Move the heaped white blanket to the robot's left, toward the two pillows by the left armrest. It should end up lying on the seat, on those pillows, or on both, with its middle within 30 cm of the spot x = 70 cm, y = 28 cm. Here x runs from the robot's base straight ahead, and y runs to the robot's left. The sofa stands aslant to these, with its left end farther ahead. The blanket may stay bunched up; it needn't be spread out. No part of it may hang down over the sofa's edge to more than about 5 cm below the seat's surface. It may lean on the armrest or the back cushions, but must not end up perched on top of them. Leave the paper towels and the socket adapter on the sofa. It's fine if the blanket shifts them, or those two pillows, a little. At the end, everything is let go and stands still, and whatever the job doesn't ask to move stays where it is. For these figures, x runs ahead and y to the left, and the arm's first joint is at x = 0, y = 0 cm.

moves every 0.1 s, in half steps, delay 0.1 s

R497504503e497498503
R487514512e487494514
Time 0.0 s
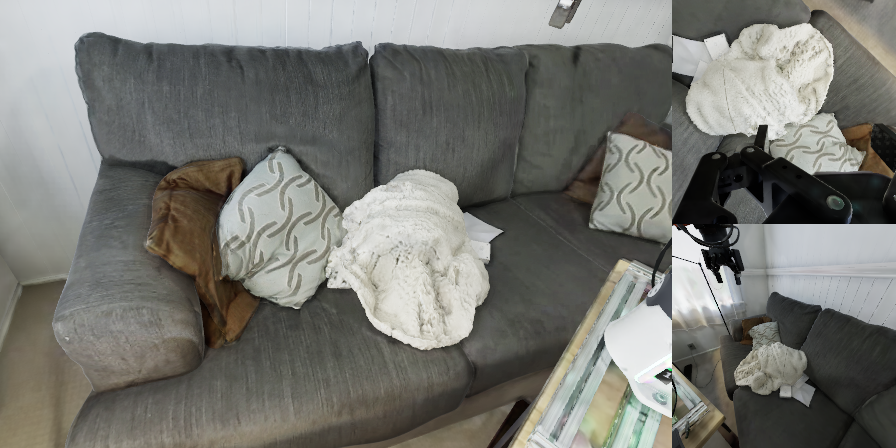C539 R592526416492600502444497417088e647452307

R468532525501500498500e473486532
R447554541503500495500e456480553
R423580554502500493500e435474575
R403606562502500493500e417472597
R387630566502500491500e396476615
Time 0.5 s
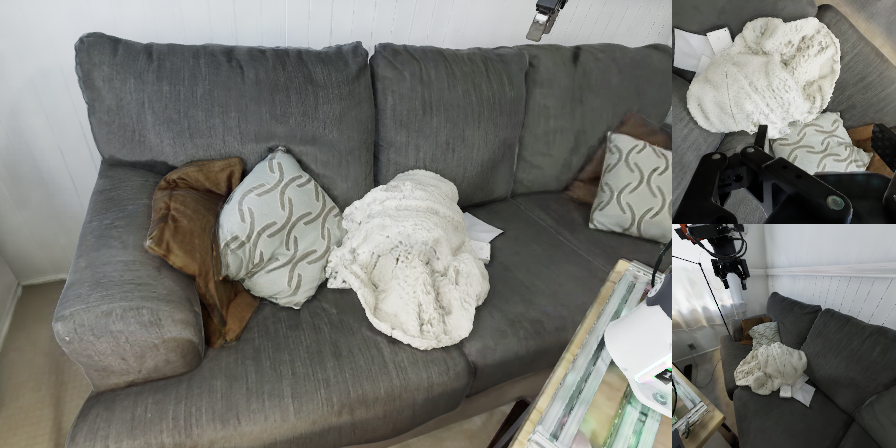C539 R585533421495600504445500417088e642450313

R378656562502498491500e382484629
R370680556502498491500e366498640
R367702546502498491500e353514646
R370724531500496494500e343534648
R376740515500496494500e337556648
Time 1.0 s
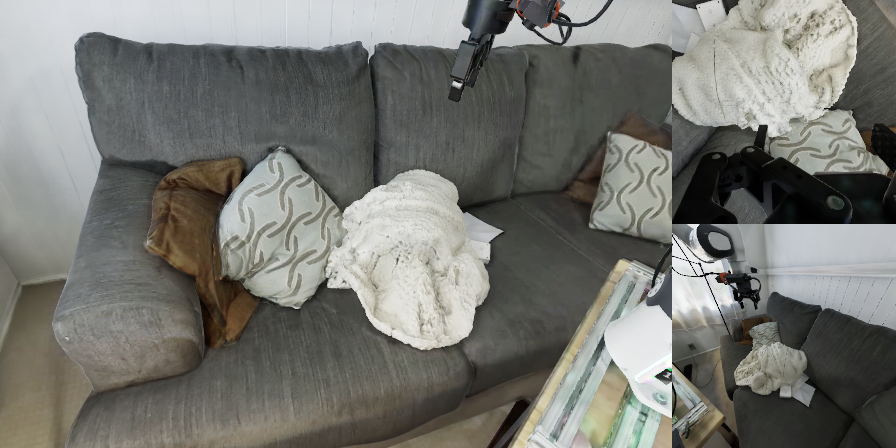C539 R563564429500600506448505415088e621449334

R387754497e336578644
R399762478499498496500e335600634
R411766454498498499500e338620621
R426764435496498501500e346636606
R445756418e359648590
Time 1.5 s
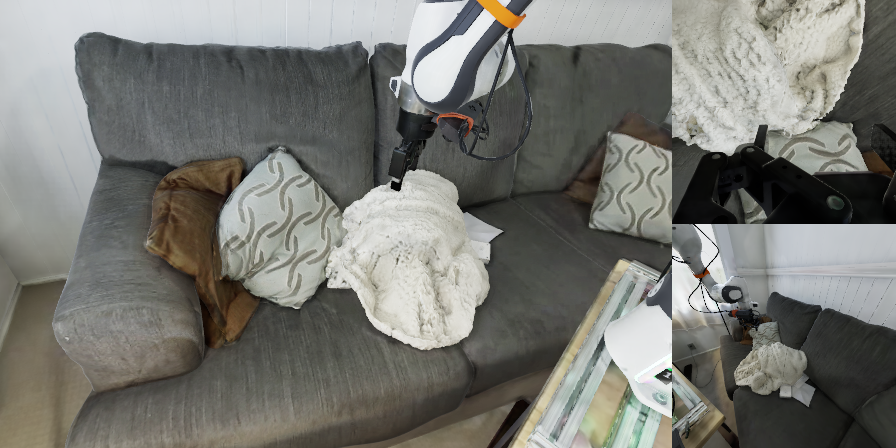C539 R545612422502600505452506413088e594463357

R464742406496500501500e373654574
R481722398e389656557
R493700398497502503500e406650542
R502674402e421642530
R509648411497504505500e437628521
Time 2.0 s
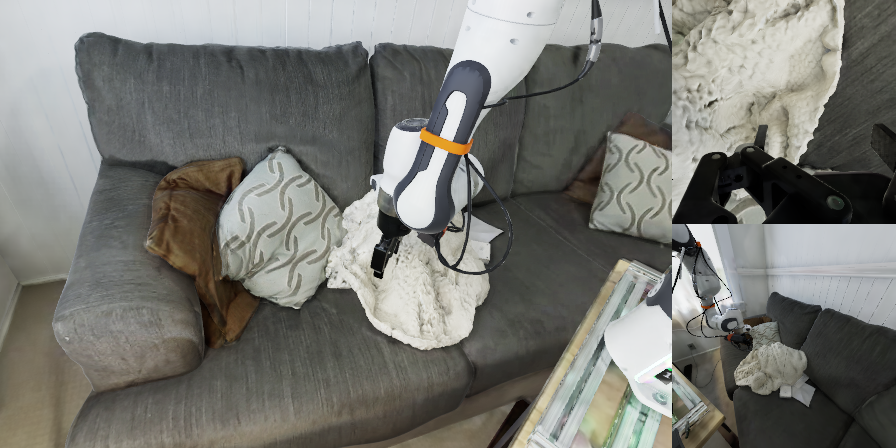C539 R543655400502600501453502412088e572488370

R511620425e452608513
R508590444e467586507
R502558468e478558502
R495530489e487532499
R488512503
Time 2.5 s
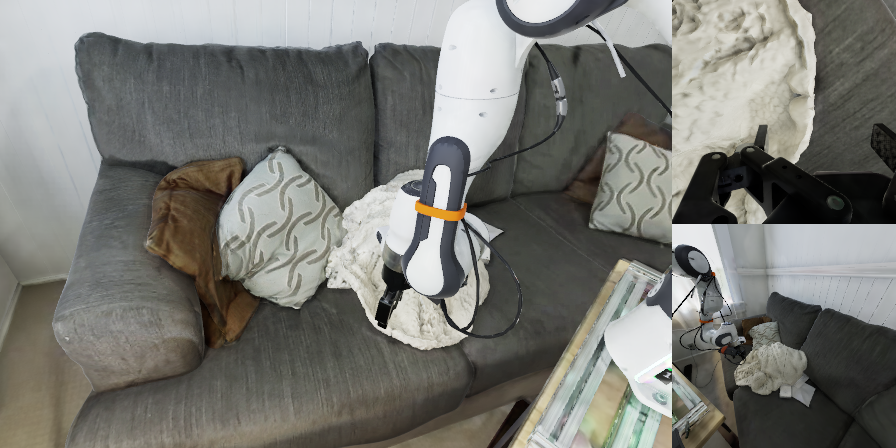C539 R547675385501600499452500412088e564506372

R486502508
R488498508
R491498506
R493500504
R493500504
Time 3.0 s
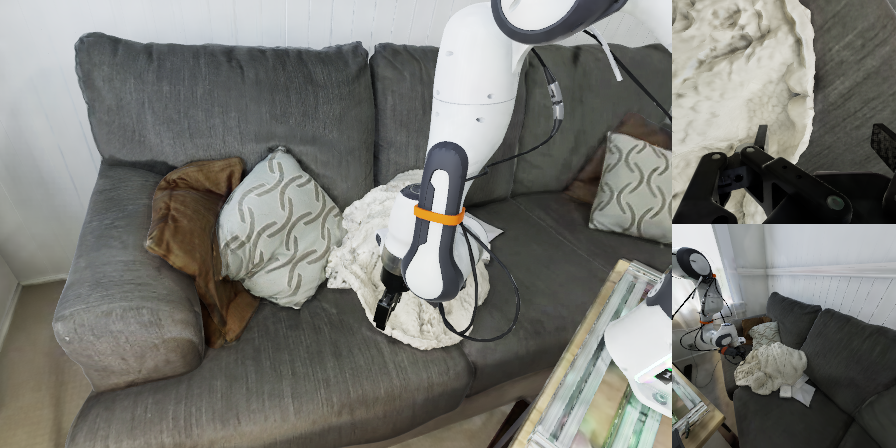C539 R546676386500600500451500413088e563507372

R497500503
hold
hold
hold
hold
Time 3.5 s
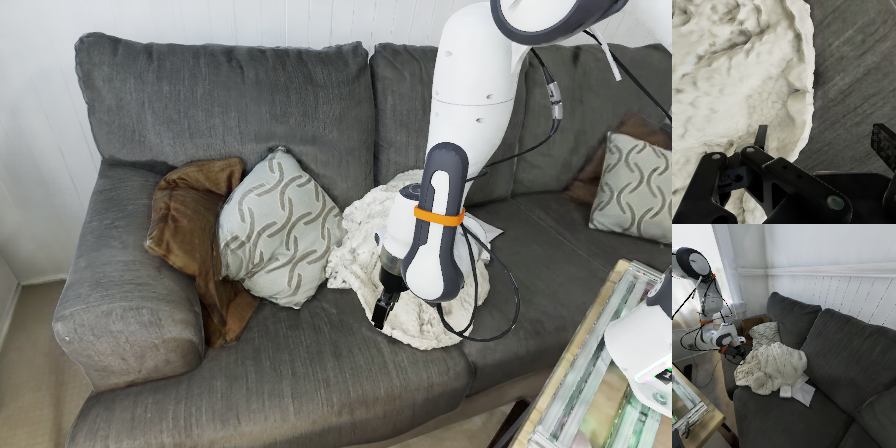C539 R545675386500600500451500413088e563507372

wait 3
R500506500498500501493
R500512500498500501493
R500514500498500501495
R498518501498500501494
R498520501498500501494
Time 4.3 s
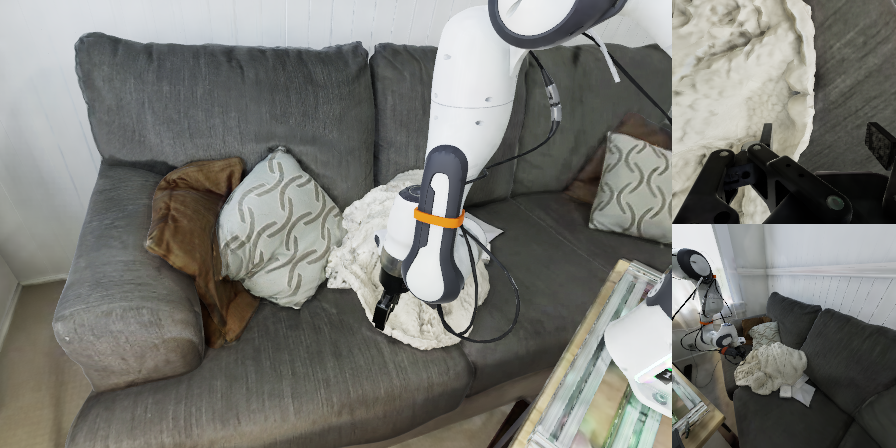C539 R546677386501600500452500412081e563508372

R497518503500500500494
R497520503500500500493
R497520503500502500493
R497518503500502500495
R498520501501500502494
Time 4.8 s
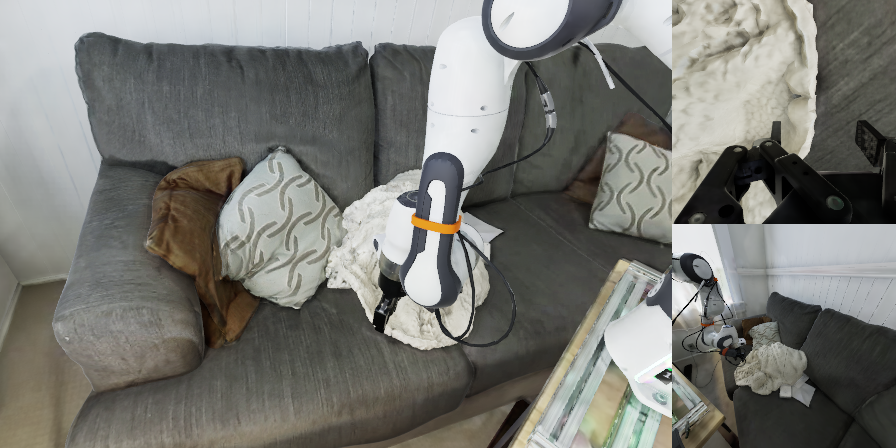C539 R546680386501600500452500412068e562511372

R498520501501500502494
R498520501500500500494
R496520501498500501494
R494520502500500500494
R496518501500500500495
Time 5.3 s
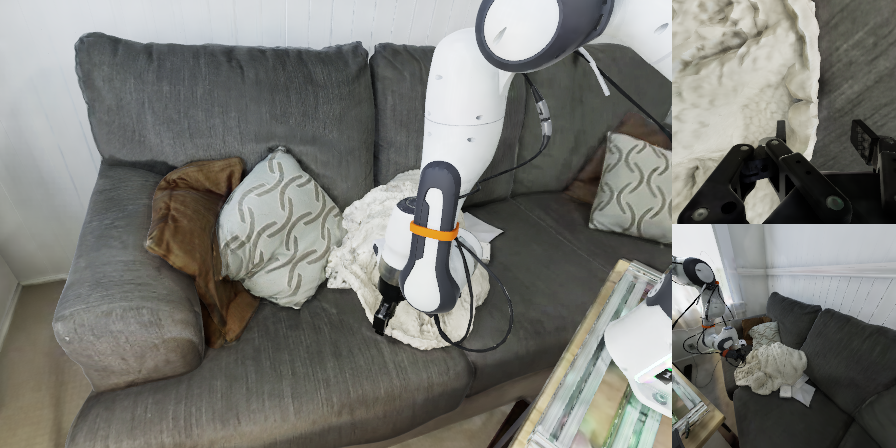C539 R546683386501600500452500412058e562515373

R496520501500500500495
R496520501500500500495
R496518501
R496520501
R496520501
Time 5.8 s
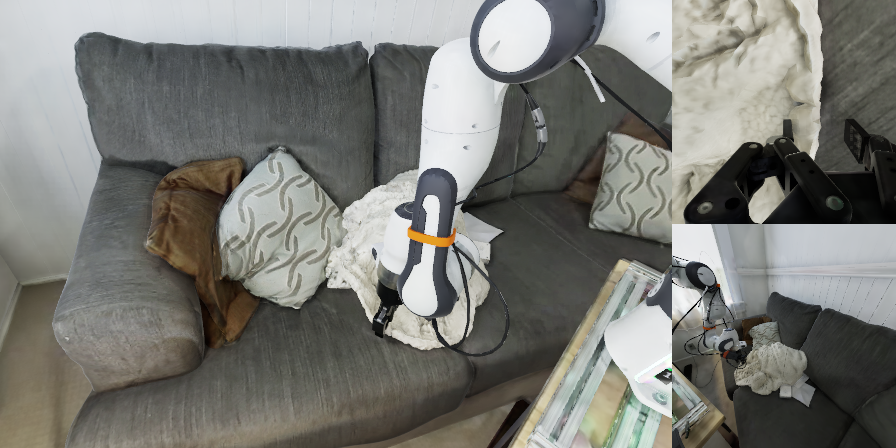C539 R546686386501600500452500412050e561518373

R496518501
R496520501
R496520501
R497520503
R497520503
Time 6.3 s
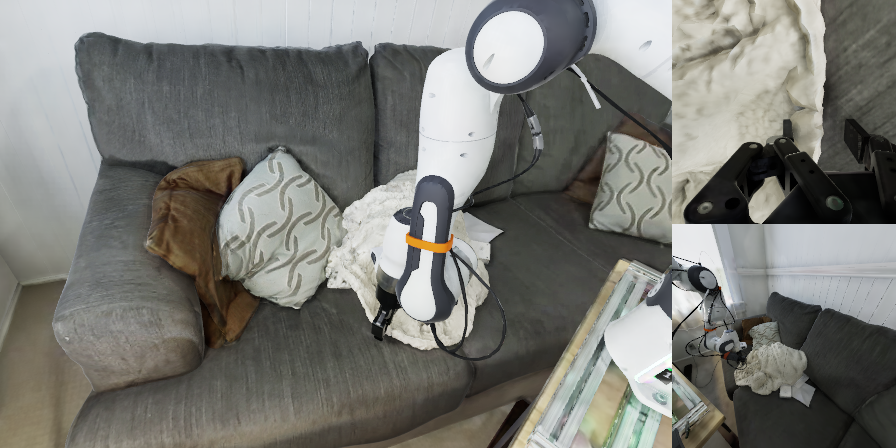C539 R546689386501600500452500412050e561521373

R497520503
R496518501
R496520501
R497520503
R500500500
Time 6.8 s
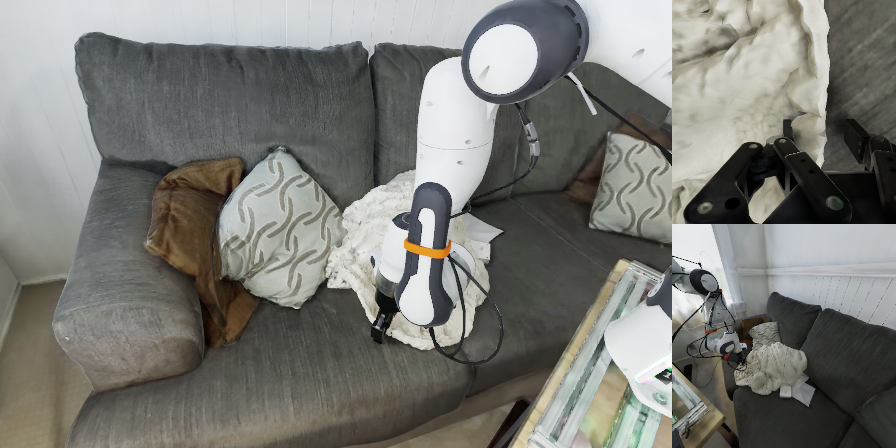C539 R546692386501600500452500412050e561523373

hold
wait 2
R500496500500500500490
R500490500500500500490
R499490498500500500460
R495492491498500501460
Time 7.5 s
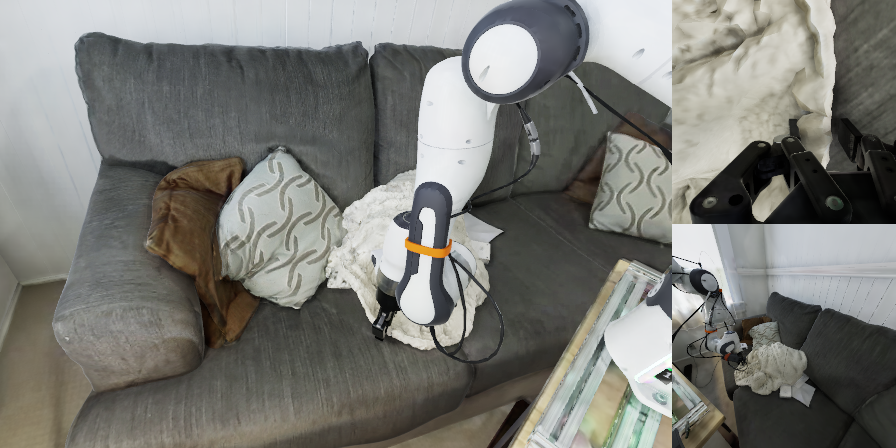C539 R546691387501600501452501412039e561523373

R495492491498500501461
R502496499499500498471
R507498504499502498481
R512496505499502498488
R509496502498500499490
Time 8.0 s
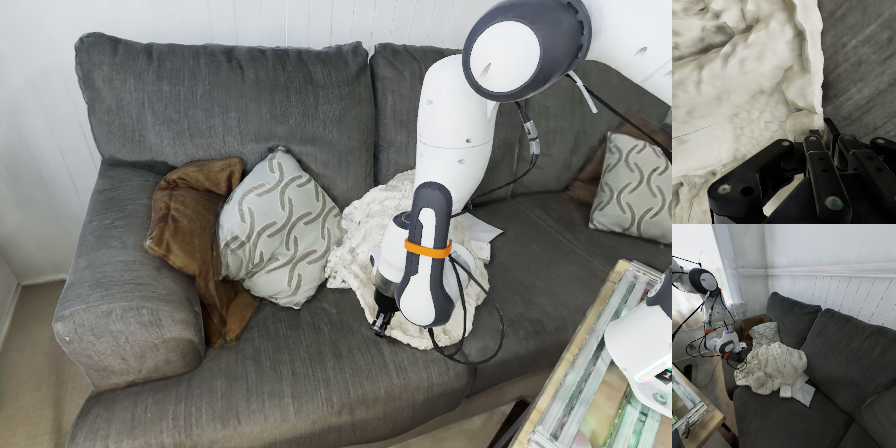C539 R545691385500600501451501413011e560522372

R509496502498498499490
R509496502498498499490
R509496502
R509496502
R509496502
R509496502
R509496502
R509496502
R509496502
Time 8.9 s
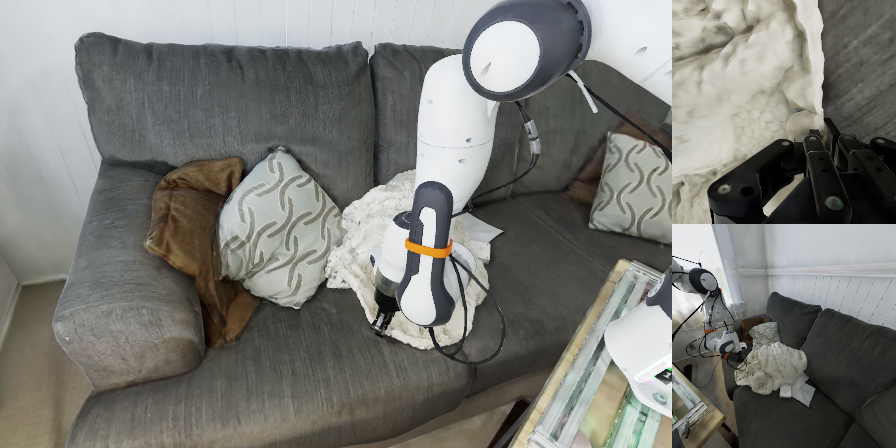C539 R545691385500600501452500412011e561522373

R506496500
R506496498
R504496499
R504496499
R504496499
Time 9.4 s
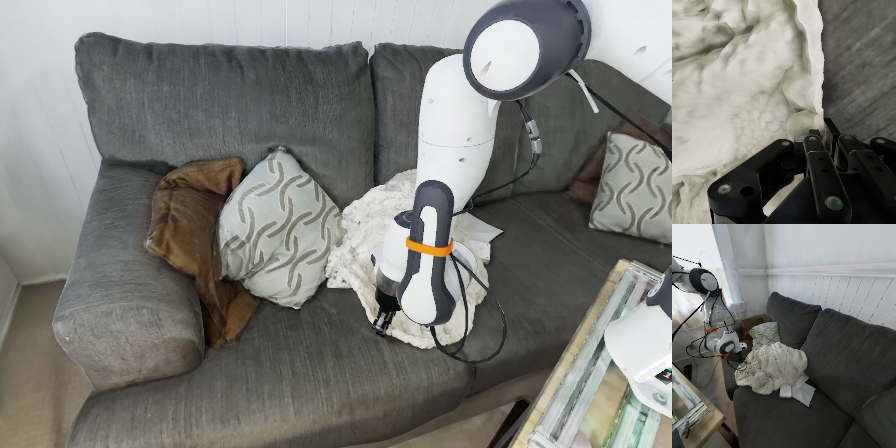C539 R546691386500600500452500412011e561522373

R501496498
R501496498
R499496498
R499498496
R499498496
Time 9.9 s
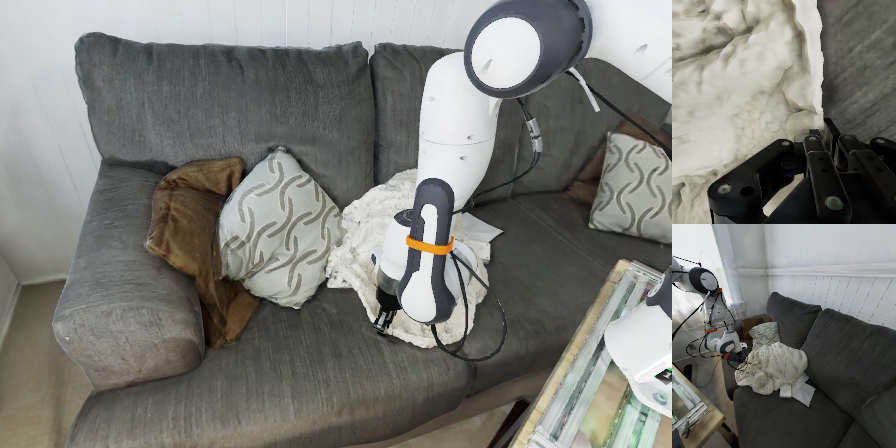C539 R546690386500600500452500412011e561521374

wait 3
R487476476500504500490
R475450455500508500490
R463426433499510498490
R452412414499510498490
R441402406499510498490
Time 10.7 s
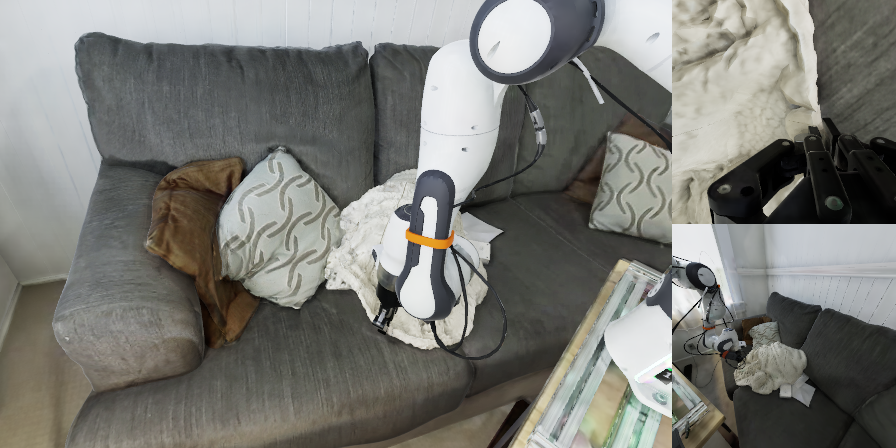C539 R544684381501600499449500414010e560514370

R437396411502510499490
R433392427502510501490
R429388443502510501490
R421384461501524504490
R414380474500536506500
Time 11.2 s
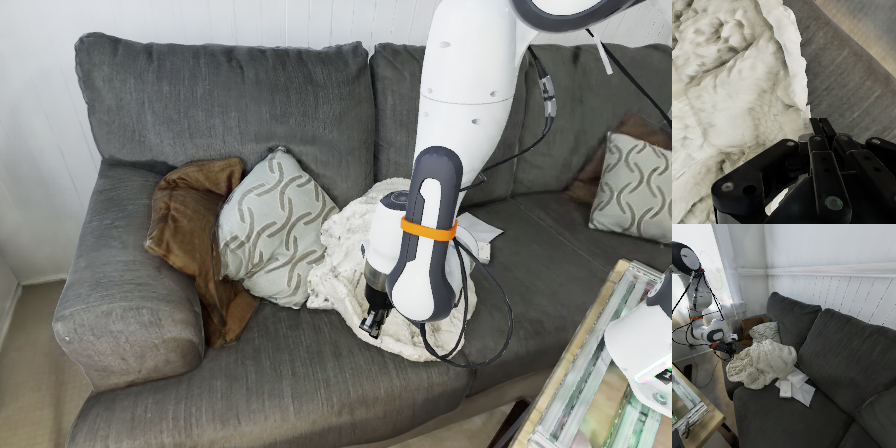C539 R534667368502600498444499417000e559499358

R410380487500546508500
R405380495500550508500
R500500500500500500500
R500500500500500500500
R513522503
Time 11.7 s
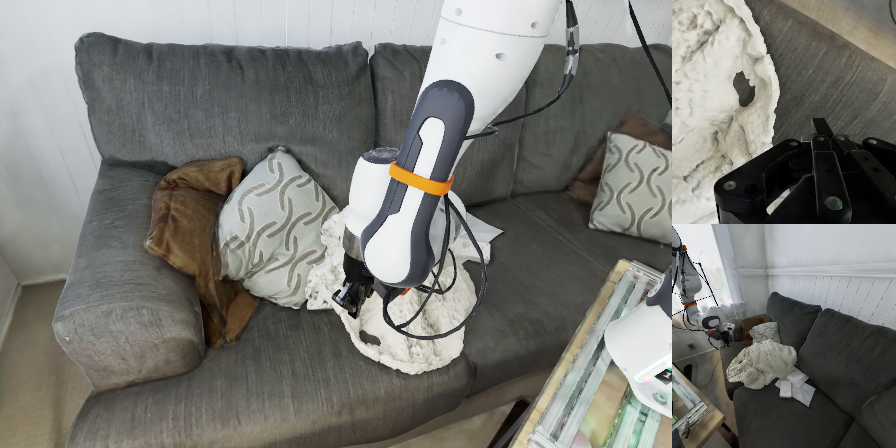C539 R525652367500600496431497428000e563485352

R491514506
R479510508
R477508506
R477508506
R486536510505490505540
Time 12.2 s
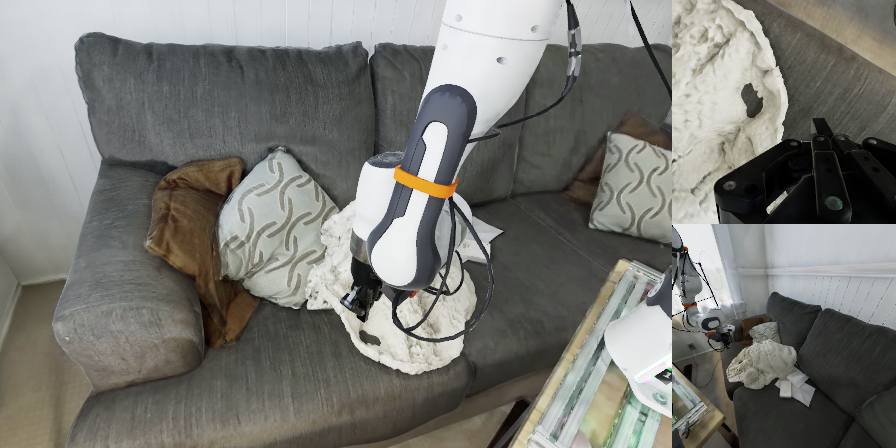C539 R527653367501600495430497428000e562487353

R495564512505480505540
R506588515508472506540
R513606517508470506540
R507586517505478505540
R505580517505478505531
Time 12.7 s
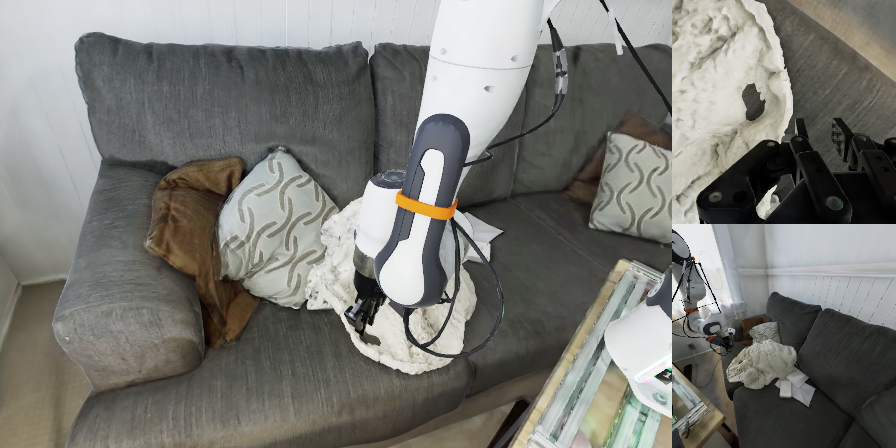C539 R531664367501600497440498420037e559494355

R499570519505478505523
R497566519508478506514
R495552518508482506505
R496548518505484505500
R494542516505486505500
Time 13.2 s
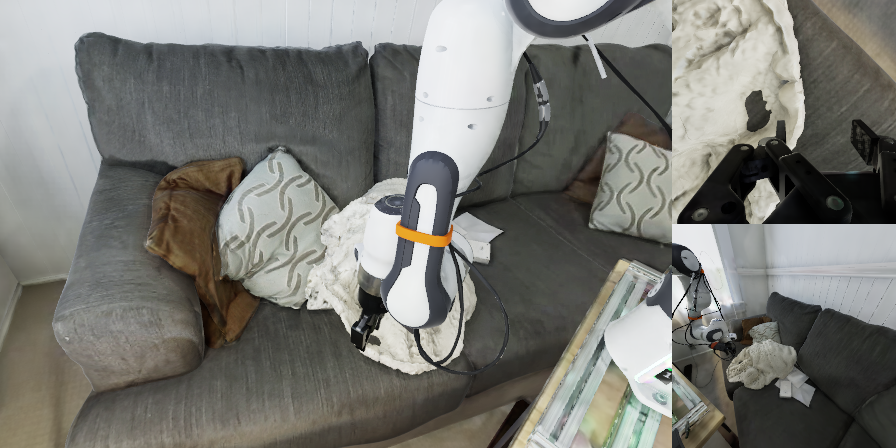C539 R533672368501600498448499415060e556503358

R494540516505486505500
R494536516505488505500
R494536516505488505500
R494534516505488505500
R493534514505488505500
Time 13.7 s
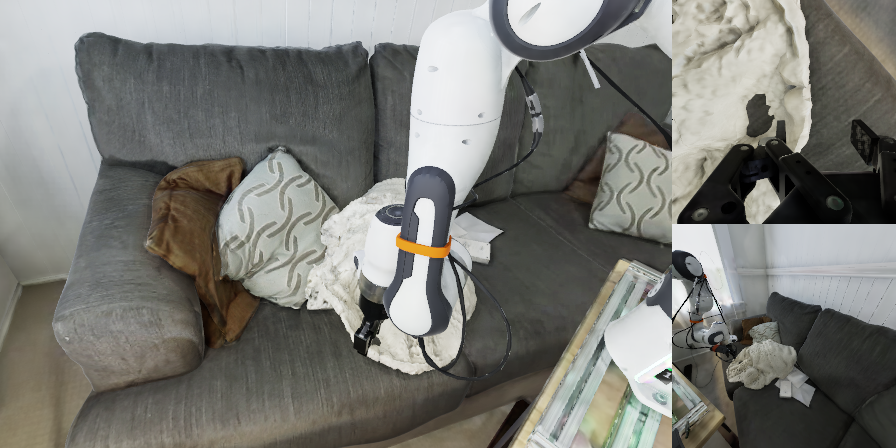C539 R534677368501600499453499412060e555508359

R495532514505490505500
R493526512505492505500
R491520513505492505500
R489516513505494505500
R489514513505494505500
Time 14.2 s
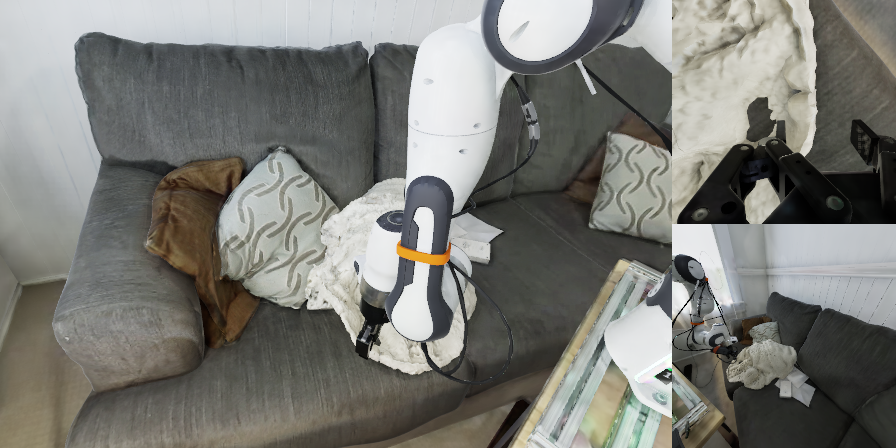C539 R535680368501600499455500411060e554511359

R489512511505494505500
R491512511503494505500
R492512508503496503500
R495510505
R497506503
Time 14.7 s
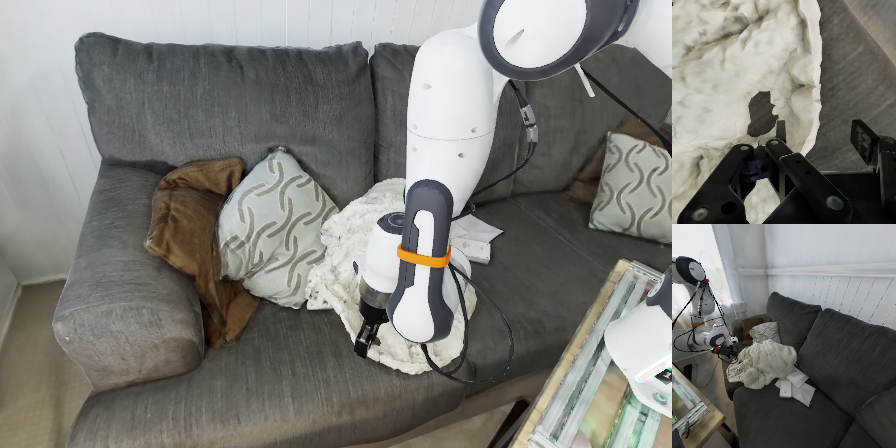C539 R534681370499600501457500410060e554512359

hold
hold
hold
R500496500
R501496498
R501496498
R502496499
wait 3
R502496499
R501496498
R501496498
R501496498
hold
hold
R504502499
R506508498499504498500
R506510498
R507516496
R507522496497506497500
R509526495497506497500
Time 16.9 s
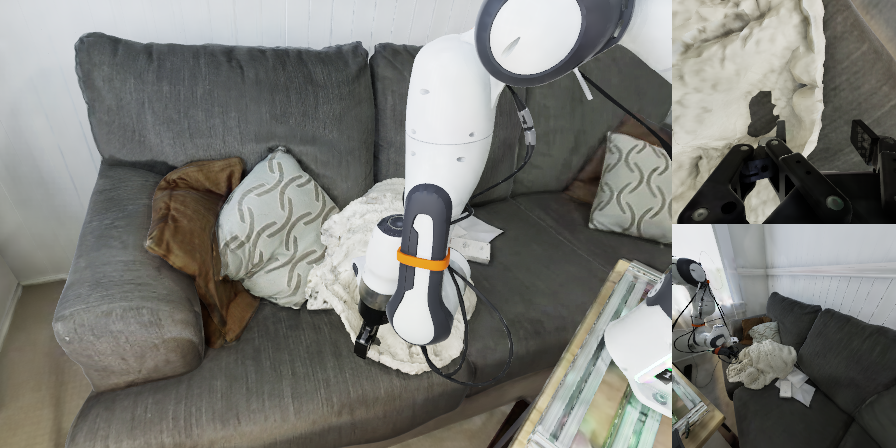C539 R534682370499600501458500409060e554514359

R507530496497508497495
R505536497497508497495
R503536497497508497500
R500540500498506499500
R498540501498506499500
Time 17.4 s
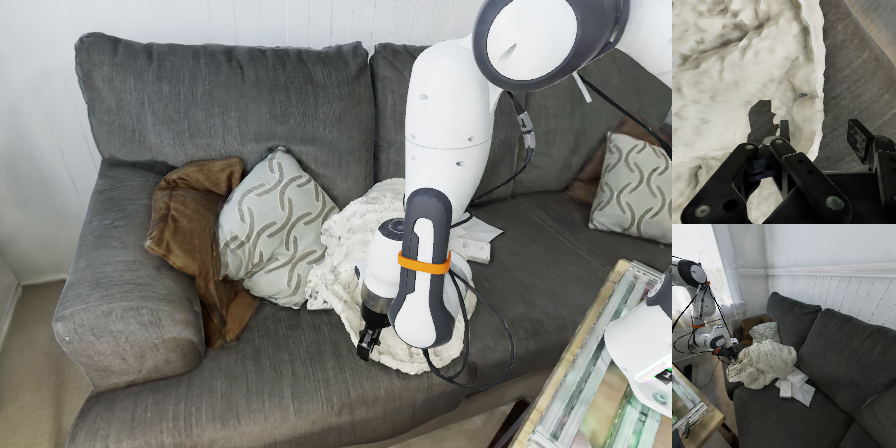C539 R535683369500600501457500410055e554515360

R496540501498506499500
R494542502498506499500
R494542502
R494542502
R496542501
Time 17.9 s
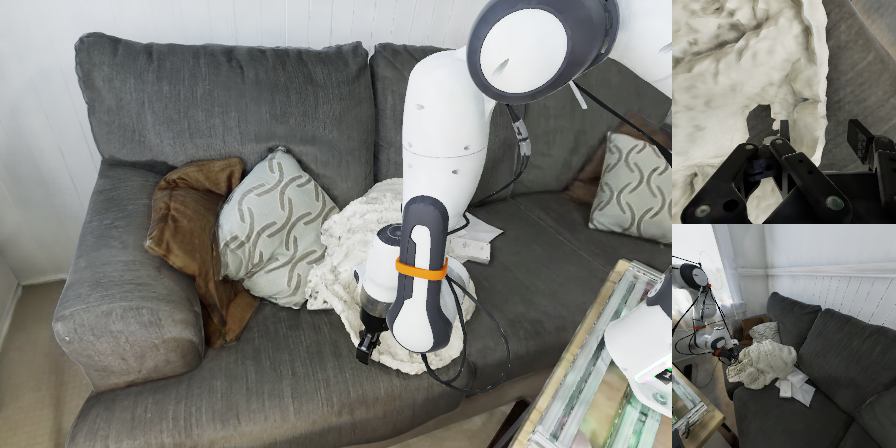C539 R535687369500600501457500410055e553518360

R496542501
R496540501
R496542501
R496542501
R496542501
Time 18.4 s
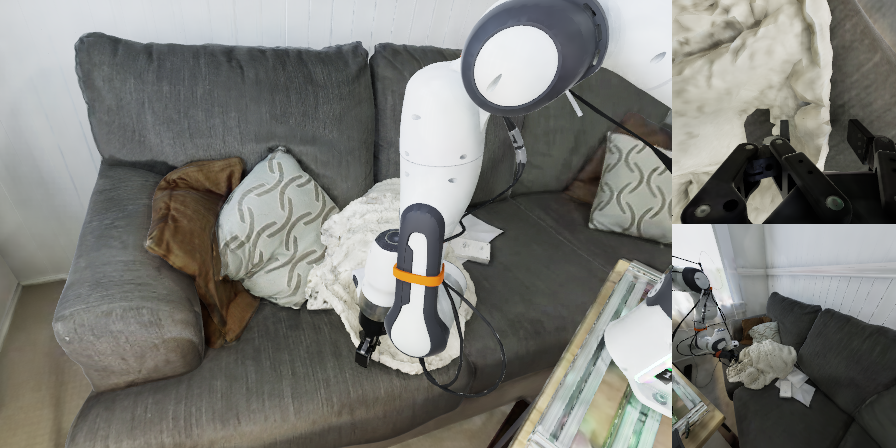C539 R535690369500600500457500410055e553522360

R496542501
R496542501
R496544501
R500500500500500500500
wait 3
R500498500500500500490
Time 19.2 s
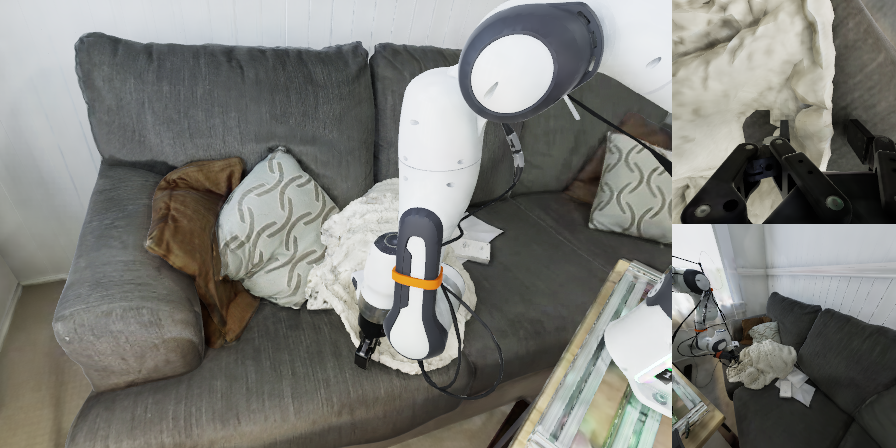C539 R535691369500600500457500410055e553523360

R500496500500500500490
R499496498500500500460
R500500492498500501460
R500500494498500501460
R503502497500500500466
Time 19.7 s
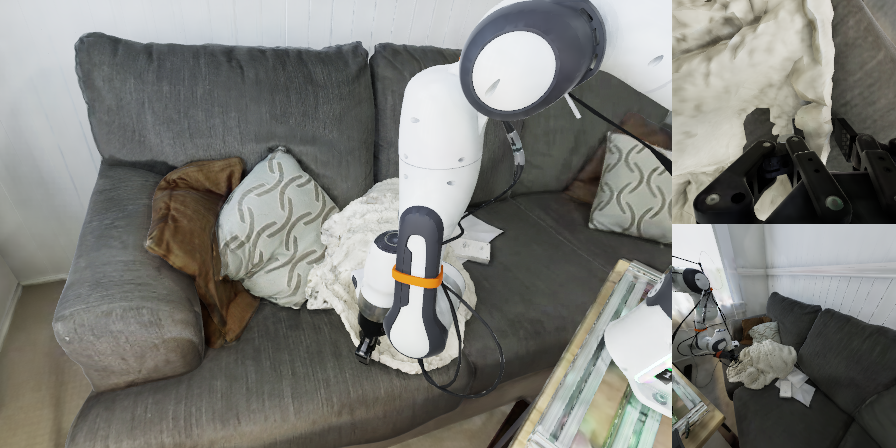C539 R535690369500600501457500410030e553522360

R507504502499502498476
R510506508499502498484
R510508508499502498488
R507508504499500498488
R505508503499500498488
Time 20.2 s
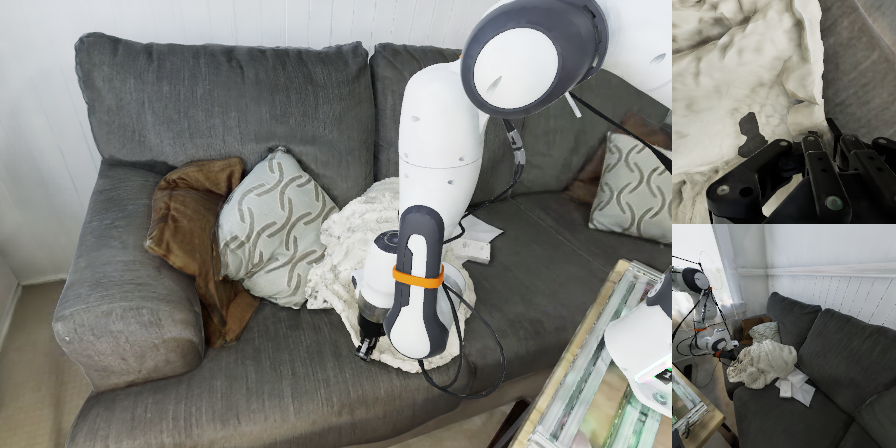C539 R535690369500600501457500410013e553521359

R505508503
R505508503
R505508503
R504508501
R504508501
R504508501
R504506501
R504506501
R504506501
R504506501
R504506501
R504506501
R497480497499506498490
R491452490499510498490
R486424485498516499490
R480398479498520499490
R473380476498520501490
R464370473498520501490
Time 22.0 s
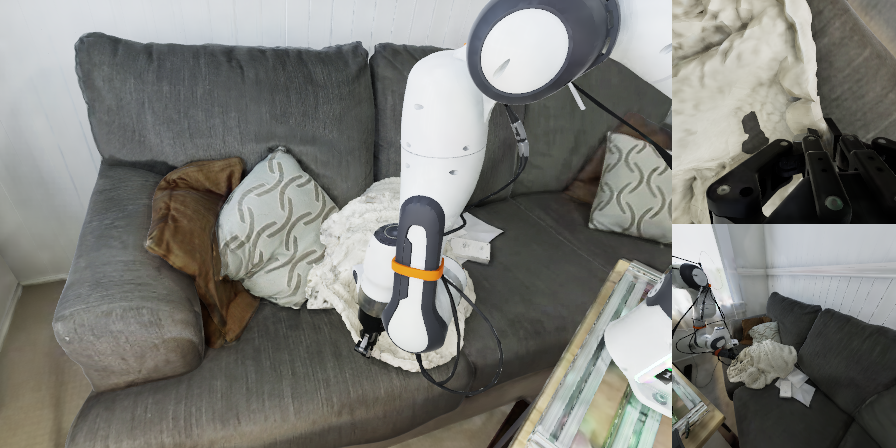C539 R535685369501600500452501412012e553517359

R452368469498518501490
R444368463498518501490
R430360465497526505490
R421354468498536509490
R435380468498528509490
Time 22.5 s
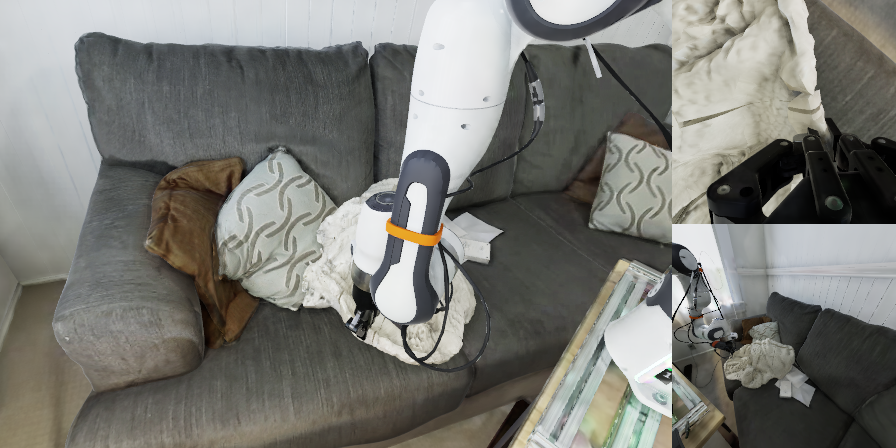C539 R530669370502600499440501420012e556502355

R426372470497532511490
R414364480497538513490
R422380486499532513490
R408370496500536515490
R396360505500540516490
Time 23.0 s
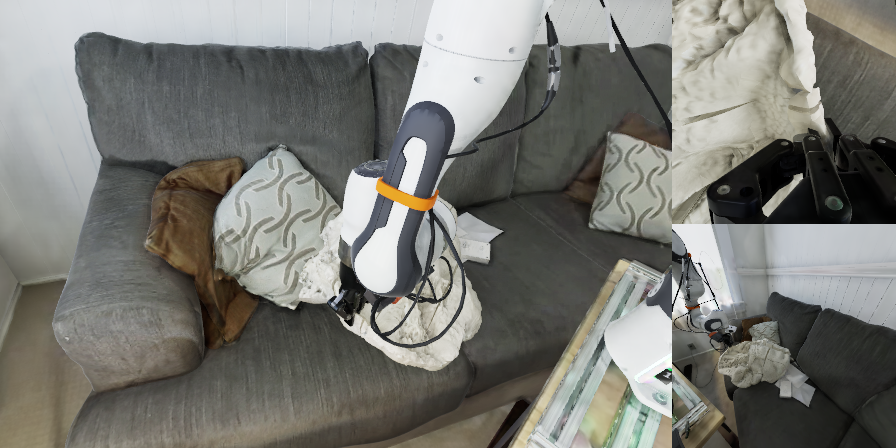C539 R520655368500600496424497436012e560489351

R412380505502532514490
R407382509499534511490
R401386510497540511490
R393394517497540513490
R385400521498538515490
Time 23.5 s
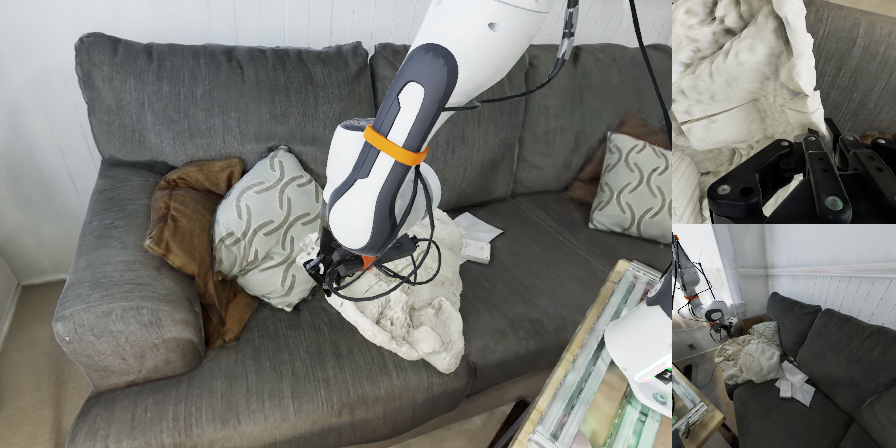C539 R509641374495600497412494454012e564481347

R390408522498532517490
R388416530501528518490
R388420537503526518490
R388424539503526518490
R385432543503526518490
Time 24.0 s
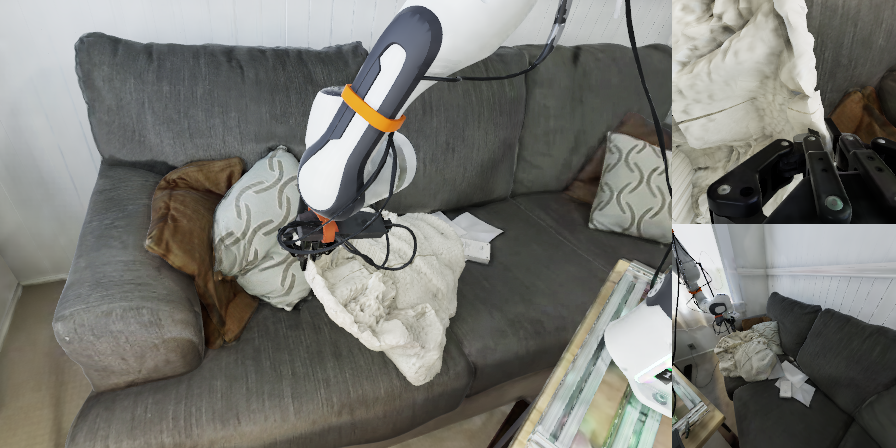C539 R496633382489599499404489473012e565480346

R382438546503526518490
R384448548503524518490
R382456553503526518490
R381462557503526518490
R383466557505526517490
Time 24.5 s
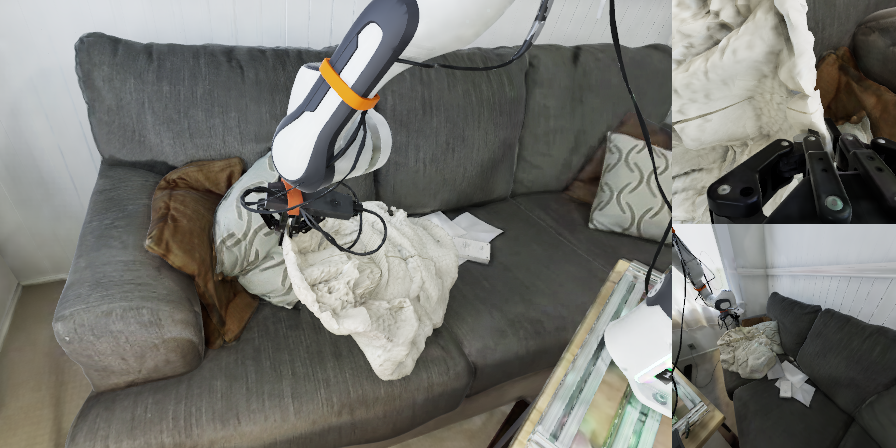C539 R483627393482598502402482492012e563483347

R382474561505526517490
R380480563505526519490
R392482552505520517490
R396490553504516515490
R397498557502514516490
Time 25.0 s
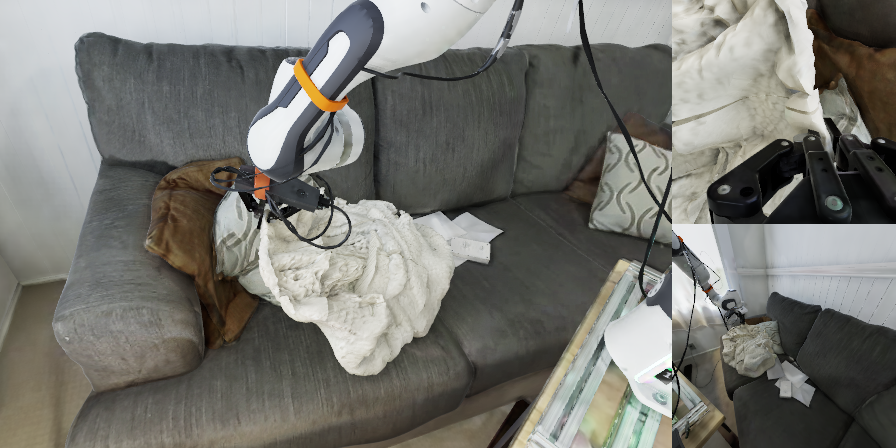C539 R472628403477597506403477507012e558491349

R399510563503514518490
R400522568503514518490
R407528569505512517490
R414528565505510517490
R421520559505510517490
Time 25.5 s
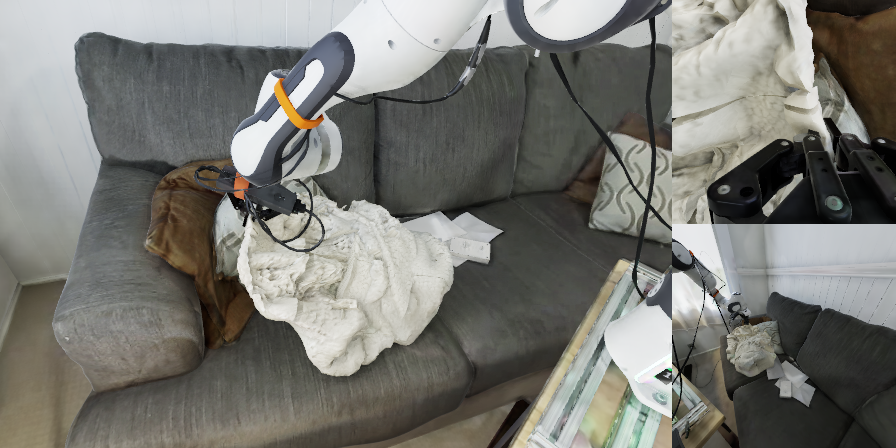C539 R463635412474596508405473516012e554502353

R425500545505506517490
R429492538504506515490
R434492541504508515490
R433496545505508517490
R433498549507508517490
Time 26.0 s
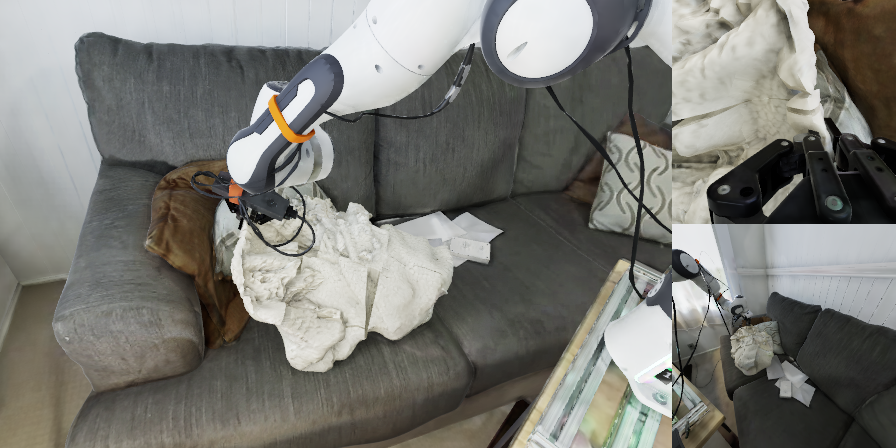C539 R460640415473596509406472519012e553510355

R434500553507508517490
R435502557509508518490
R436502563509508518490
R435500567512506520490
R440494568511506518490
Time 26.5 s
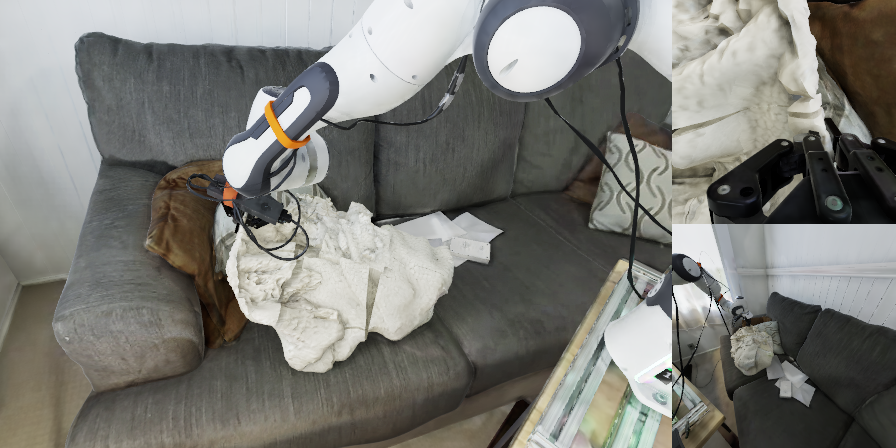C539 R458642414473596507406472521012e552513355

R442494570513504517490
R445492571513504517490
R447490570513504517490
R448490570513504517490
R449490572513504517490
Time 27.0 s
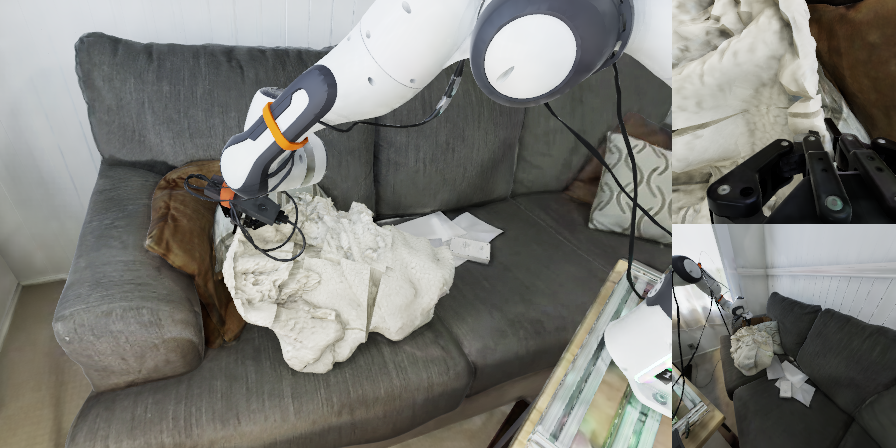C539 R457643414473596507407472523012e552514355

R451490571513504517490
R451488571513502517490
R451488571515502517490
R451488571515502517490
R458462553515500517490
R466434534515498517490
R448414522517496518490
R431394513518494520490
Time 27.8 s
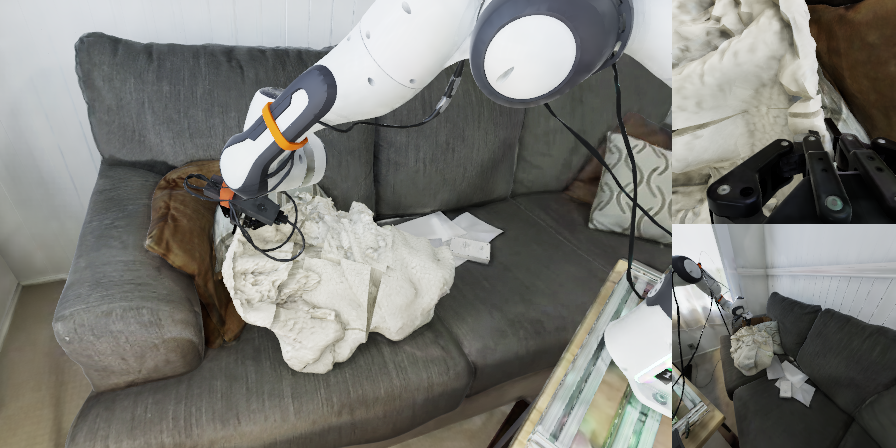C539 R457642414472596507407471523012e552514355

R410408512518492520490
R395424512518492520490
R388442514518492520490
R396450516515494519490
R407468515515494517490
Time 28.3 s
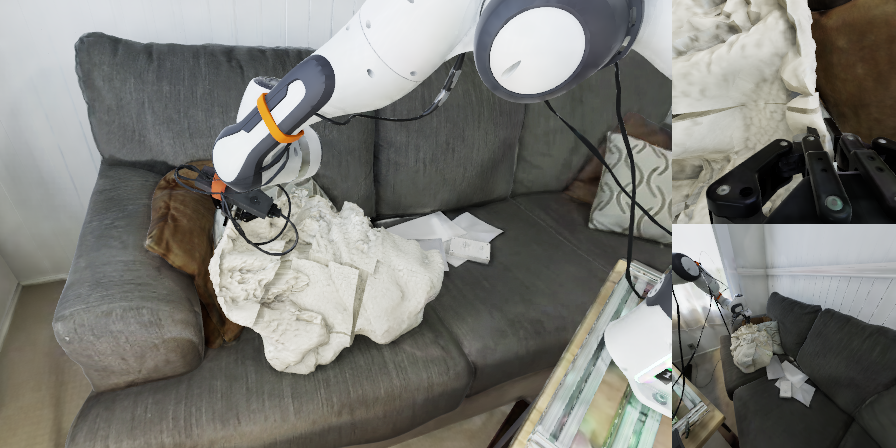C539 R451637414469595509407468520013e552513353

R418480512512496515490
R424486510512496513490
R426486512510496514490
R428484511510498514490
R430482511510498514490
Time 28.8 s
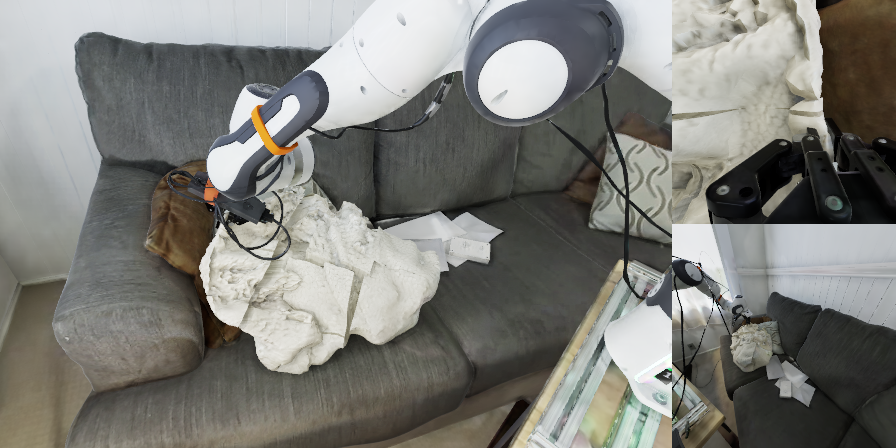C539 R448640414468594511408467519013e551518353

R432480510509498512490
R436480509509498512490
R440476508509498512490
R444472507507498511490
R448470508507498511490
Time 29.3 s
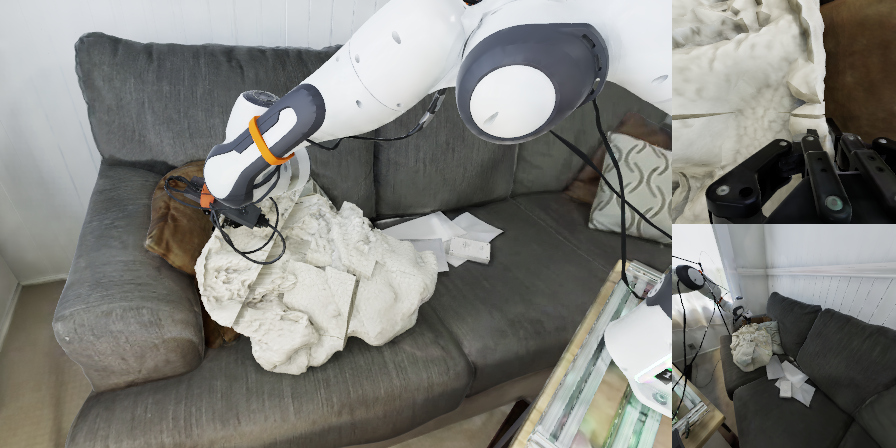C539 R445642415467594512408465518014e550523353

R452470507507498511490
R454470506507498511490
R454468506507498511490
R454468506507498511490
R454468506507498511490
R454468506507498511527
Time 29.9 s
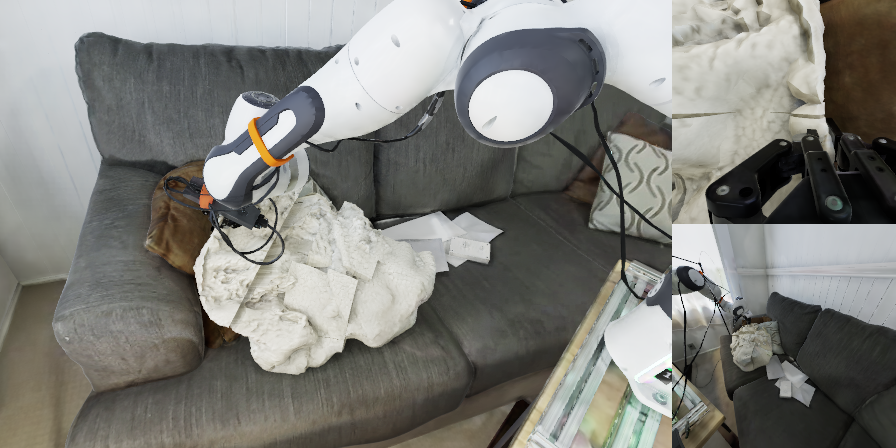C539 R445642415467594512408465518014e550523354

R454468506507498511527
R454468506507498511527
R460474505506500509519
R469480502504500507511
R483492498
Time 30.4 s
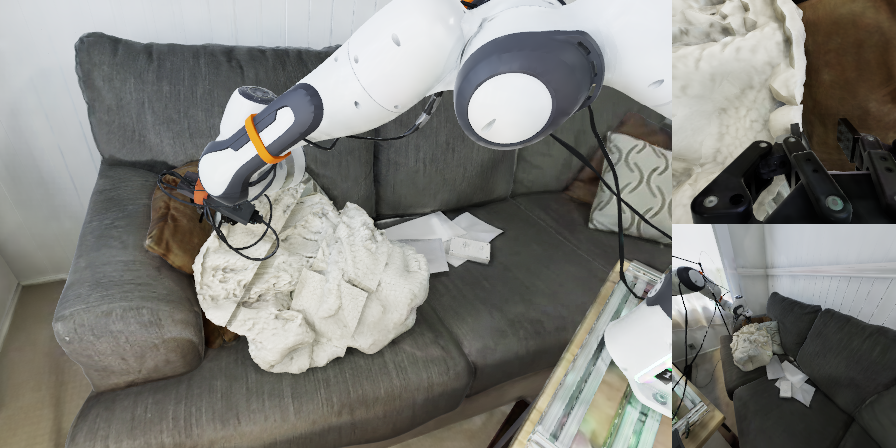C539 R440638416463592514409461516039e550524354

R498506494
R498506494
R500504494
R500502494
R502502493
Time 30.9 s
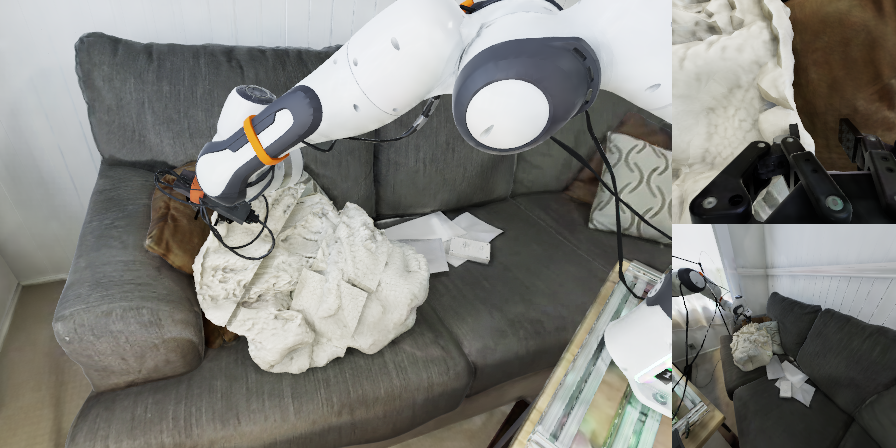C539 R439638416462591515410460516041e550525353

R502502493
R503502495
R507462494
R511422493
R522386488
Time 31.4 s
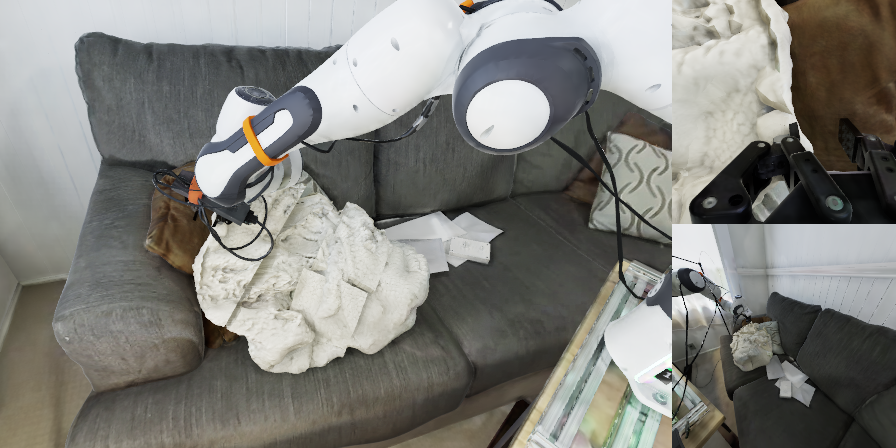C539 R438638416462591514410460516041e550524353

R528354482
R543328474499500498506
R545360475499498498506
R574376466497498495500
R599388461495498491507
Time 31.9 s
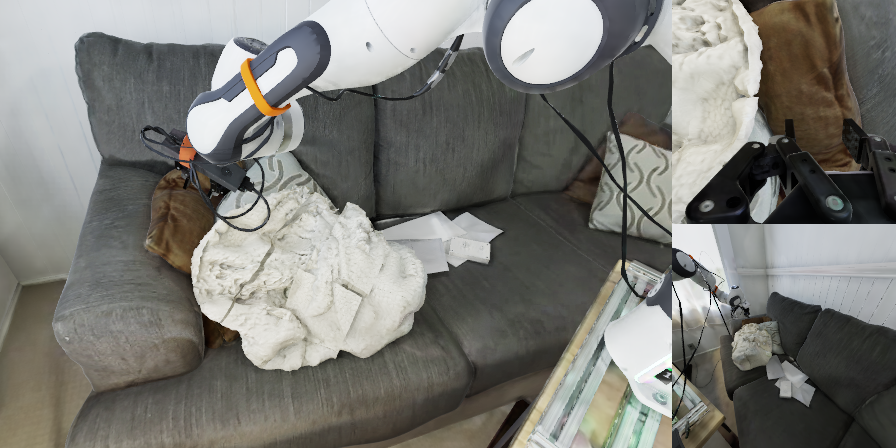C539 R437615415459590516411457516047e552507350

R615380457497498490507
R599406461497496490512
R606396455498496492506
R614390453498496492505
R599418461498496492500
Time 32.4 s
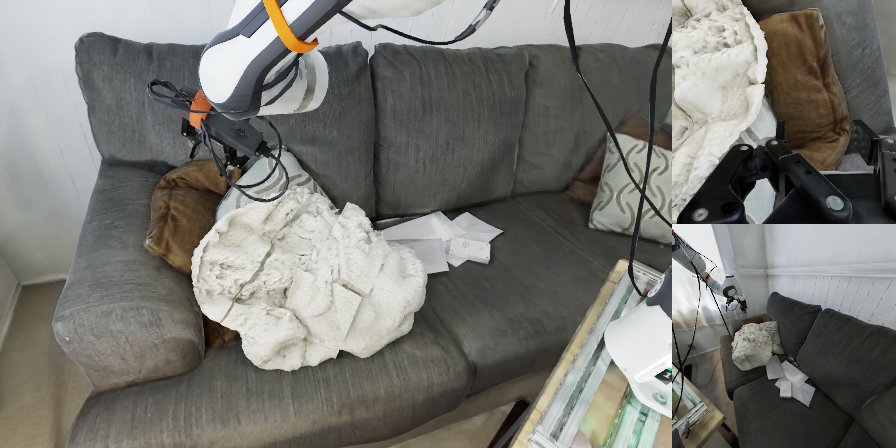C539 R447597411460590516411458517061e559487346

R580446466496496493500
R563476473496496493500
R551496480496496493500
R541502485498496494500
R536500486498496494500
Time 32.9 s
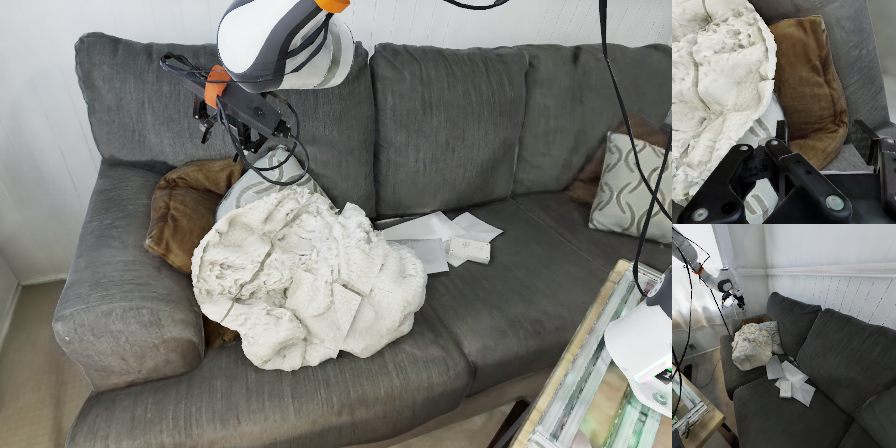C539 R454589408461591515411459517061e566477343

R528496488
R520492490
R513494494
R505496497
hold
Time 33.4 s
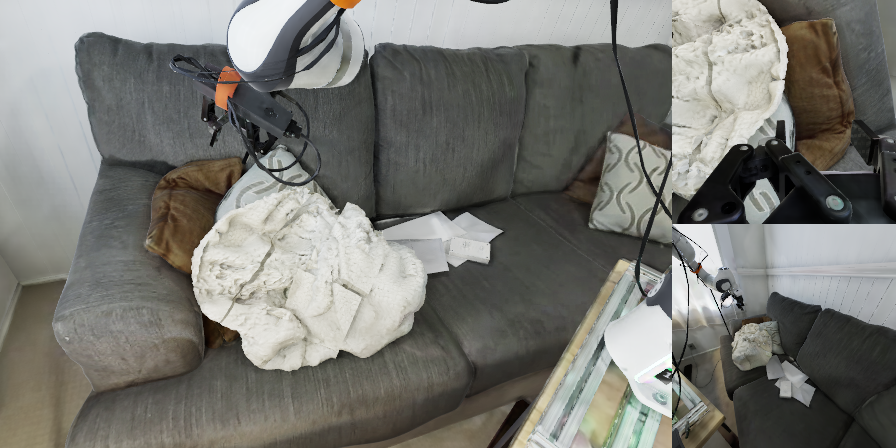C539 R458588407462591515410460516061e568475342

R498504501
R496504501
R496504501
R494502502
R495502503
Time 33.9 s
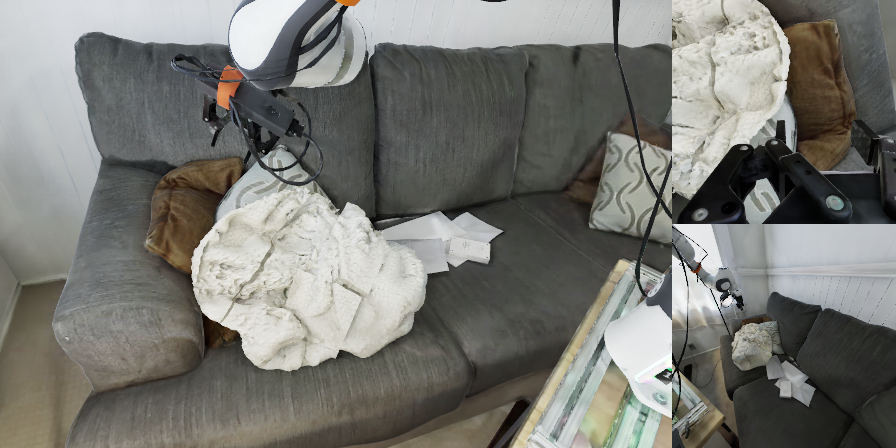C539 R458588406463592514409461516061e568474342

R495502503
R495502503
R495502503
R495502503
R495502503
R495502503
R495502503
R495504503
R496504501
R498504501
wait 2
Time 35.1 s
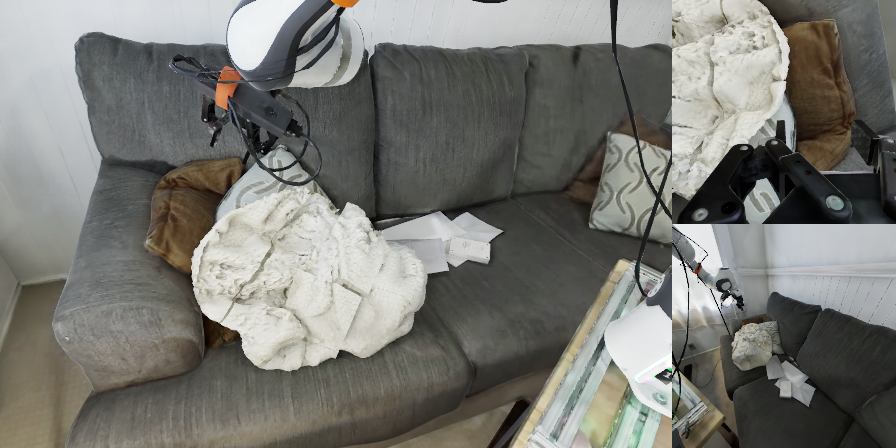C539 R458588407463592514409461516061e568475342

hold
hold
hold
hold
hold
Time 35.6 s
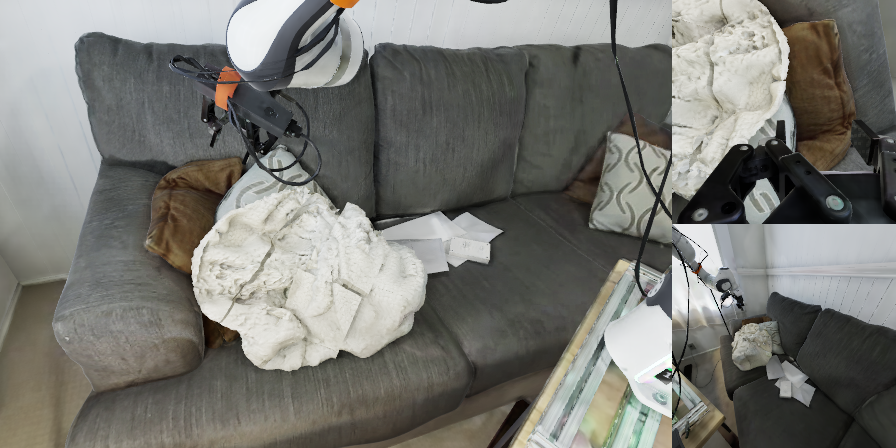C539 R458588407463592514409461516061e567475342

hold
hold
hold
hold
hold
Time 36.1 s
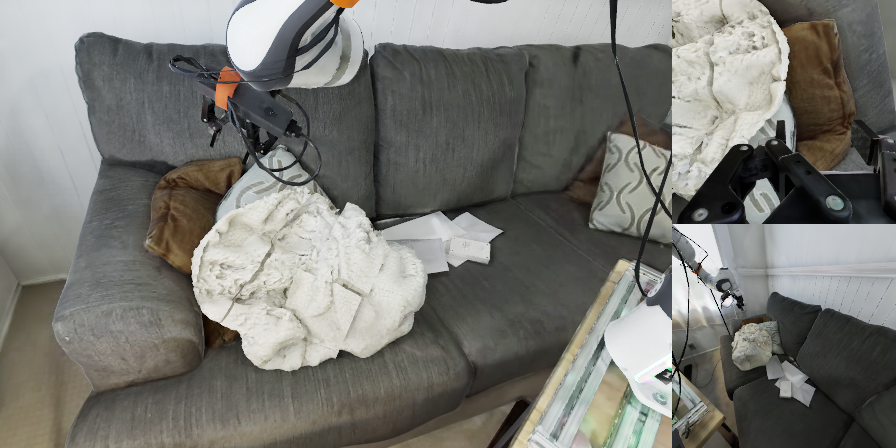C539 R458588407463592514409461516061e567475342

hold
hold
hold
hold
hold
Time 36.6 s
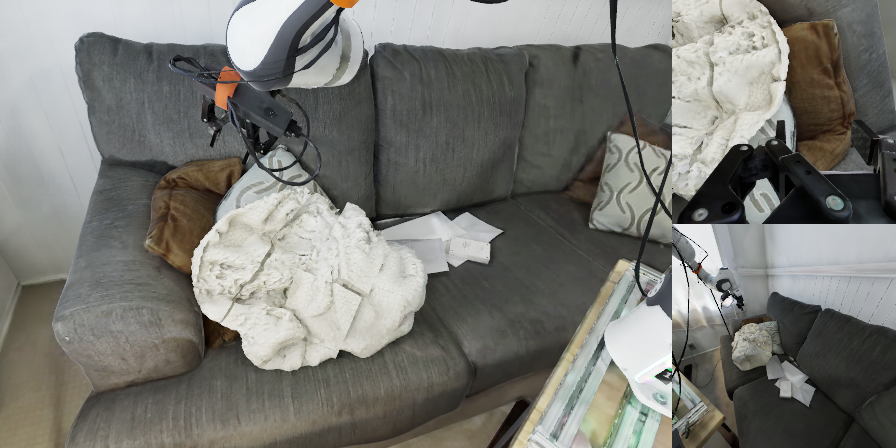C539 R458588407463592514409461516061e567475342

done
